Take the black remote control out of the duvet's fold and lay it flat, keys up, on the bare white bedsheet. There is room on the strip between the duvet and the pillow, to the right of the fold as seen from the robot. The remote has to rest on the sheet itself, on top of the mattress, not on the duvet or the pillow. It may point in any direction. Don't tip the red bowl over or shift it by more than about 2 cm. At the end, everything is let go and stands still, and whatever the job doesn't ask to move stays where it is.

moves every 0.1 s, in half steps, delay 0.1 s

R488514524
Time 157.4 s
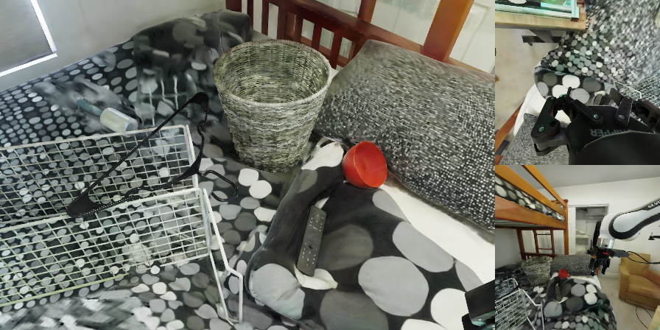C547 R571614284481598503403481513089e614519170

R478528547499502498500
R466540570
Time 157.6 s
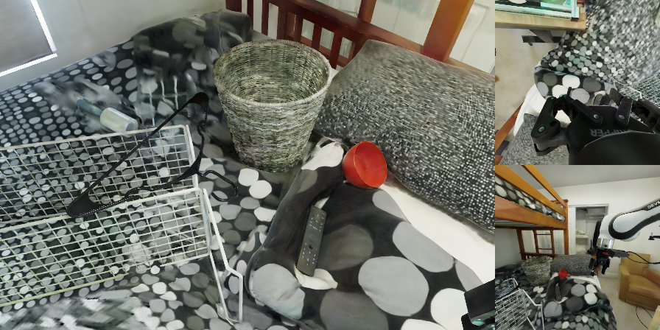C547 R570614285481598503403481513089e614519171

R458546586498504497500
R459544590498506497500
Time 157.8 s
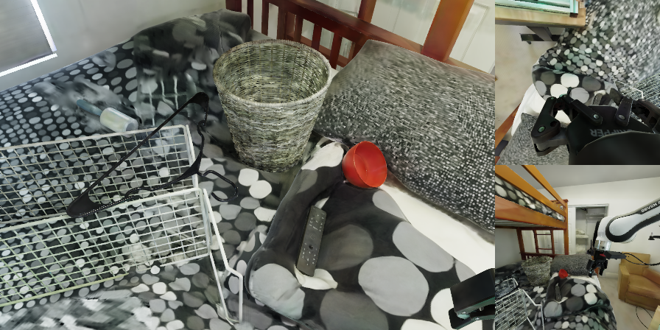C547 R568617288481598504403481513089e613517176

R460544595498508497490
R459544598498508497490
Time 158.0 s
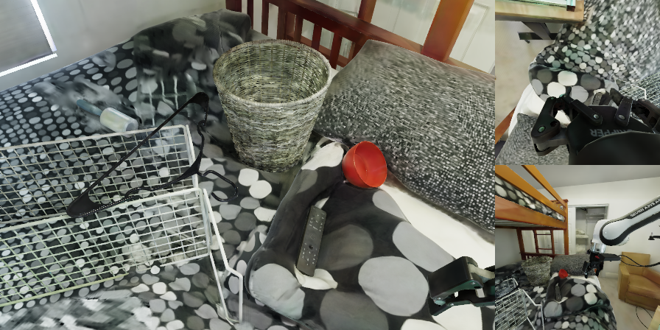C547 R565621293482598503403481514088e612516184

R459542598496508495492
R458542599496508495495
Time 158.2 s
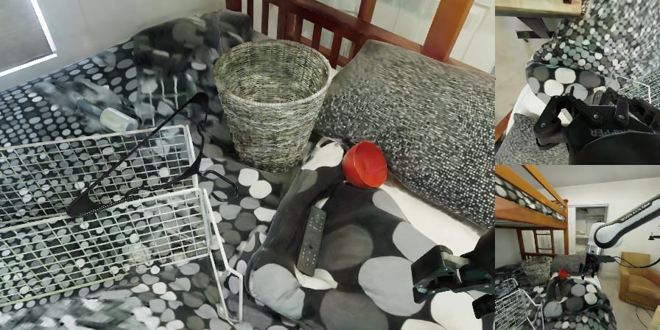C547 R563624299483598503403482516079e610515192

R456544600499508496495
R456544600499508496495
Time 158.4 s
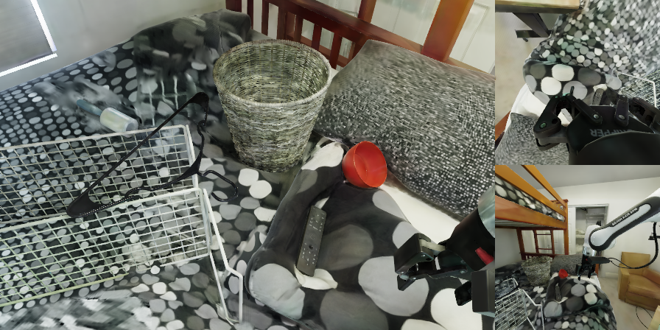C547 R560628305484599503403484518077e609515201

R455544598498508497494
R453544600498508497495
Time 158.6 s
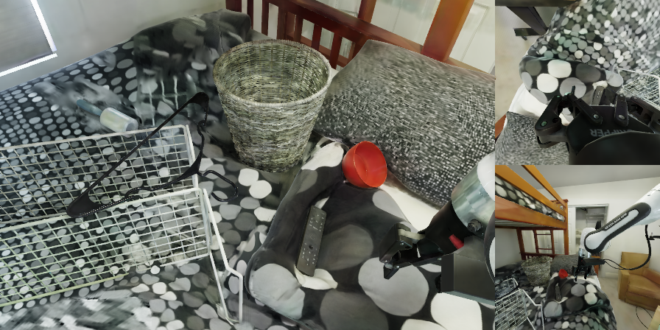C547 R558631310485599503403485519073e609516209

R456542600499508498500
R455544601499508498495
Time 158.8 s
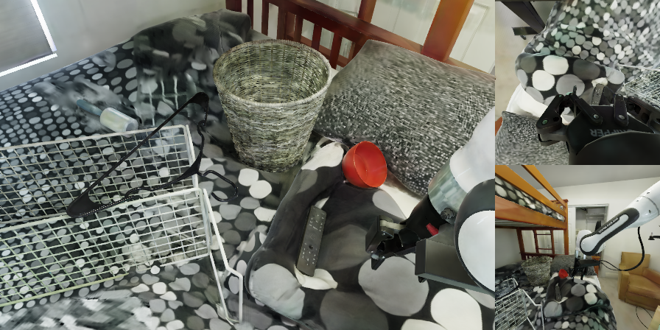C547 R555635316486599502403486520068e608518217

R455546601499508498494
R452544598499508498500
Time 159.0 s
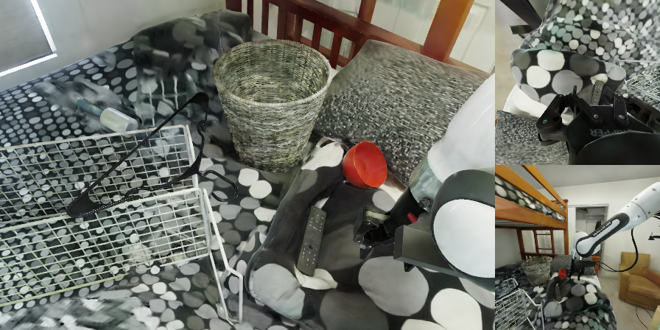C547 R553638322487599502403487522065e608521225

R449546598499508498491
R449548598500508497491
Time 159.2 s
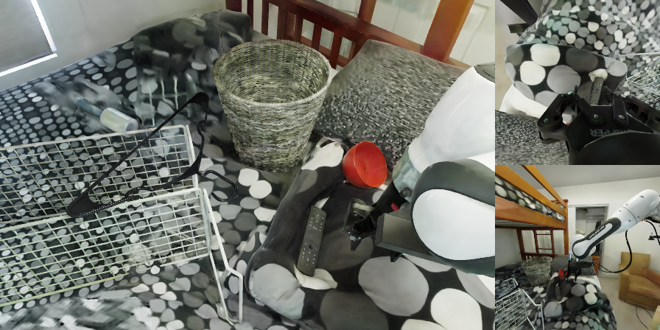C547 R550641328487599501404487523062e607524232

R451548596499508496493
R455552596499508496500
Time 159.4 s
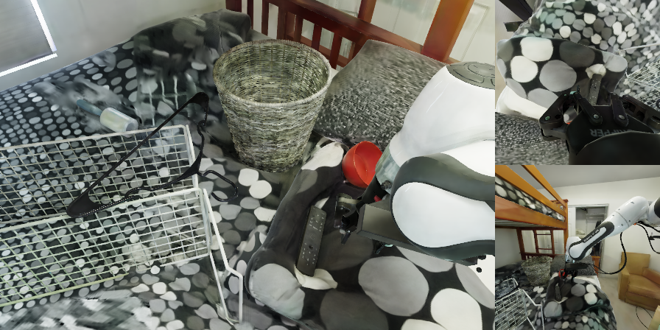C547 R547645334488599502404487525054e606528239

R457554594499508496500
R462554591498506494500
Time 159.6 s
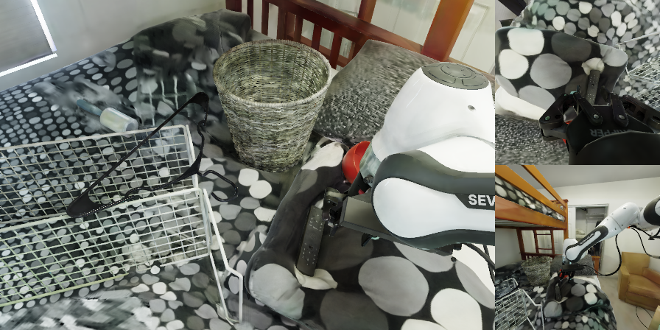C547 R543649339488599502404488526054e605532245

R465554585498506494500
R467550579498504494500
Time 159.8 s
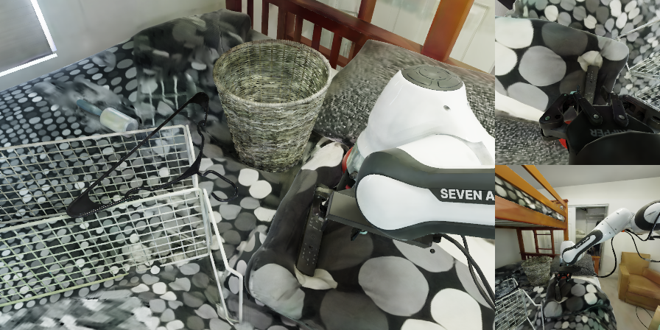C547 R541653345488599502404488527054e603537250

R473544569499504496500
R478536560
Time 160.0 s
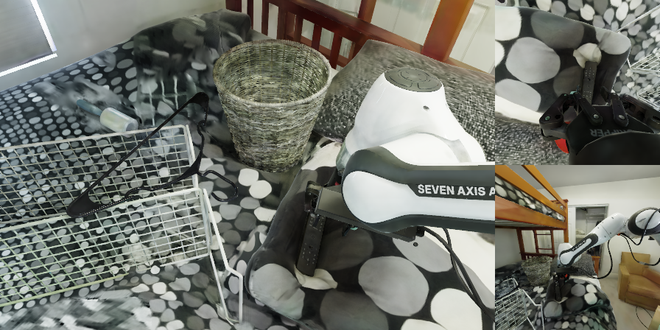C547 R538657349488599502405488527054e601542255

R487522545
R489516539498502494500
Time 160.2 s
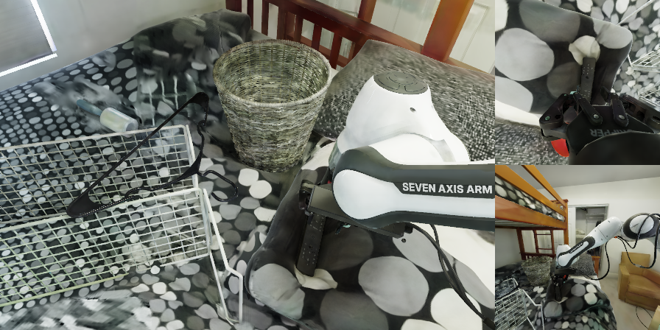C547 R537661353488599502405488528054e600546258

R493512533498502494500
R493512531498502494500
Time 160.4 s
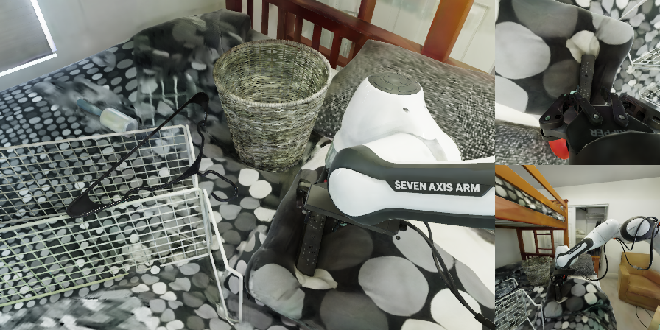C547 R536662355488599501405488528054e599549260

R494512528501502494500
R497512525501502494500
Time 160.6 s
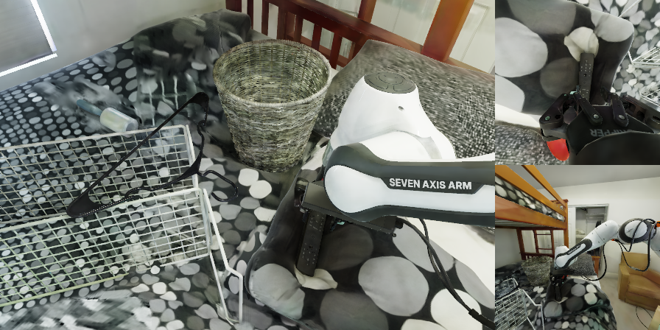C547 R535663356487599501405488528054e599550261

R496512524501502494500
R497512525501502494500
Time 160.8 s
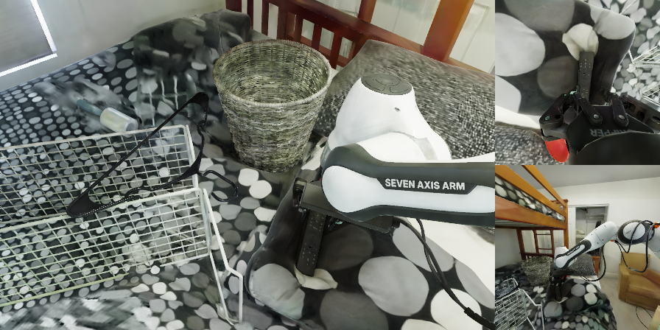C547 R535665357487599501405488528054e598552262

R497508522501502494500
R501504517501502494500
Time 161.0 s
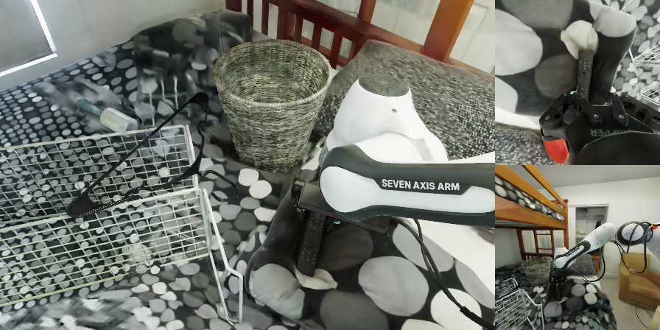C547 R534666358487599501405487528054e598553262

R501500514499502493500
R504496512499502493500
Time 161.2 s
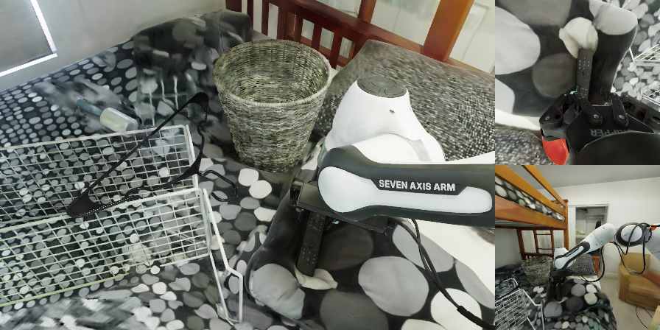C547 R534667359487599501405487528054e597554263

R504494512499502493500
R505494509501502494500
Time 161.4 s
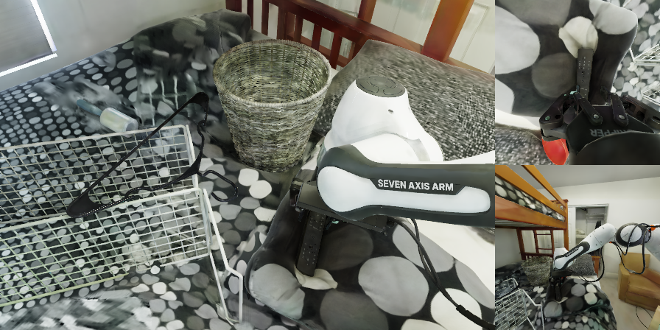C547 R534667359488599501405488528054e597555263

R502496509
R501498504
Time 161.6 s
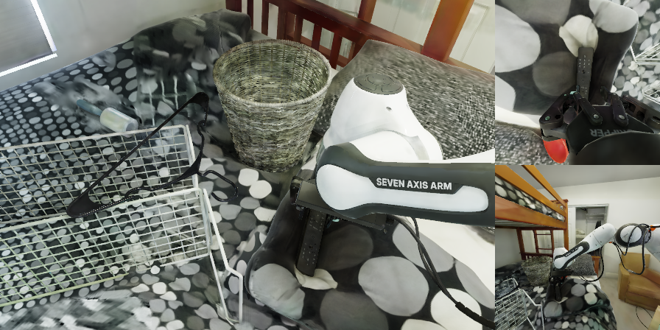C547 R534666360489599501405489528054e597555263

hold
hold
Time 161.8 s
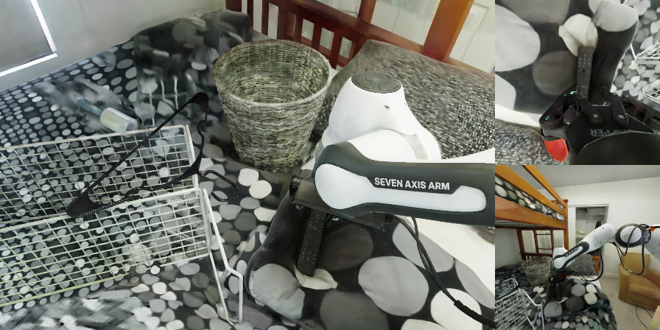C547 R534666360490599501405490529054e596555263

hold
hold
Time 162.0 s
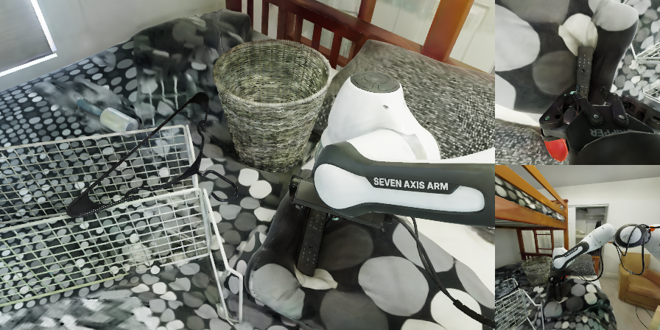C547 R534666360490599501405490529054e596555263

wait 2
R502520499497500500500
R503540498494500502500
R503560498494500502500
R500566500494500502500
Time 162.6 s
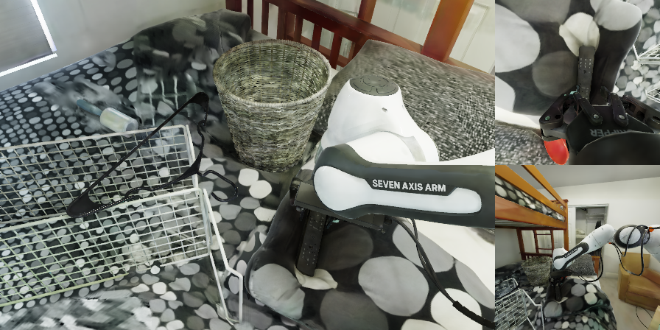C547 R535669360491600500405491529054e596557264

R498556504
R495546506
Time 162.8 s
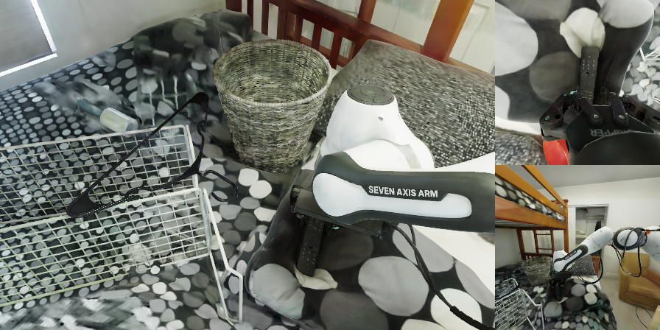C547 R535674359491600498405492530054e596559265

R495536509
R493528511
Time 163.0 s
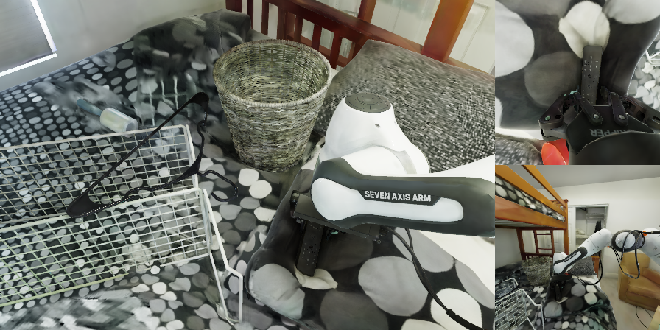C547 R536678358491600496405493530054e595562267

R491524512504498505500
R491516512505498504500
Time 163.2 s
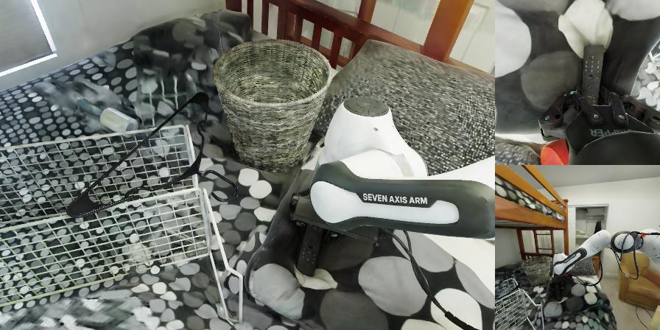C547 R536680358491600496405493531054e595563267

R491516512505498504500
R493516511505498504500
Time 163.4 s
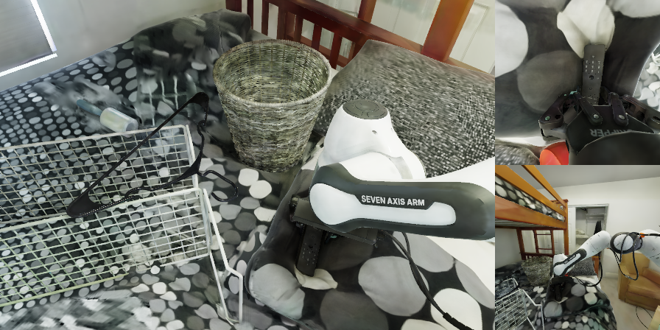C547 R535681358491599496405493531054e595564268

R493518511505498504500
R493520511505498504500
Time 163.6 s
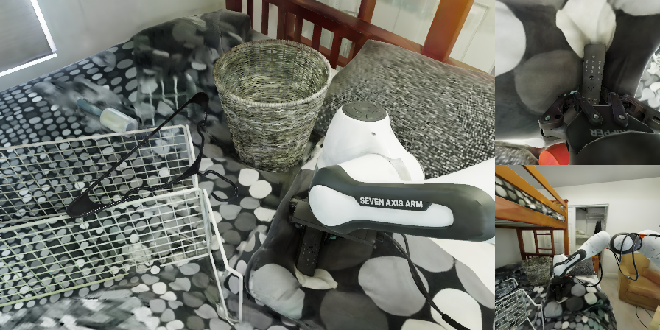C547 R535682358491599496405493531054e595564268

R493516511505498504500
R495512509505498504500
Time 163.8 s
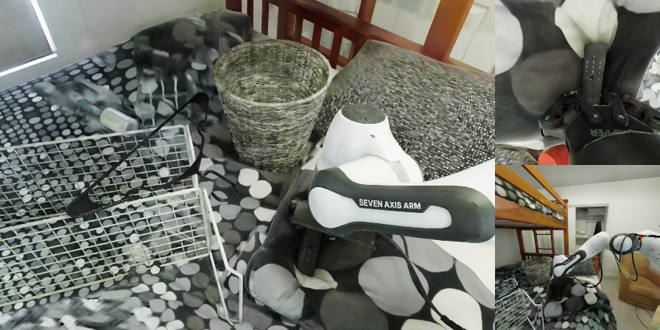C547 R535683358491599496405492531054e595565268

R497510510505498504492
R497508510505498504492
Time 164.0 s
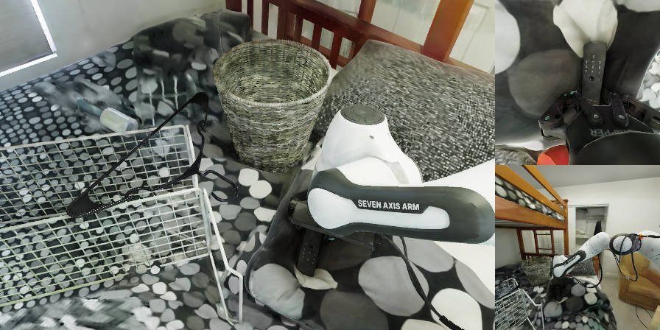C547 R535683359491599496405492531053e594565268

R499506508505498504494
R496504508505498504500
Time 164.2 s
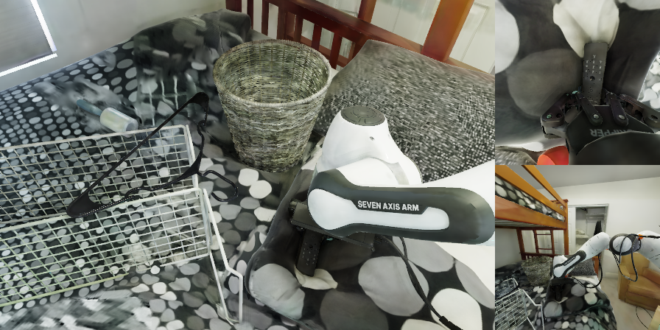C547 R535684359491599496405492531046e594566268

R496504505
R498504501
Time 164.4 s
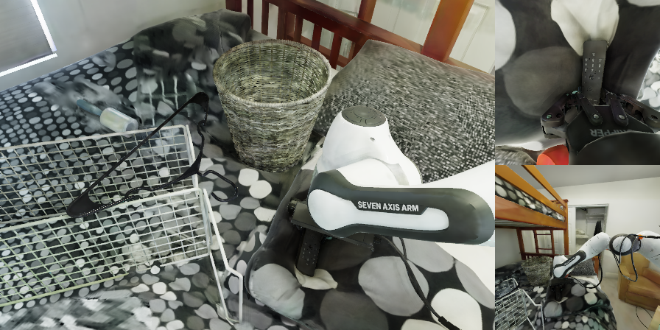C547 R535684360490599498405491531046e594566268

hold
hold
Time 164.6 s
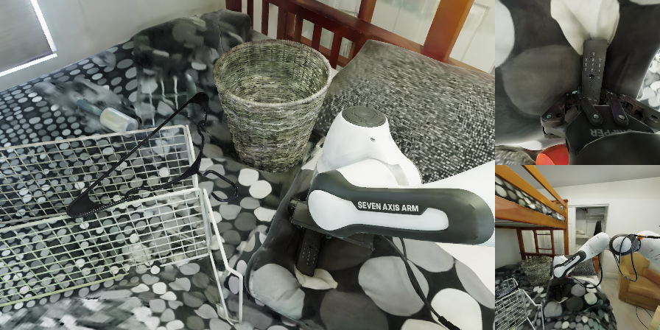C547 R535684360490599498405491530046e594566268

hold
R500502497
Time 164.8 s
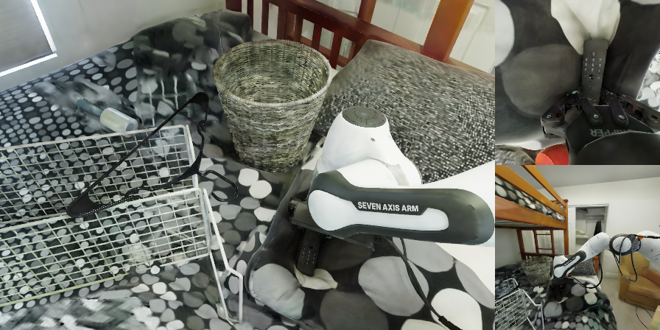C547 R535684360490599498405491529046e594566268

R500502497
R500502497
R500502497
R500502497
R500502497
R500502497498500501460
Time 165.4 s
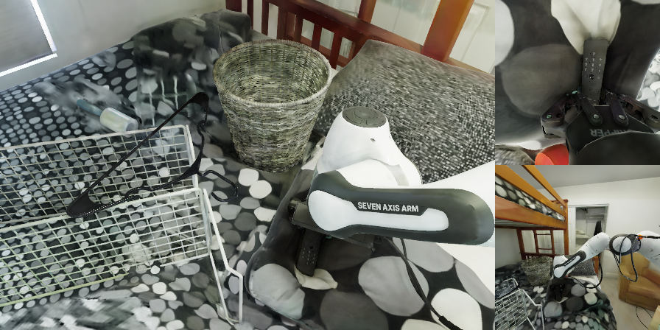C547 R535684360490599498405491529046e594566268

R500502497498500501460
R499502496498500501460
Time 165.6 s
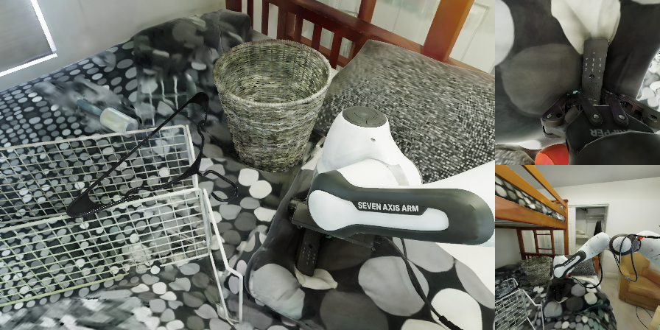C547 R535684360490599499405490529044e594566268

R499502496498500501460
R499502496498500501460
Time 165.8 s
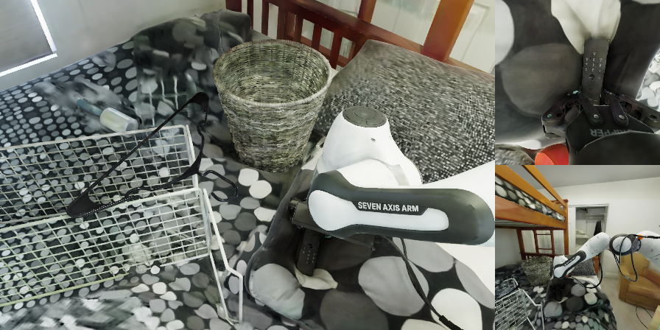C547 R535684360490599499405490529043e594566268

R499502496498500501460
R503482498
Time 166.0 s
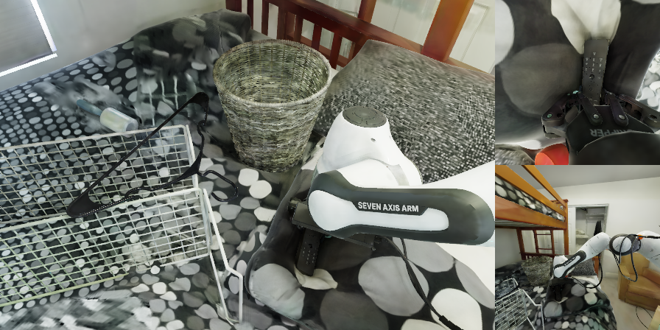C547 R535684360489599499405490529043e595566268

R504462499
R510424503
R515384506
R525348506499492498490
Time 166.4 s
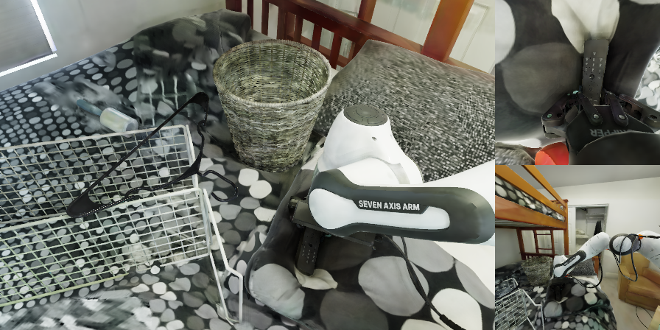C547 R535682361489599499405490529043e595565268

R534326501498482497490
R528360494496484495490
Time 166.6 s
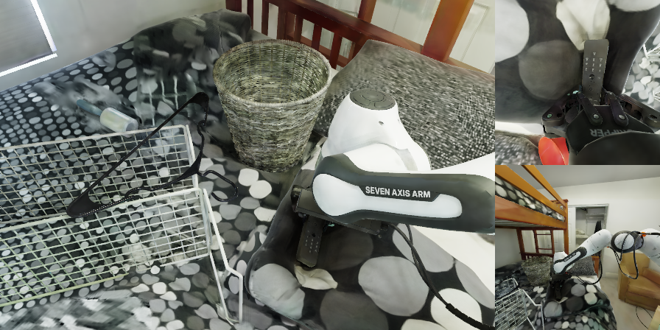C547 R536673363489599501404489527043e596561266

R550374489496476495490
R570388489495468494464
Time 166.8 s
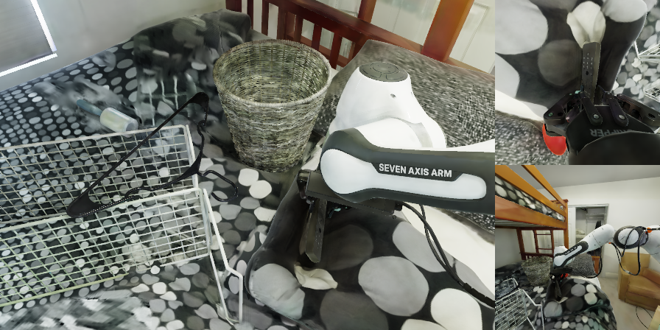C547 R538663364490600501403490522032e597556264

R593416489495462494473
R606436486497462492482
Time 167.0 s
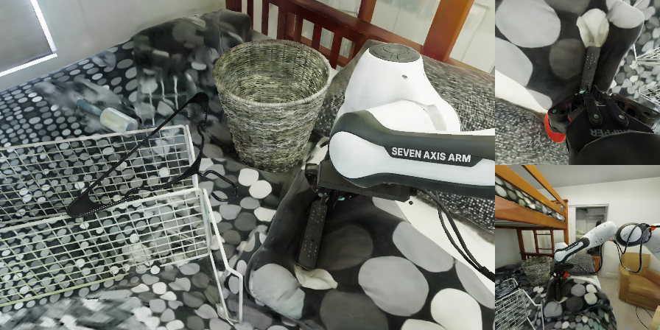C547 R542656365491600501401491514013e599553263

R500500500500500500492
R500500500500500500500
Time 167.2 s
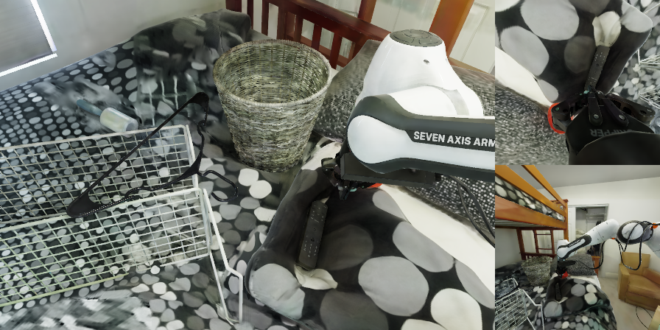C547 R549653367492600501401492506001e601551262

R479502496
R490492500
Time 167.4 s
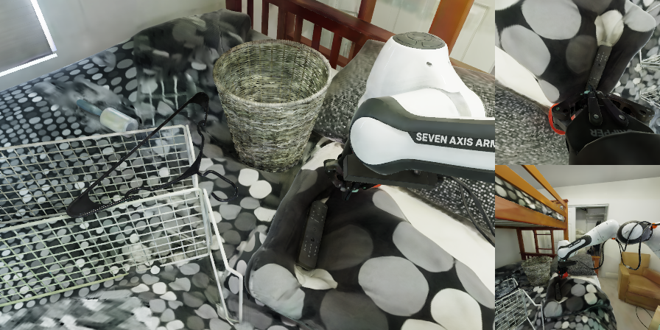C547 R549655366492600500401492507000e602552262

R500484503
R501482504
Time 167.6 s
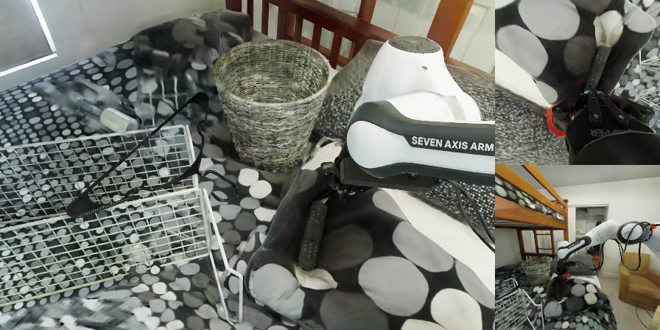C547 R548656366492600500401492506000e601552263

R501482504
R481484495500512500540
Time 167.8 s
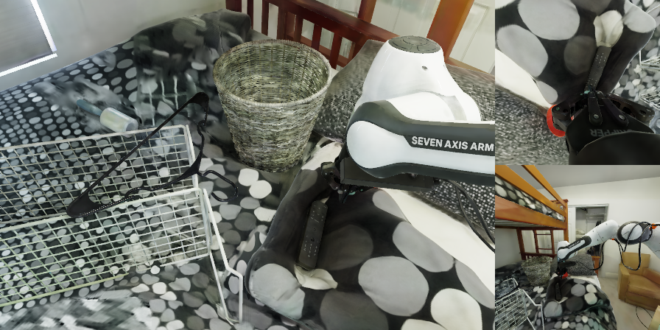C547 R548656366492600500401492506000e601552263

R461486485500522503540
R446492479500530503540
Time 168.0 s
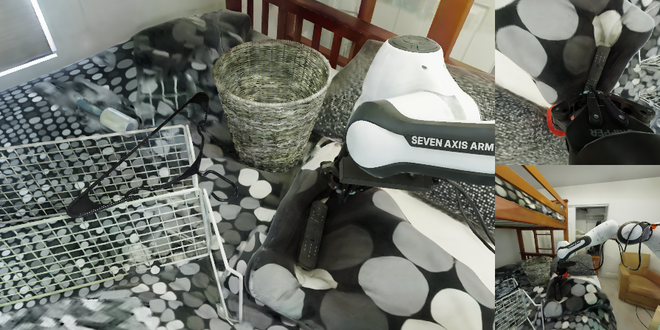C547 R547655366491600500401491508007e601552262

R441498473500534503540
R445508469498532504534
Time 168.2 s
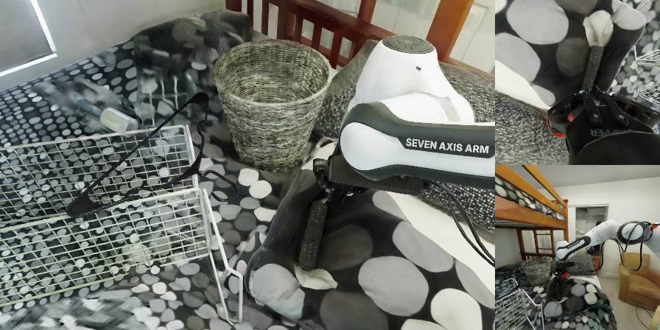C547 R543655365490600501402490515024e600552262

R455516472498528504525
R472522476497522502516
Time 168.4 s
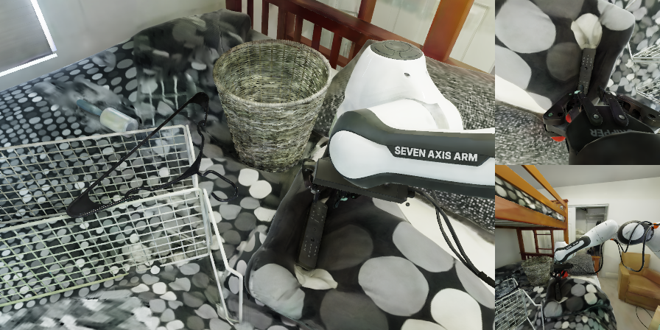C547 R538656363489599502403489522042e598552262

R484526482498518501508
R494538489498514501500
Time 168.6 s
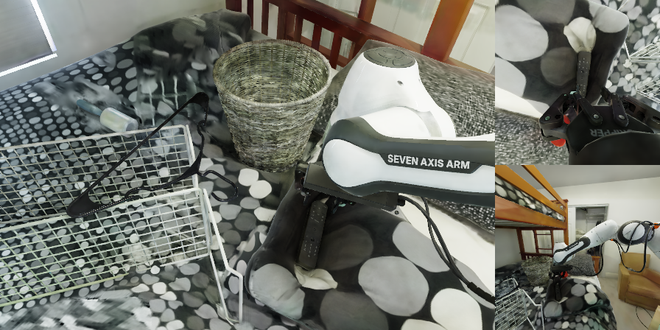C547 R535657362489599502404488526054e597552262

R498548494500510500500
R499558496500506500500
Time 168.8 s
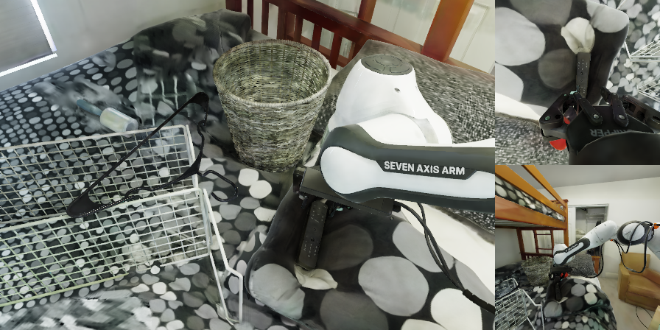C547 R535660361488599502405488528054e597553262

R499564496
R499568496
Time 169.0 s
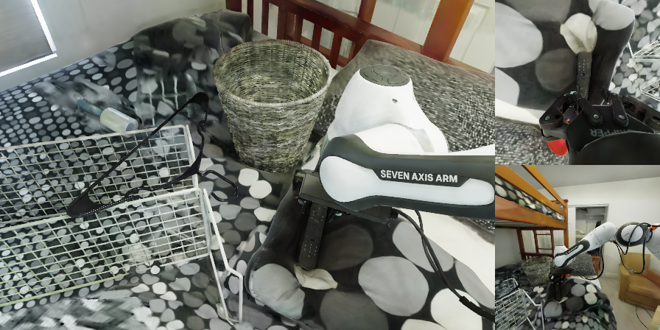C547 R535664361488599502405488529054e597554263

R499564498
R499548498
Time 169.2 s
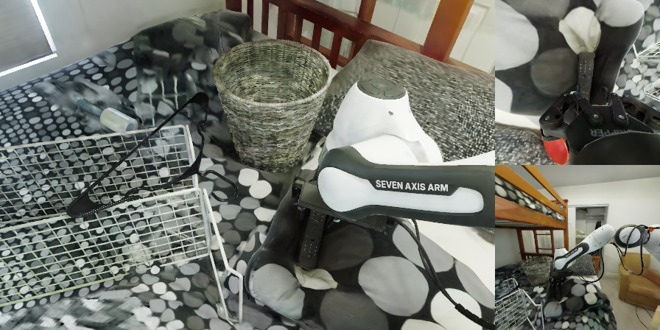C547 R535669361488599502405488529054e596556264

R500540500
R498530501
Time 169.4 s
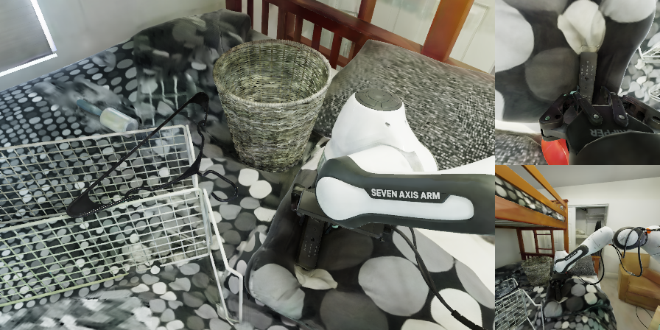C547 R535674360488599502405488529054e596558265

R498526501
R500524503
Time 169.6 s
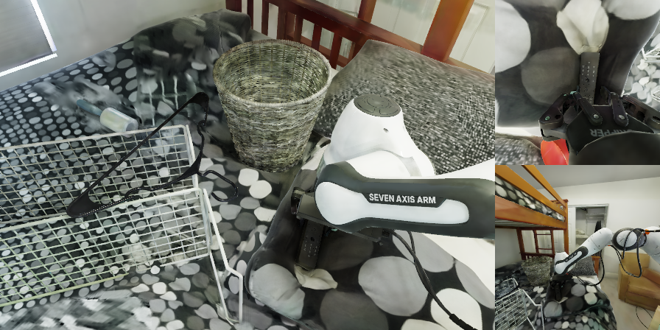C547 R535676360488599502405487529054e596559265

R500516503
R500516503
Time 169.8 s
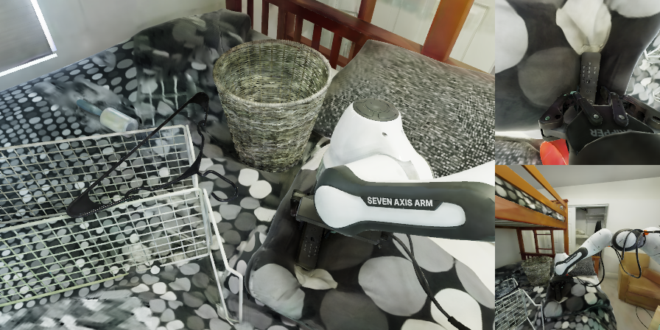C547 R535678360488599502405487529054e596560266

R498514504
R498518504
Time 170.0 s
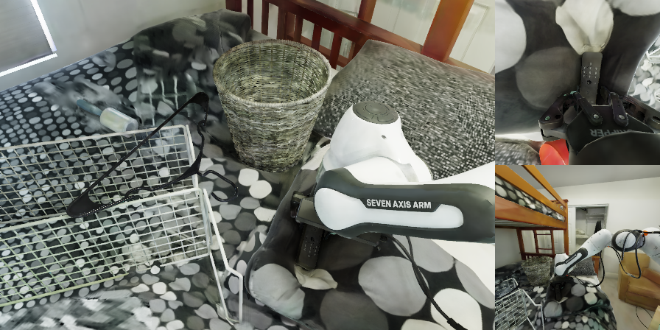C547 R535679360487599502405487530054e595561266

R498518504
R499514506
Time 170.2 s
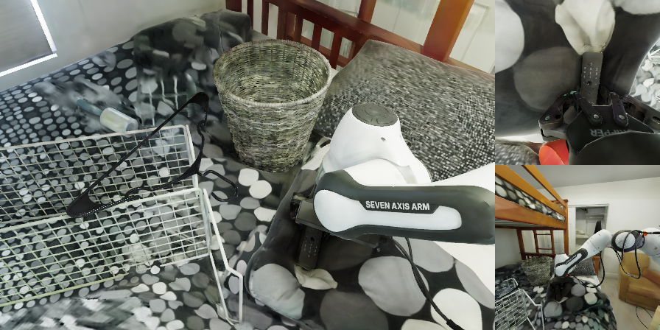C547 R535680360487599502405487530054e595561266

R499510506
R498504507500502497492
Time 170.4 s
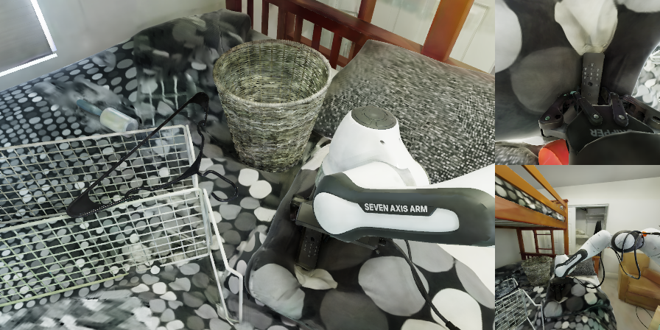C547 R535681360487599502405487530054e595562267

R498502507500502497492
R498500507500502497494
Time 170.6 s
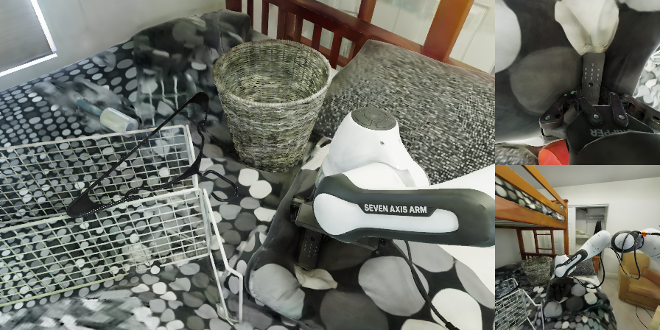C547 R535682360487599502405487530049e595562267

R498500507
R498500507
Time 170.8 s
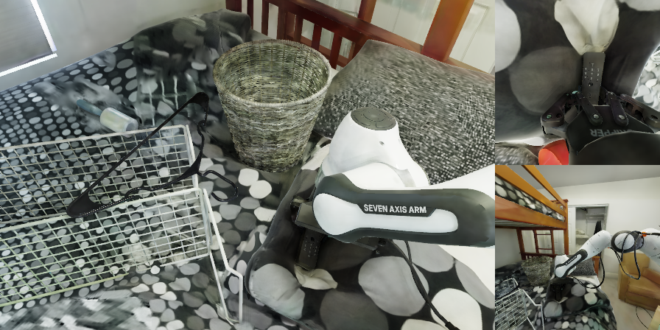C547 R535682360488599502405488530046e595562267

R498502504
hold
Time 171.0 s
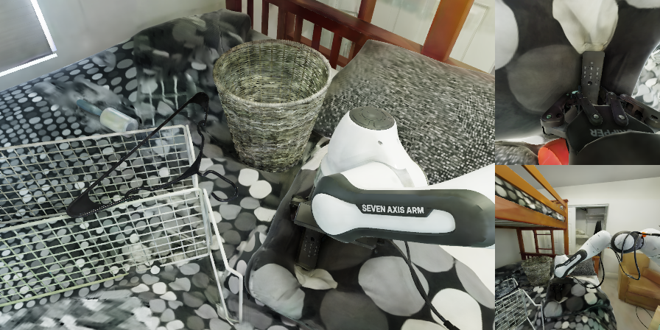C547 R535682361488599503405488530046e594562267

hold
hold
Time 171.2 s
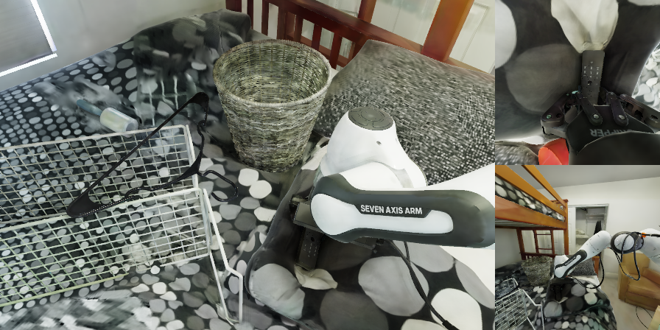C547 R535682361488599503405488530047e594563267

hold
hold
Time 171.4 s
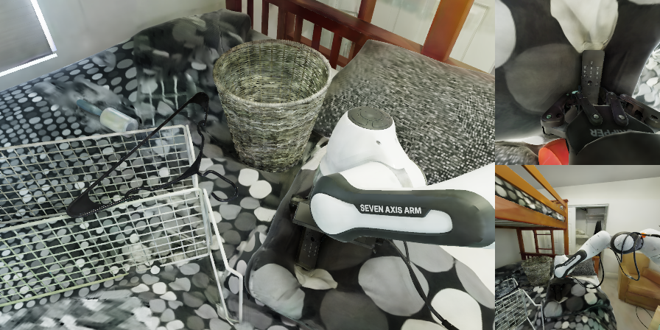C547 R535682361489599503405488531047e594563267

hold
hold
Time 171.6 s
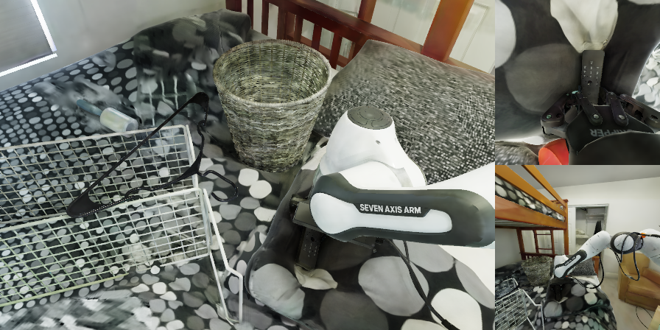C547 R535682361489599502405489531047e594563267

R500484497497500500507
R499470496496500498507
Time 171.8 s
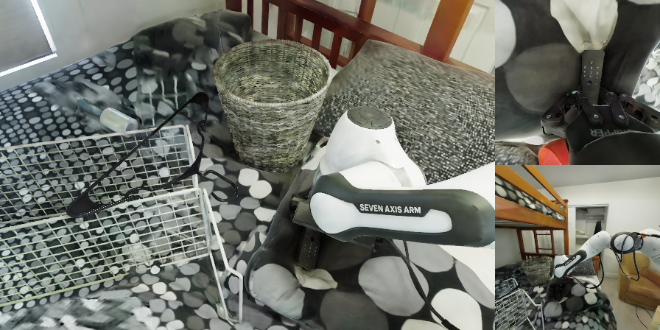C547 R535682361489599502405489531047e594563267

R499464496494498499506
R499464493492498499500
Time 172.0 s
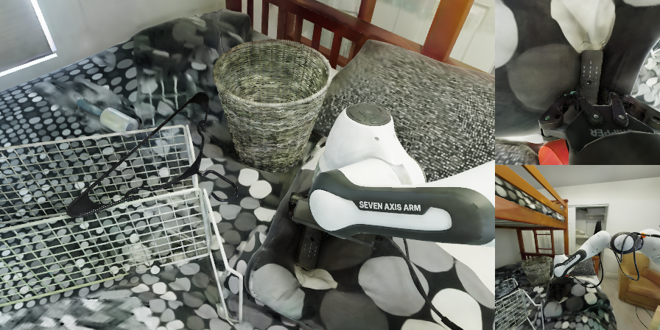C547 R535680361489599501405489531054e594563267

R501472492494498499500
R500480490
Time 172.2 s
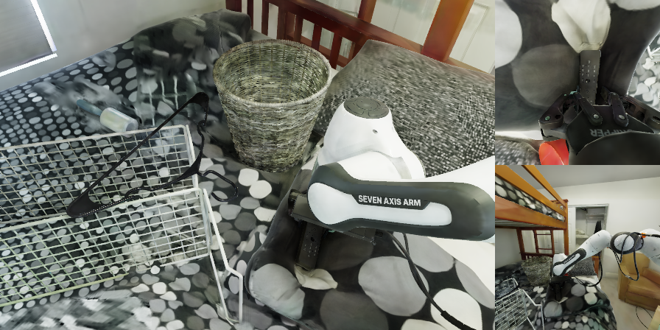C547 R535679361490600500405491530054e593563267

R500486490
R501490489
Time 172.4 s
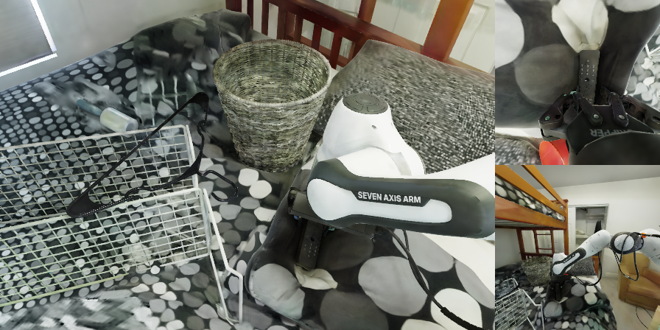C547 R534678362491600500405491530054e593563267

R503490490
R503490490
R503490490
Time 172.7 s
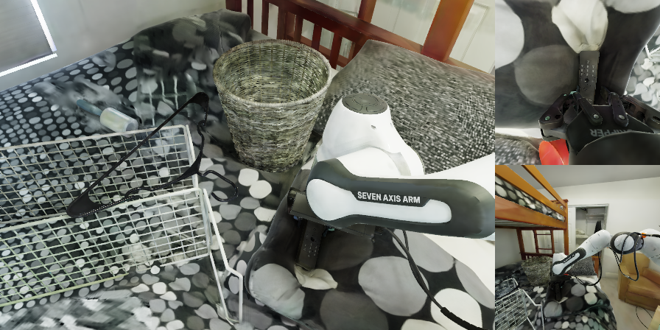C547 R534678361491600499405491530054e593563267

R503492490
R504494492
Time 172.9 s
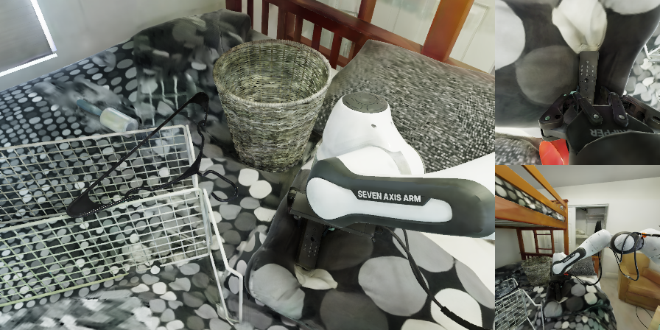C547 R534677361490600499405491530054e593563266

R504498492
R504500492
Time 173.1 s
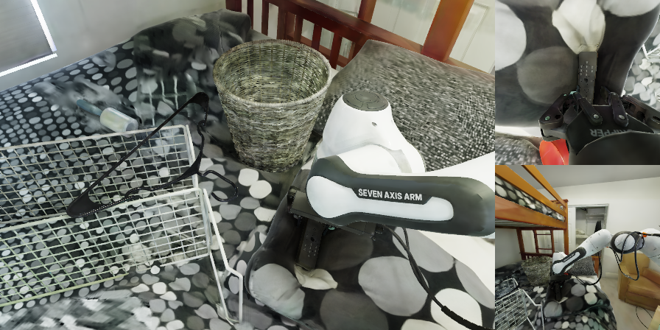C547 R534676361490600499405491531054e593562266

R505502494
R503502498
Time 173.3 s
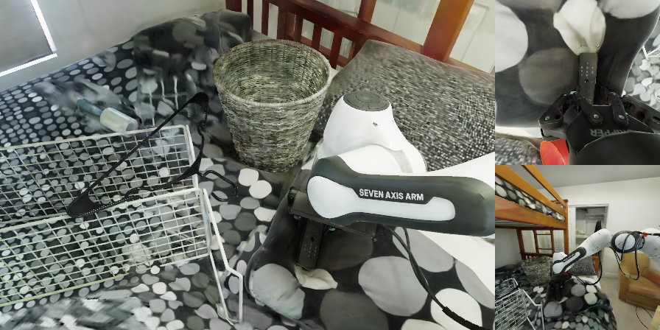C547 R534676360490600499405491531054e594562266

hold
hold
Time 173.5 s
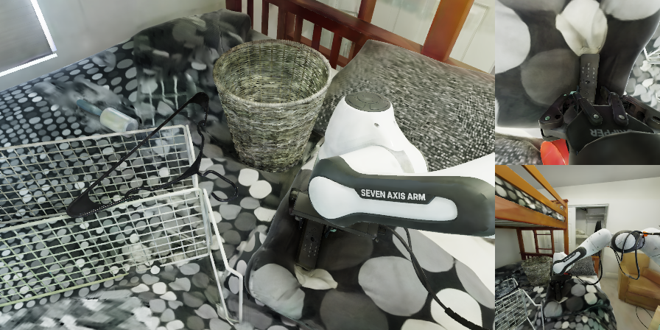C547 R535676360490600498405491530054e594561266

hold
R497500502
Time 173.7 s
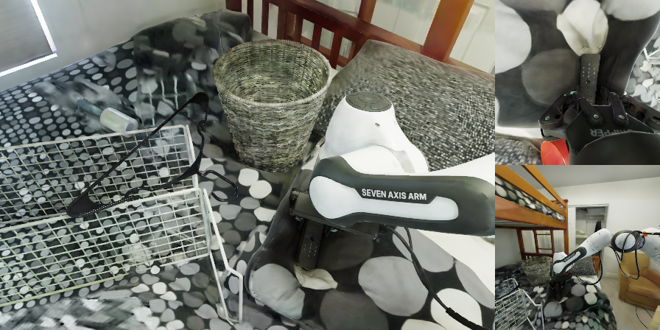C547 R535676360490599498405491530054e594561266

hold
hold
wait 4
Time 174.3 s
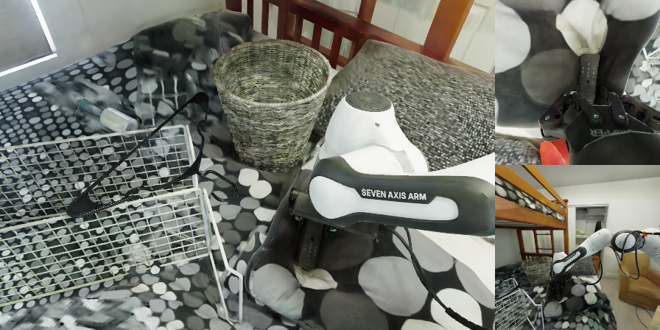C547 R535676360490599498405491530054e594561266

hold
hold
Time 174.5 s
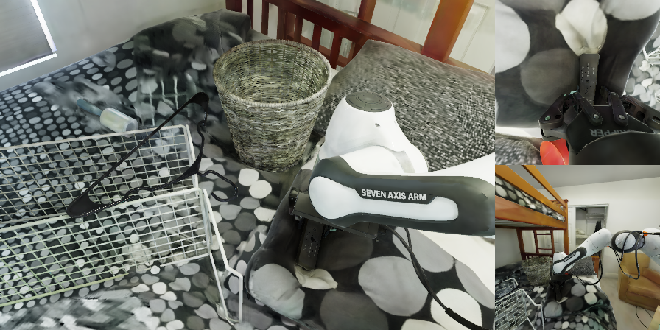C547 R535676360490599499405491530054e594561266

R501514502
R501524502
R501530502
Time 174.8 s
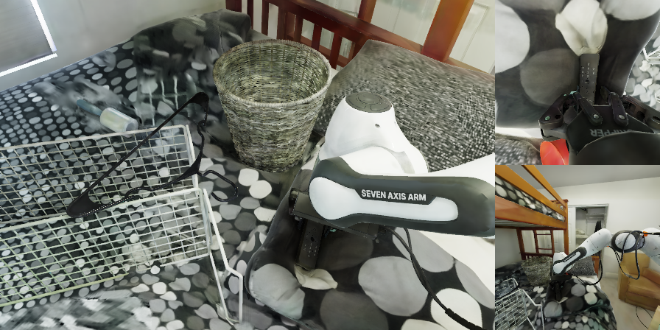C547 R535677360490599499405491530054e594561266

R501532504
R501534507
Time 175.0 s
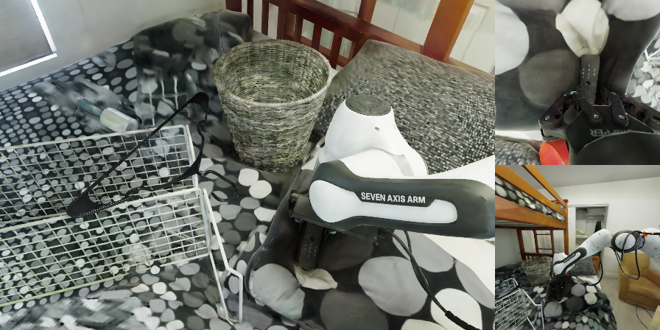C547 R535678359490599498405491530054e594561266

R502534509
R500532510
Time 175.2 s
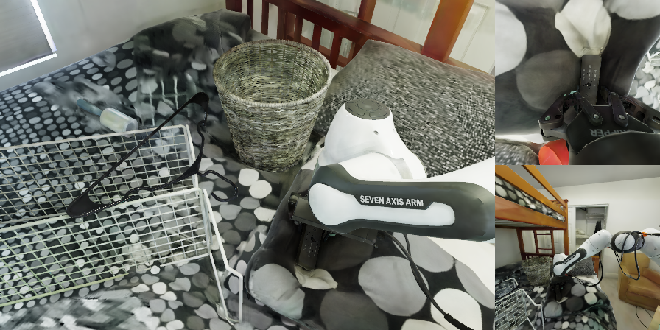C547 R535680359490599498405491530054e594562266

R501532512
R501528512
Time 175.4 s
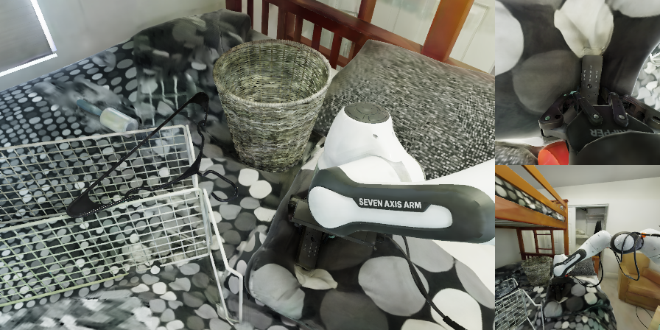C547 R534681359489599498405490530054e594563267

R501522512
R500516513
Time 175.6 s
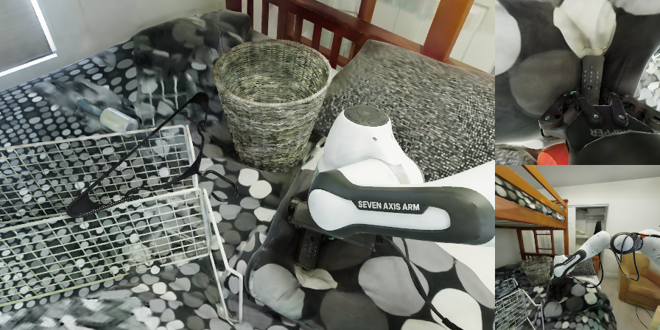C547 R535682358489599498405490530054e594563267

R500512513502500499492
R500512513502500499492
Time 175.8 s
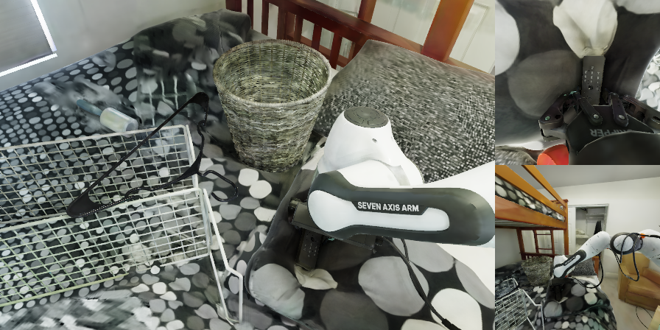C547 R535683358489599498405490530053e594564267

R500512513502500499494
R500512513
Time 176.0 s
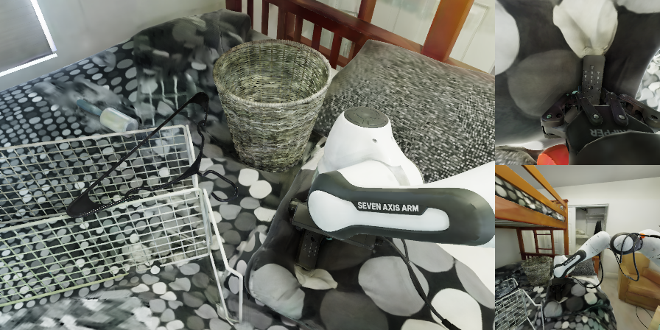C547 R535683359489599498405490530046e594564267

R499508511
R497506510
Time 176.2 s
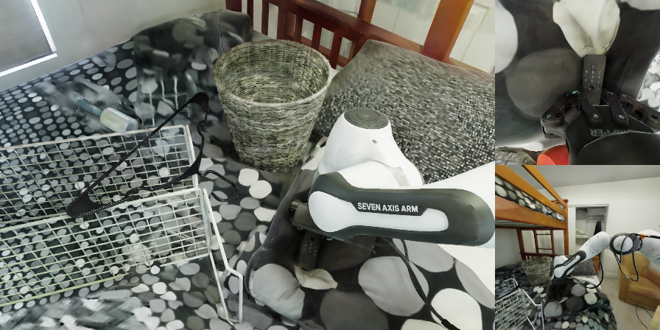C547 R535684359489599498405490530046e594564267

R498504507
R498504504
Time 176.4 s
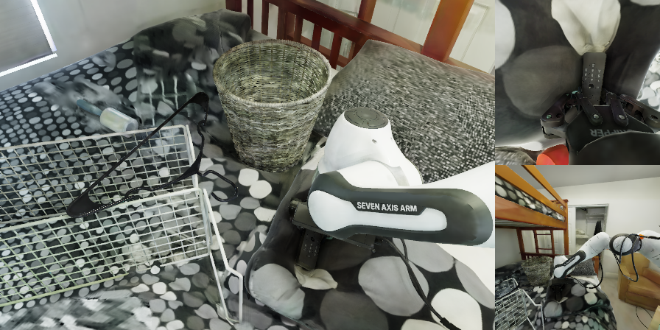C547 R535684360489599499405490530046e594565268

hold
hold
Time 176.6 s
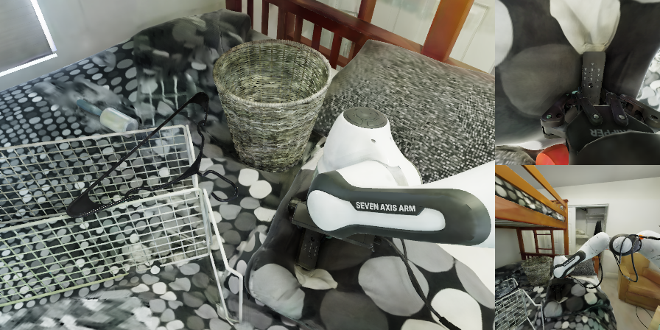C547 R535684360489599499405490530046e593565268

hold
hold
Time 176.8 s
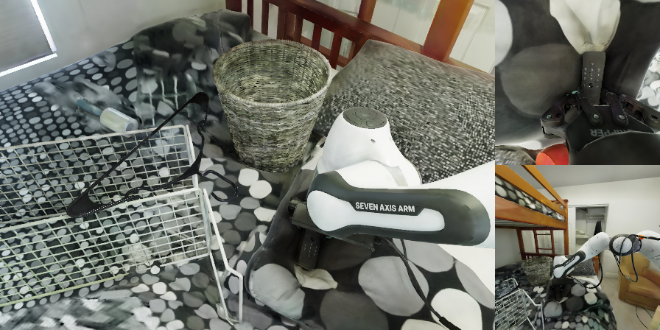C547 R535684360489599499405490530046e593565268

hold
hold
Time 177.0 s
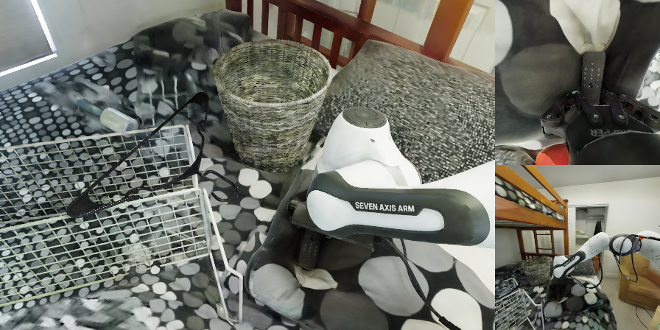C547 R535684360490599499405490530046e593565268

hold
hold
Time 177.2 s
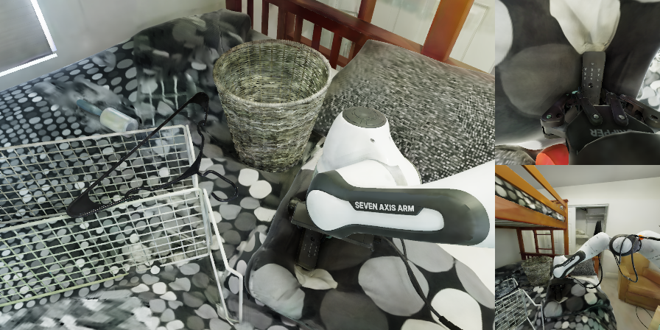C547 R535684360490599499405490530046e593565268

hold
R499502498499500498460
R499502498499500498460
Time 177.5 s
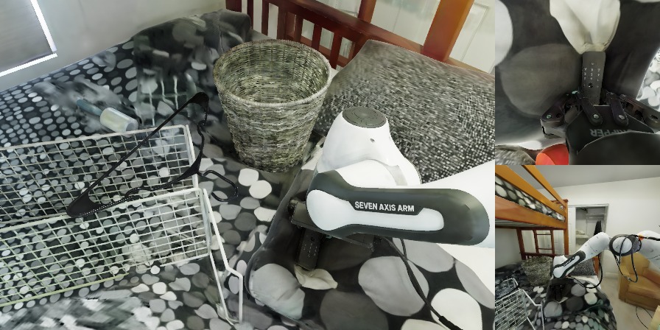C547 R535684360490599499405491530046e593566268

R499504498500500500460
R499504496500500500460
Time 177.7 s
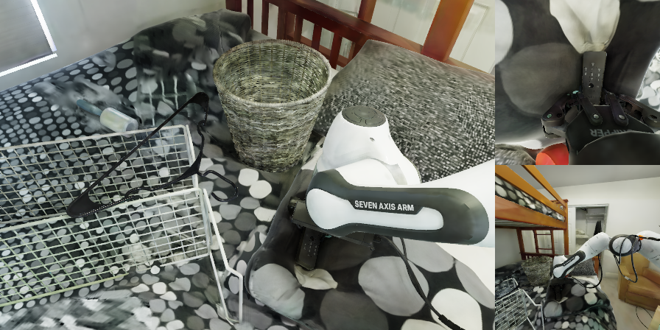C547 R535684361490599499405491530044e593566268

R499504496500500500460
R499504496500500500460
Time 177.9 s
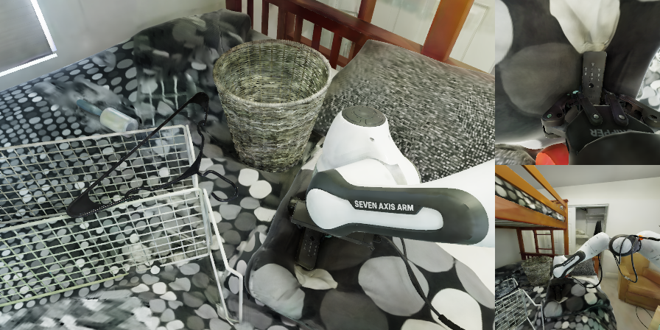C547 R535684361490599499405491530044e593566268

R499504496
R499504496
R499504496
R499504496
R499504496
R499504496
R499504496
R499504496
R499504496
R499504496
R499504496
R499504496
R499504496
R499504496
R499504496
R499504496
R499504496
R500490497
R502476499
R506452501
R510428503
R515392506
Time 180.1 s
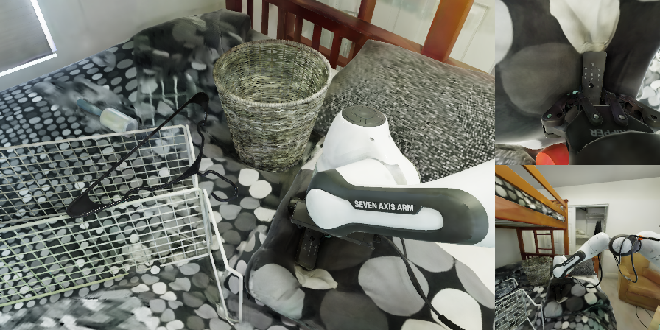C547 R535684361490599499405491530044e593566268

R519360508
R531334507499490498490
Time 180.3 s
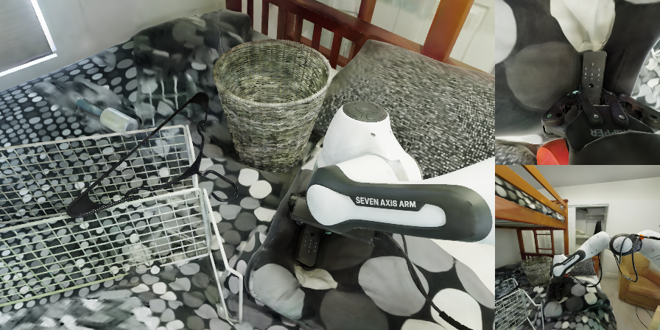C547 R535680362490599500405491530044e593564267

R531362501497490500490
R539360498496484498490
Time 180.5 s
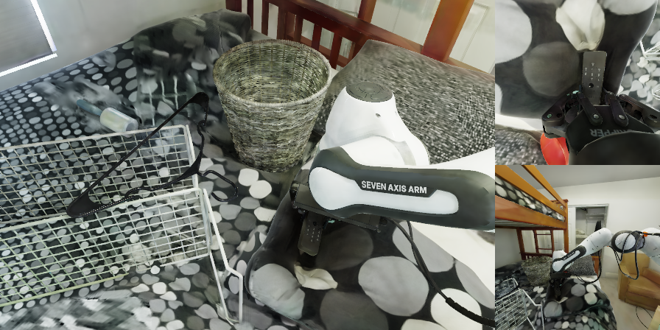C547 R536671363491600500404491528044e594560265

R566376497496474498490
R592380497498464497490
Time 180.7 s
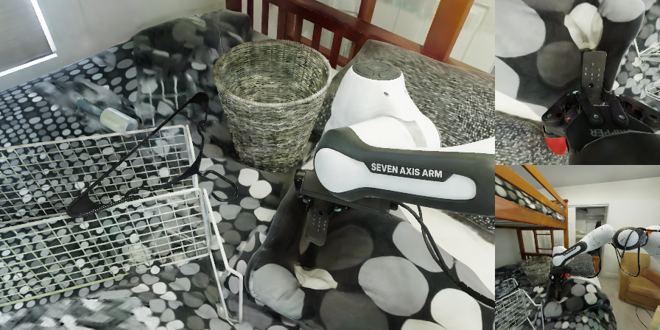C547 R538663364492600500403492524044e595557264

R610404495499460496490
R618430492499460496490
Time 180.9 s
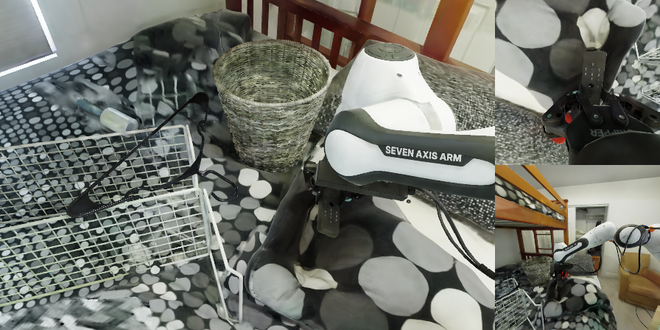C547 R543657366493600500401493515044e597554263

R615452484499462496490
R611466477499462493490
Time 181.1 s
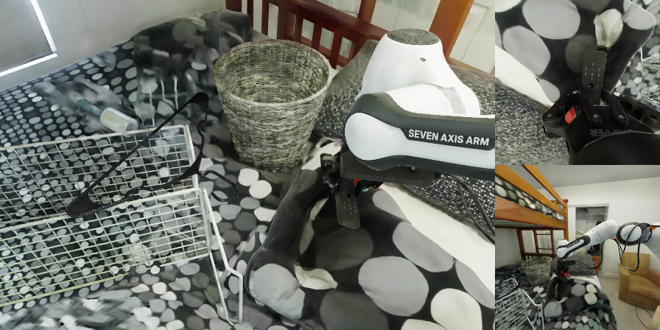C547 R551654367494600500400494506044e600552263

R612470474499462493490
R606468473502464493490
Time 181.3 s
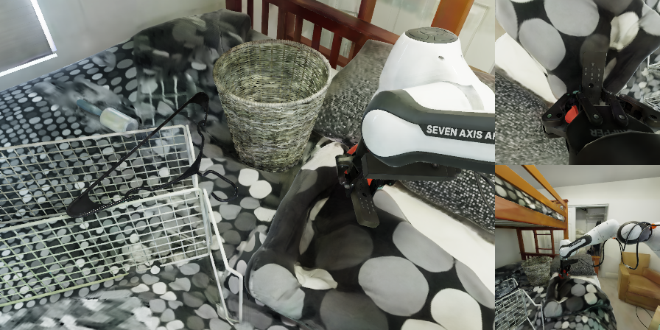C547 R559654368495600499400495497044e603551262

R606466476504466495490
R597466478504468495490
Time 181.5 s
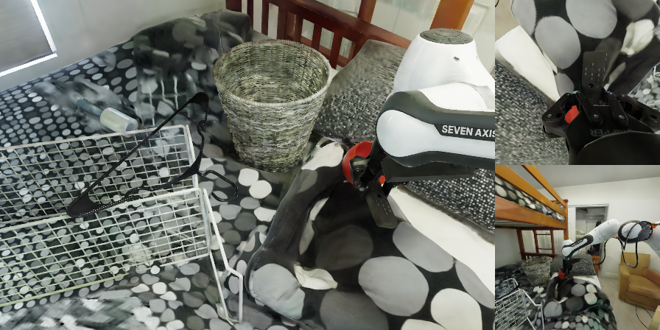C547 R566655367497600498401497488044e606550262

R588466480505472496490
R572466482505478496490
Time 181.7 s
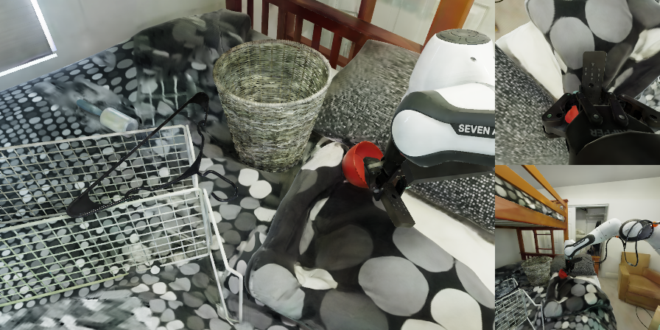C547 R573655367498600498402498481044e608548261

R559466482503482498490
R549466482503486498490
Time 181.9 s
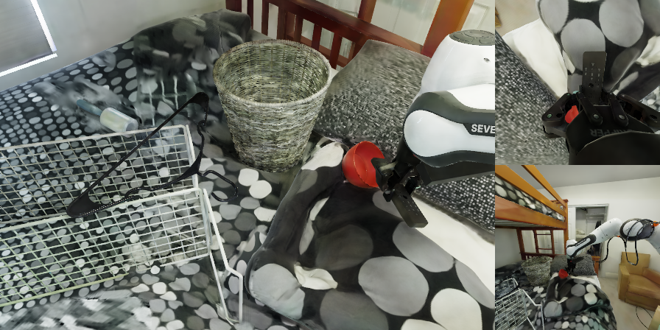C547 R578655367499600498403498476044e610547261

R542466482504488499490
R538464483504490499490
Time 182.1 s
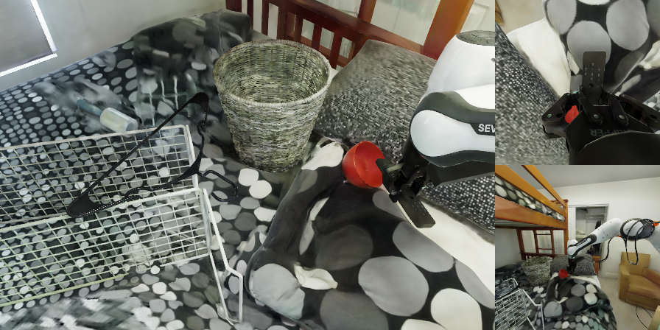C547 R580655367499600498404499473044e611547261

R536464485504492499490
R536464485504492499490
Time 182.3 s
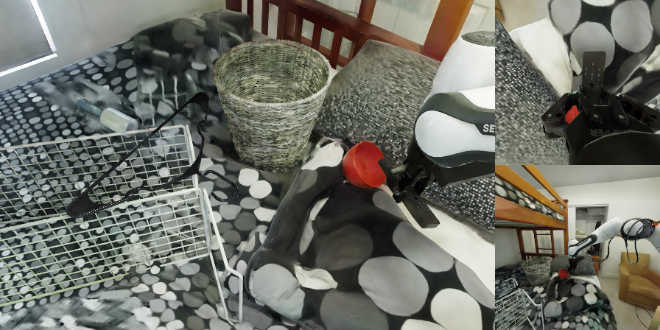C547 R582655367499600498404499471044e612547260

R535464486504492499490
R535466486504492499490
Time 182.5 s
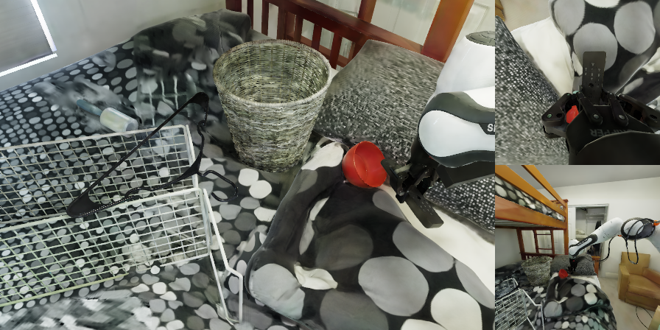C547 R584655367499600498405499470044e612546260

R529466485504494499490
R522464486
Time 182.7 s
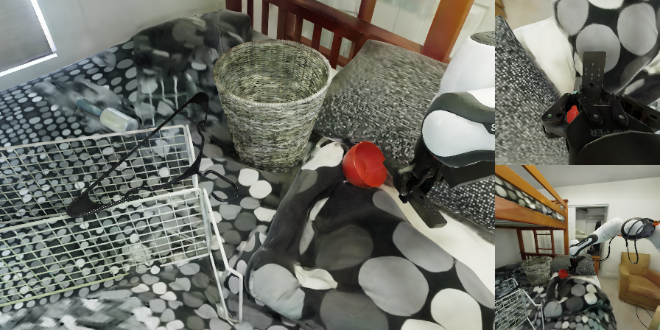C547 R585655367499600498405499469044e613546260

R516464485
R513464485
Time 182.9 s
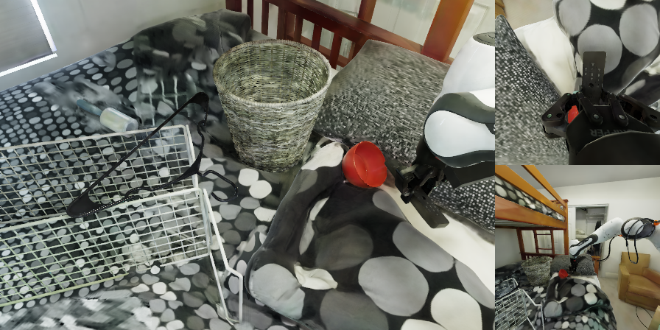C547 R586656367499600499405499468044e613546260

R513464485
R516464485
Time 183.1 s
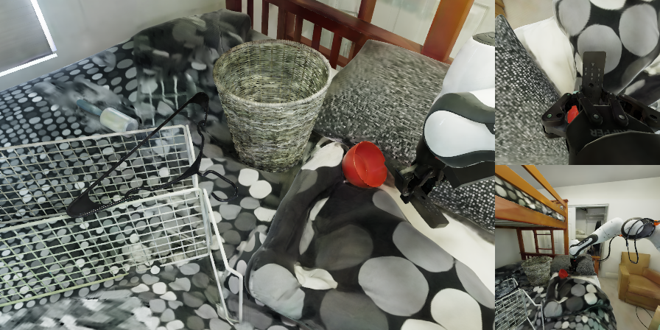C547 R586655367499600499405499468044e613546260

R516466485
R512474486
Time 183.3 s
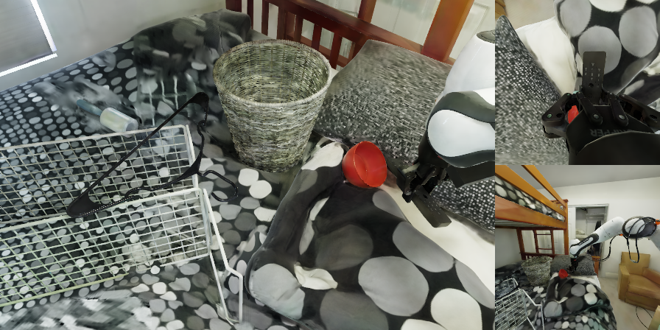C547 R587654366499600500405499467044e614544259

R505486491
R499496496
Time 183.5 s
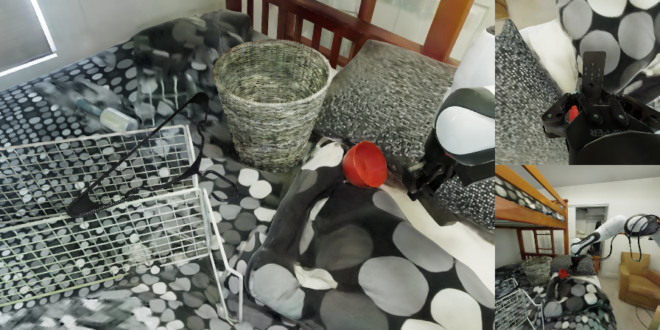C547 R588651365500600500406500467044e615542257

R497504500
R498506504
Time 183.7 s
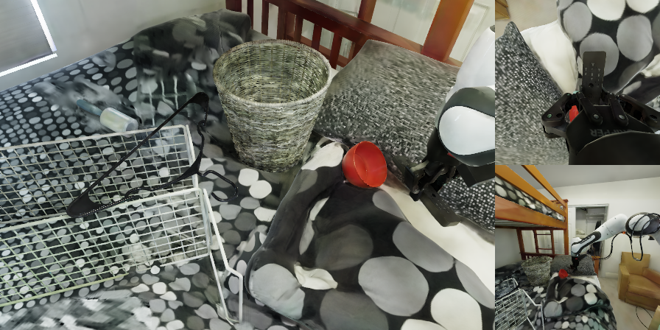C547 R588650364500600500406500467044e615541256

R499506506
R499504508
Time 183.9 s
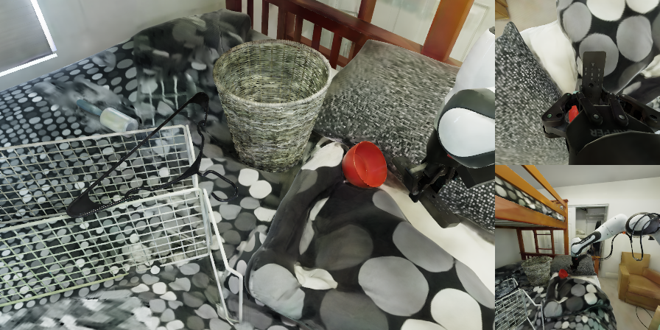C547 R588651364500600500406500467044e615541256

R499502508
R499502508
R499502508
R499502508
R499502508
R521510507500496497490
R541518504499490496490
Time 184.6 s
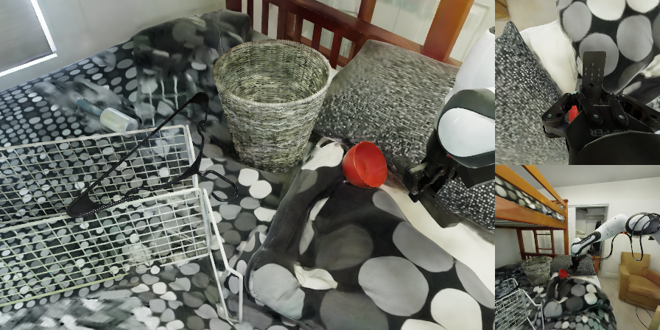C547 R588651364500600500406500467044e615542256

R565526502499480493490
R581530500501472492490
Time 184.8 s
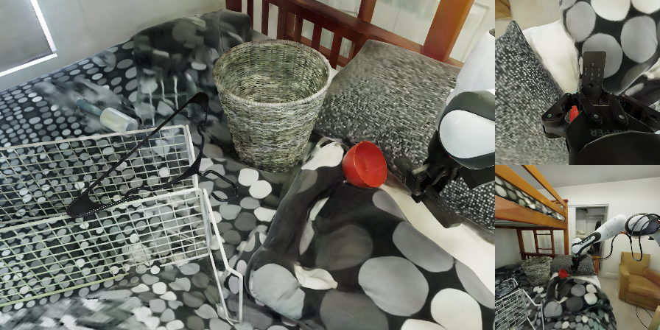C547 R591652365501600500407501464044e615542257

R590536498503466490490
R592540492501462489490
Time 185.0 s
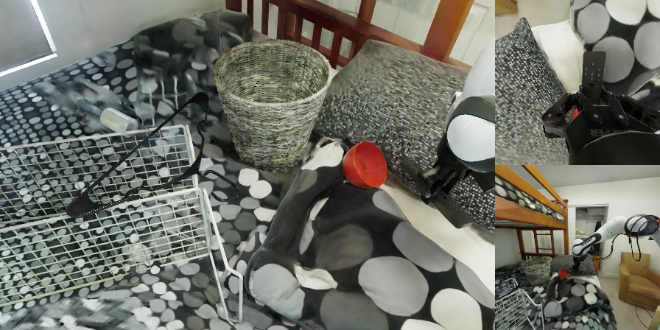C547 R597654366503600501409504458044e617543257

R573534486500468490490
R562542485499472493490
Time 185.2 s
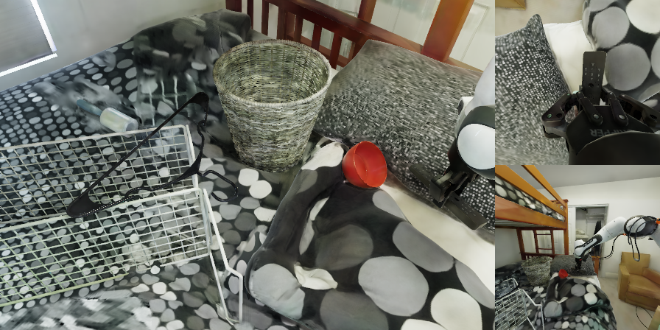C547 R604657366506600502414506450044e619543258

R557552486499472493490
R553556487499474493490
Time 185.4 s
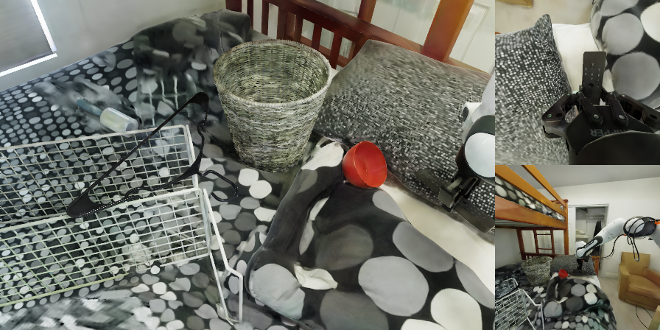C547 R609660366508600502418508444044e620544258

R545572486501482494490
R533582487500490497490
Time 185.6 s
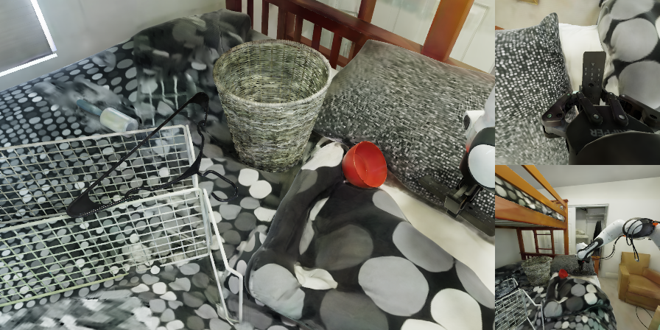C547 R613665366510599503421509439044e621545259

R521574488
R513580490
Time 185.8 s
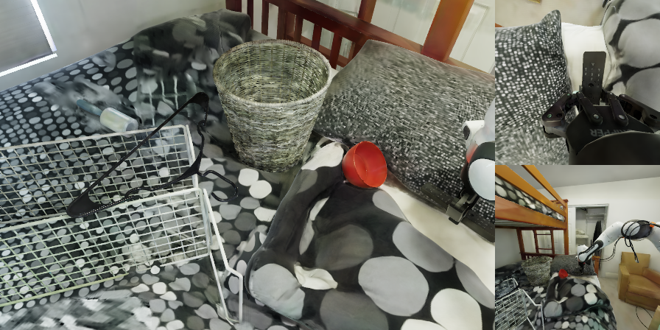C547 R615671365510599503423510437044e622548261

R507578492
R505560494
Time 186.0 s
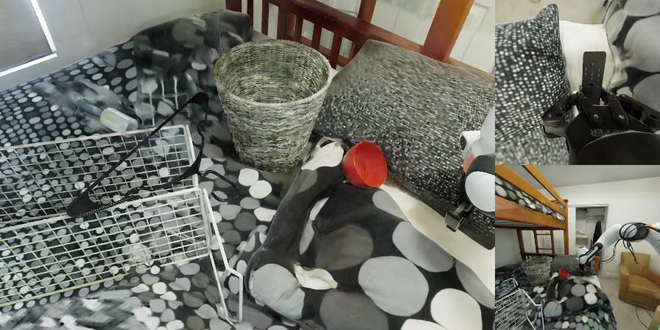C547 R616677365510599503423510437044e623550263

R504556495
R502548499
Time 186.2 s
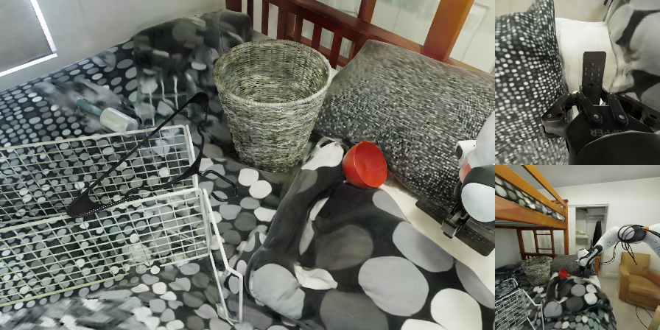C547 R616682364510599503423509436044e623553265

R501542502
R502538503
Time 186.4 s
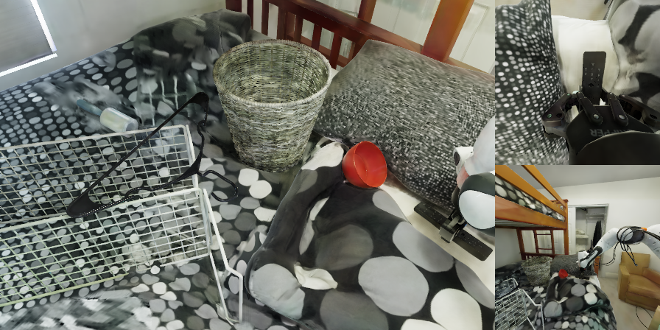C547 R616686364509600503424509436044e623555266

R501534504
R501528504
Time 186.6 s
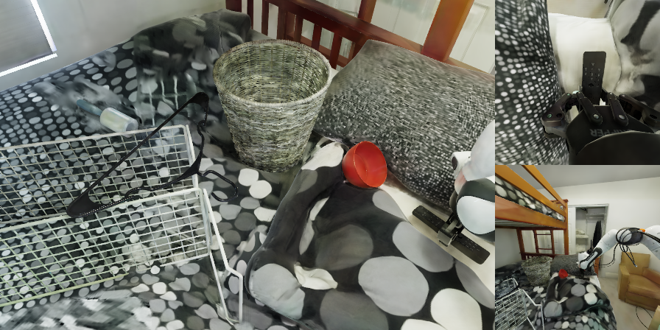C547 R617689363509600503424509436044e623556267

R501524504
R502516506
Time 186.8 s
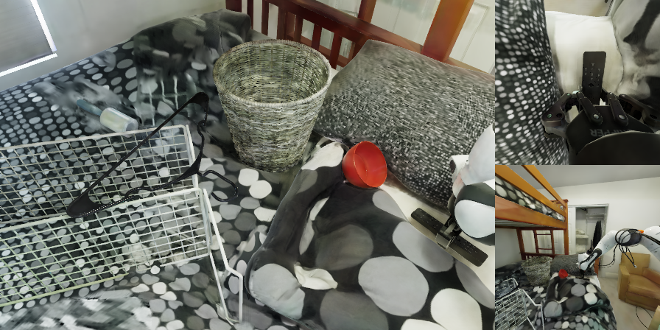C547 R617692363509600503424509436044e623558267

R502514506
R502514506
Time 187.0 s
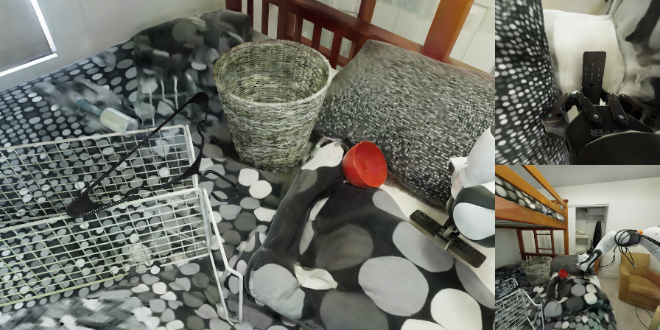C547 R617693363509600503424509436044e623559268

R501516504
R501514504
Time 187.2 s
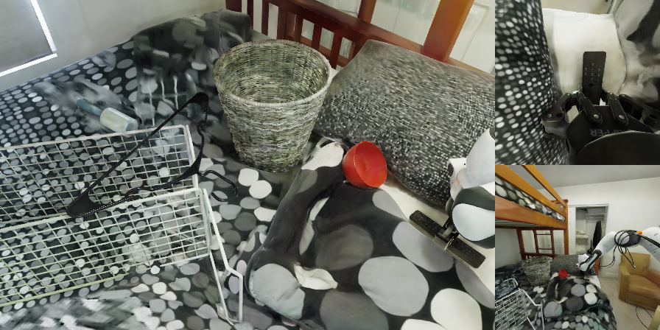C547 R617694364509600503424509436044e623559268

R501510504
R501506504
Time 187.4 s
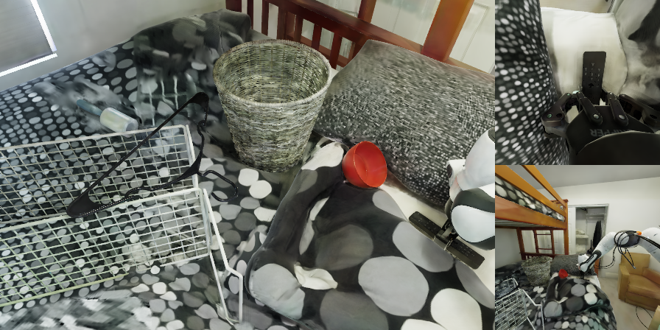C547 R617695364509600503424509435044e623560269

R501506504
R502506503
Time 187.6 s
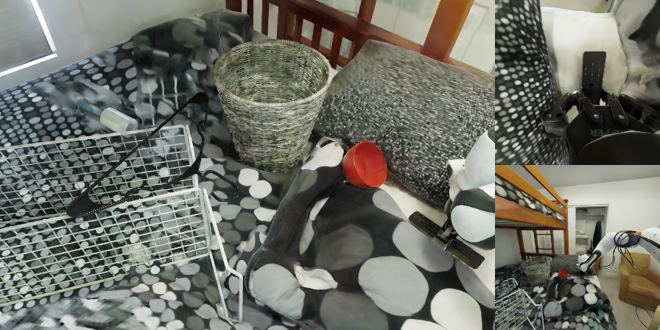C547 R617695364509600503424509436044e623560269

R501504502
R501504502
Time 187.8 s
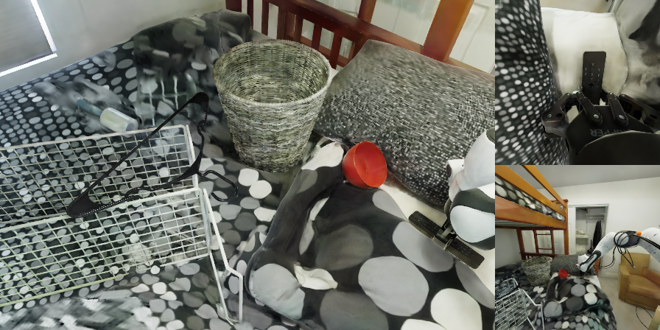C547 R617695364510599503424510436044e622560269

R501504502
R500504500
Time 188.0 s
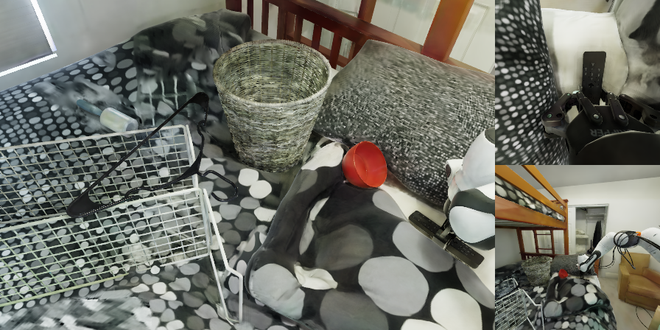C547 R617695364511599503424510436044e622560269

R500504500
R500504500
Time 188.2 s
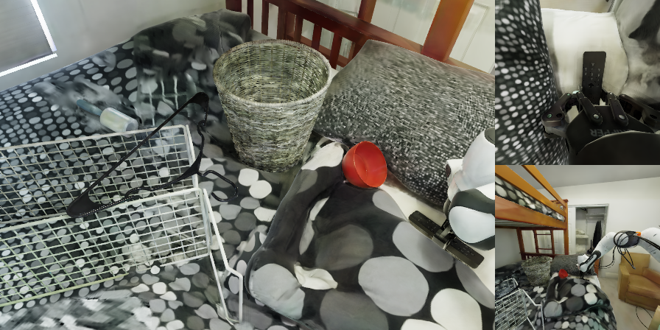C547 R617695364511599503423510437044e622560269

R500504500
R500504500
R500504500
R500504500500500500514
R500504500500500500513
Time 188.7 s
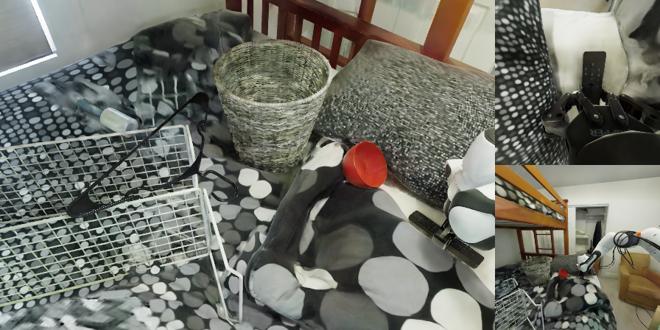C547 R617695364511599503423510437044e622560269

R500504500500500500513
R500504497498500501507
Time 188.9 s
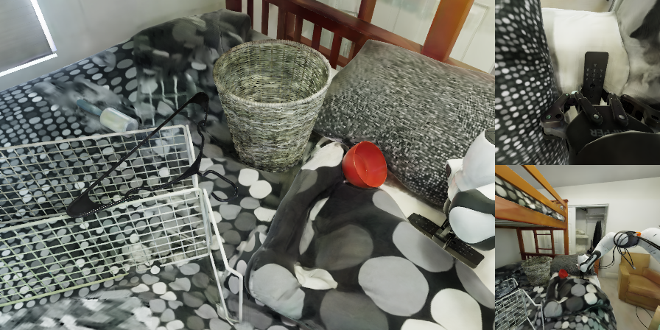C547 R617695365511599504423511437053e622560269

R495502494
R495502494
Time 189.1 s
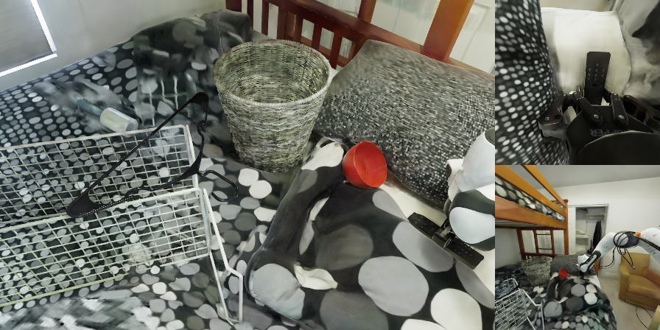C547 R617695365511599504423511437056e622560269

R495502494
R495502494
R495502494
R495502494
R495502494
R495480494
R495460494
R495426494
R498392494
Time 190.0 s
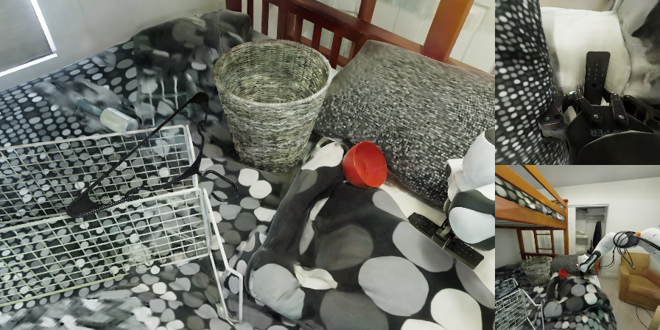C547 R617695365511599504424511437056e622560269

R502354493498500507500
R505330491495502514500
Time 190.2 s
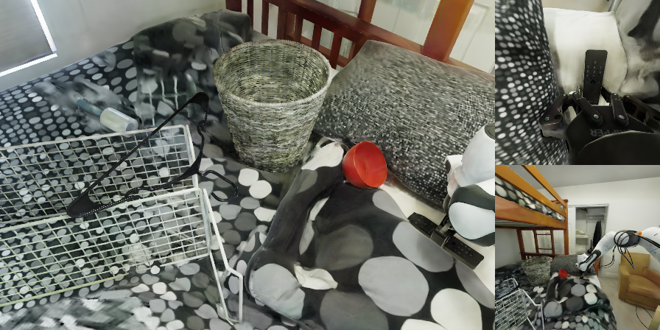C547 R616691366511599504423511437056e622558268

R508362484494500512500
R510370477494498515500
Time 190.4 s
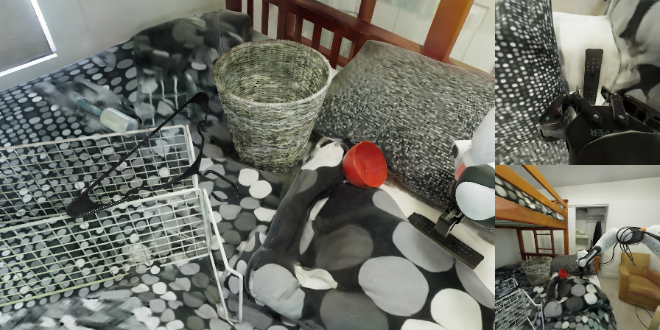C547 R616681367508600504422509438056e623554265

R506380475494496518500
R502408473494496515500
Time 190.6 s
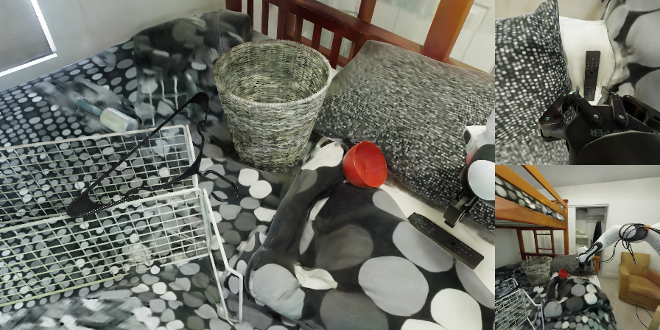C547 R616673367505600503422506438056e624550263

R503432475495496509500
R503454478496496505500
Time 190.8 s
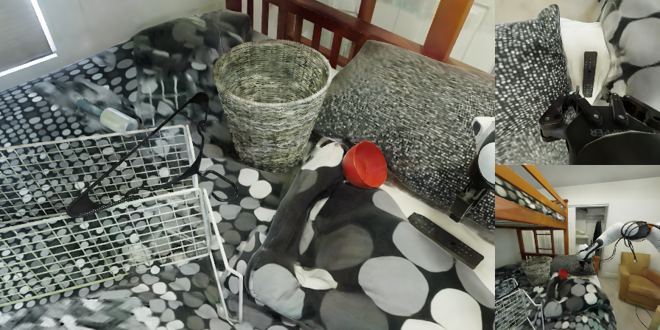C547 R616668367502600502422503438056e625548261

R498468478498496504500
R498470478
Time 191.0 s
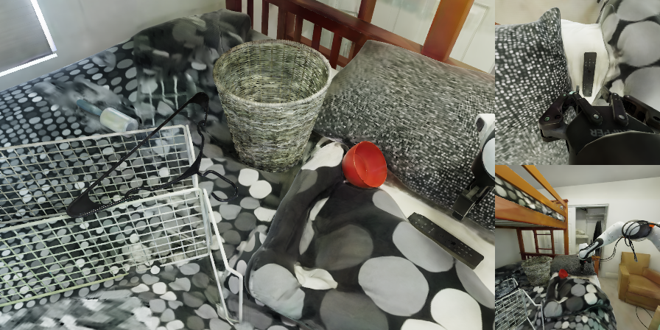C547 R617667367502600501422502438056e625547260

R500470480
R504472482
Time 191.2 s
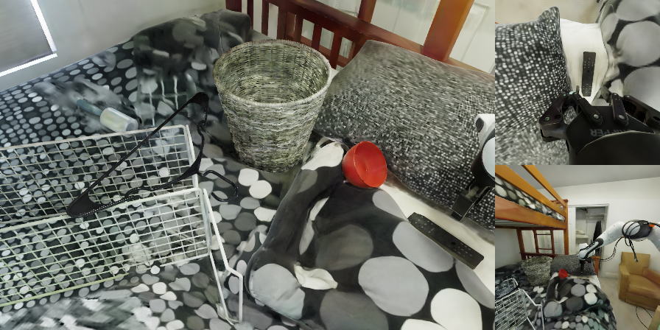C547 R616666366501600501422501437056e625547260

R503476485
R504484489
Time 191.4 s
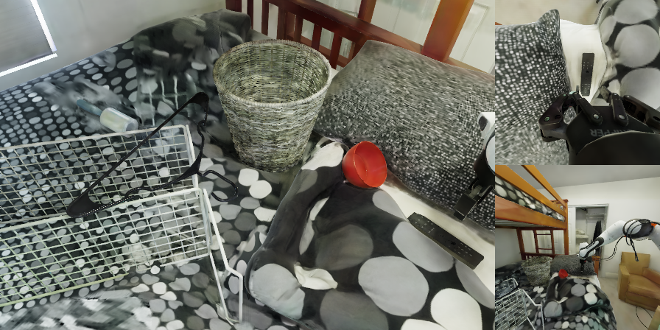C547 R616664365500600501422501437056e626545259

R501494494
hold
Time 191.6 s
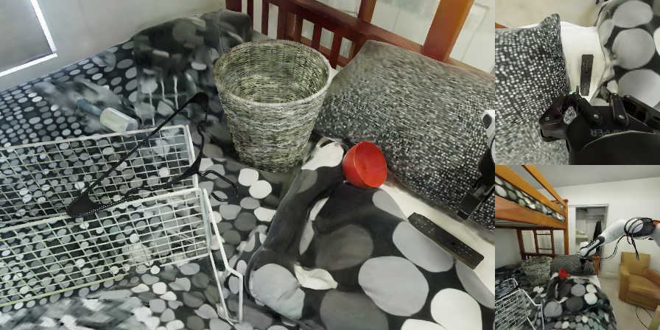C547 R617662364500600501423500437056e626544258

R498506501
R498506504
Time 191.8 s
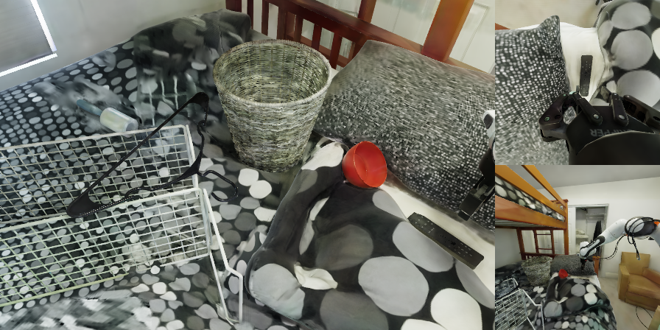C547 R617662364500600501423500436056e626544257

R499504506
R501504507
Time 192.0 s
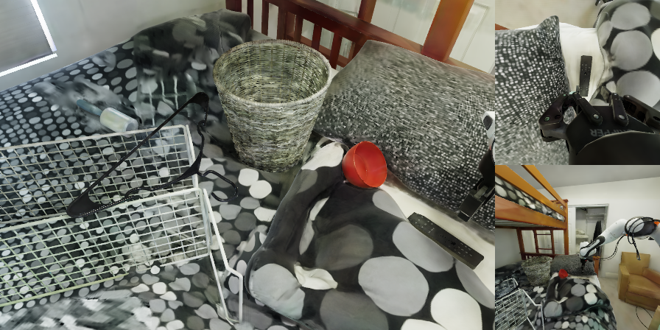C547 R616663363500600500423500436056e626544257

R501504507
R501504507
R501504507
R501504507
R501504507
R501502507
R501502507
R499502508
R501500507
R501500507
R499500506
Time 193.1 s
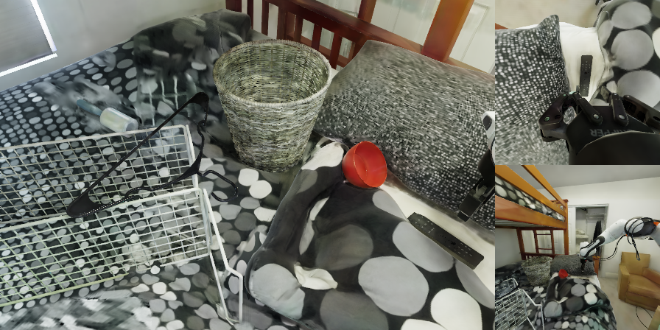C547 R616663364500600500423500436056e626544258

hold
hold
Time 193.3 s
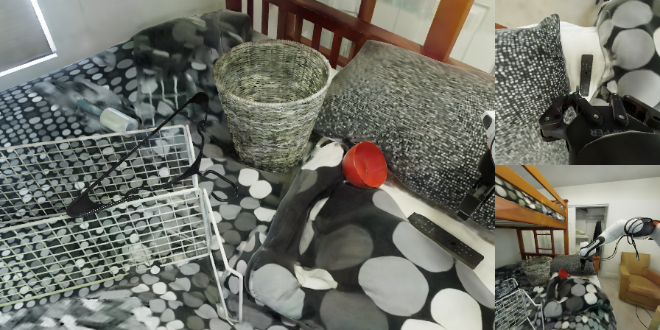C547 R617663364500600501423500437056e626544258

hold
hold
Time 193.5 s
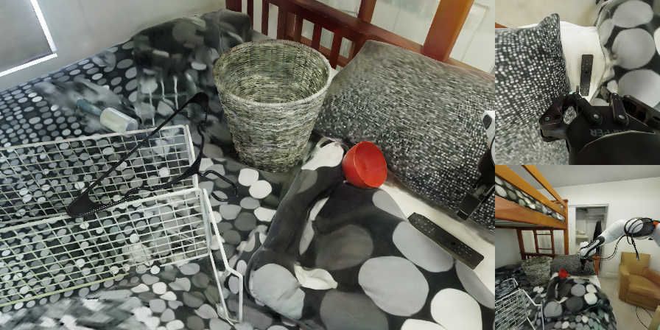C547 R617663364500600501423500437056e626544258

done
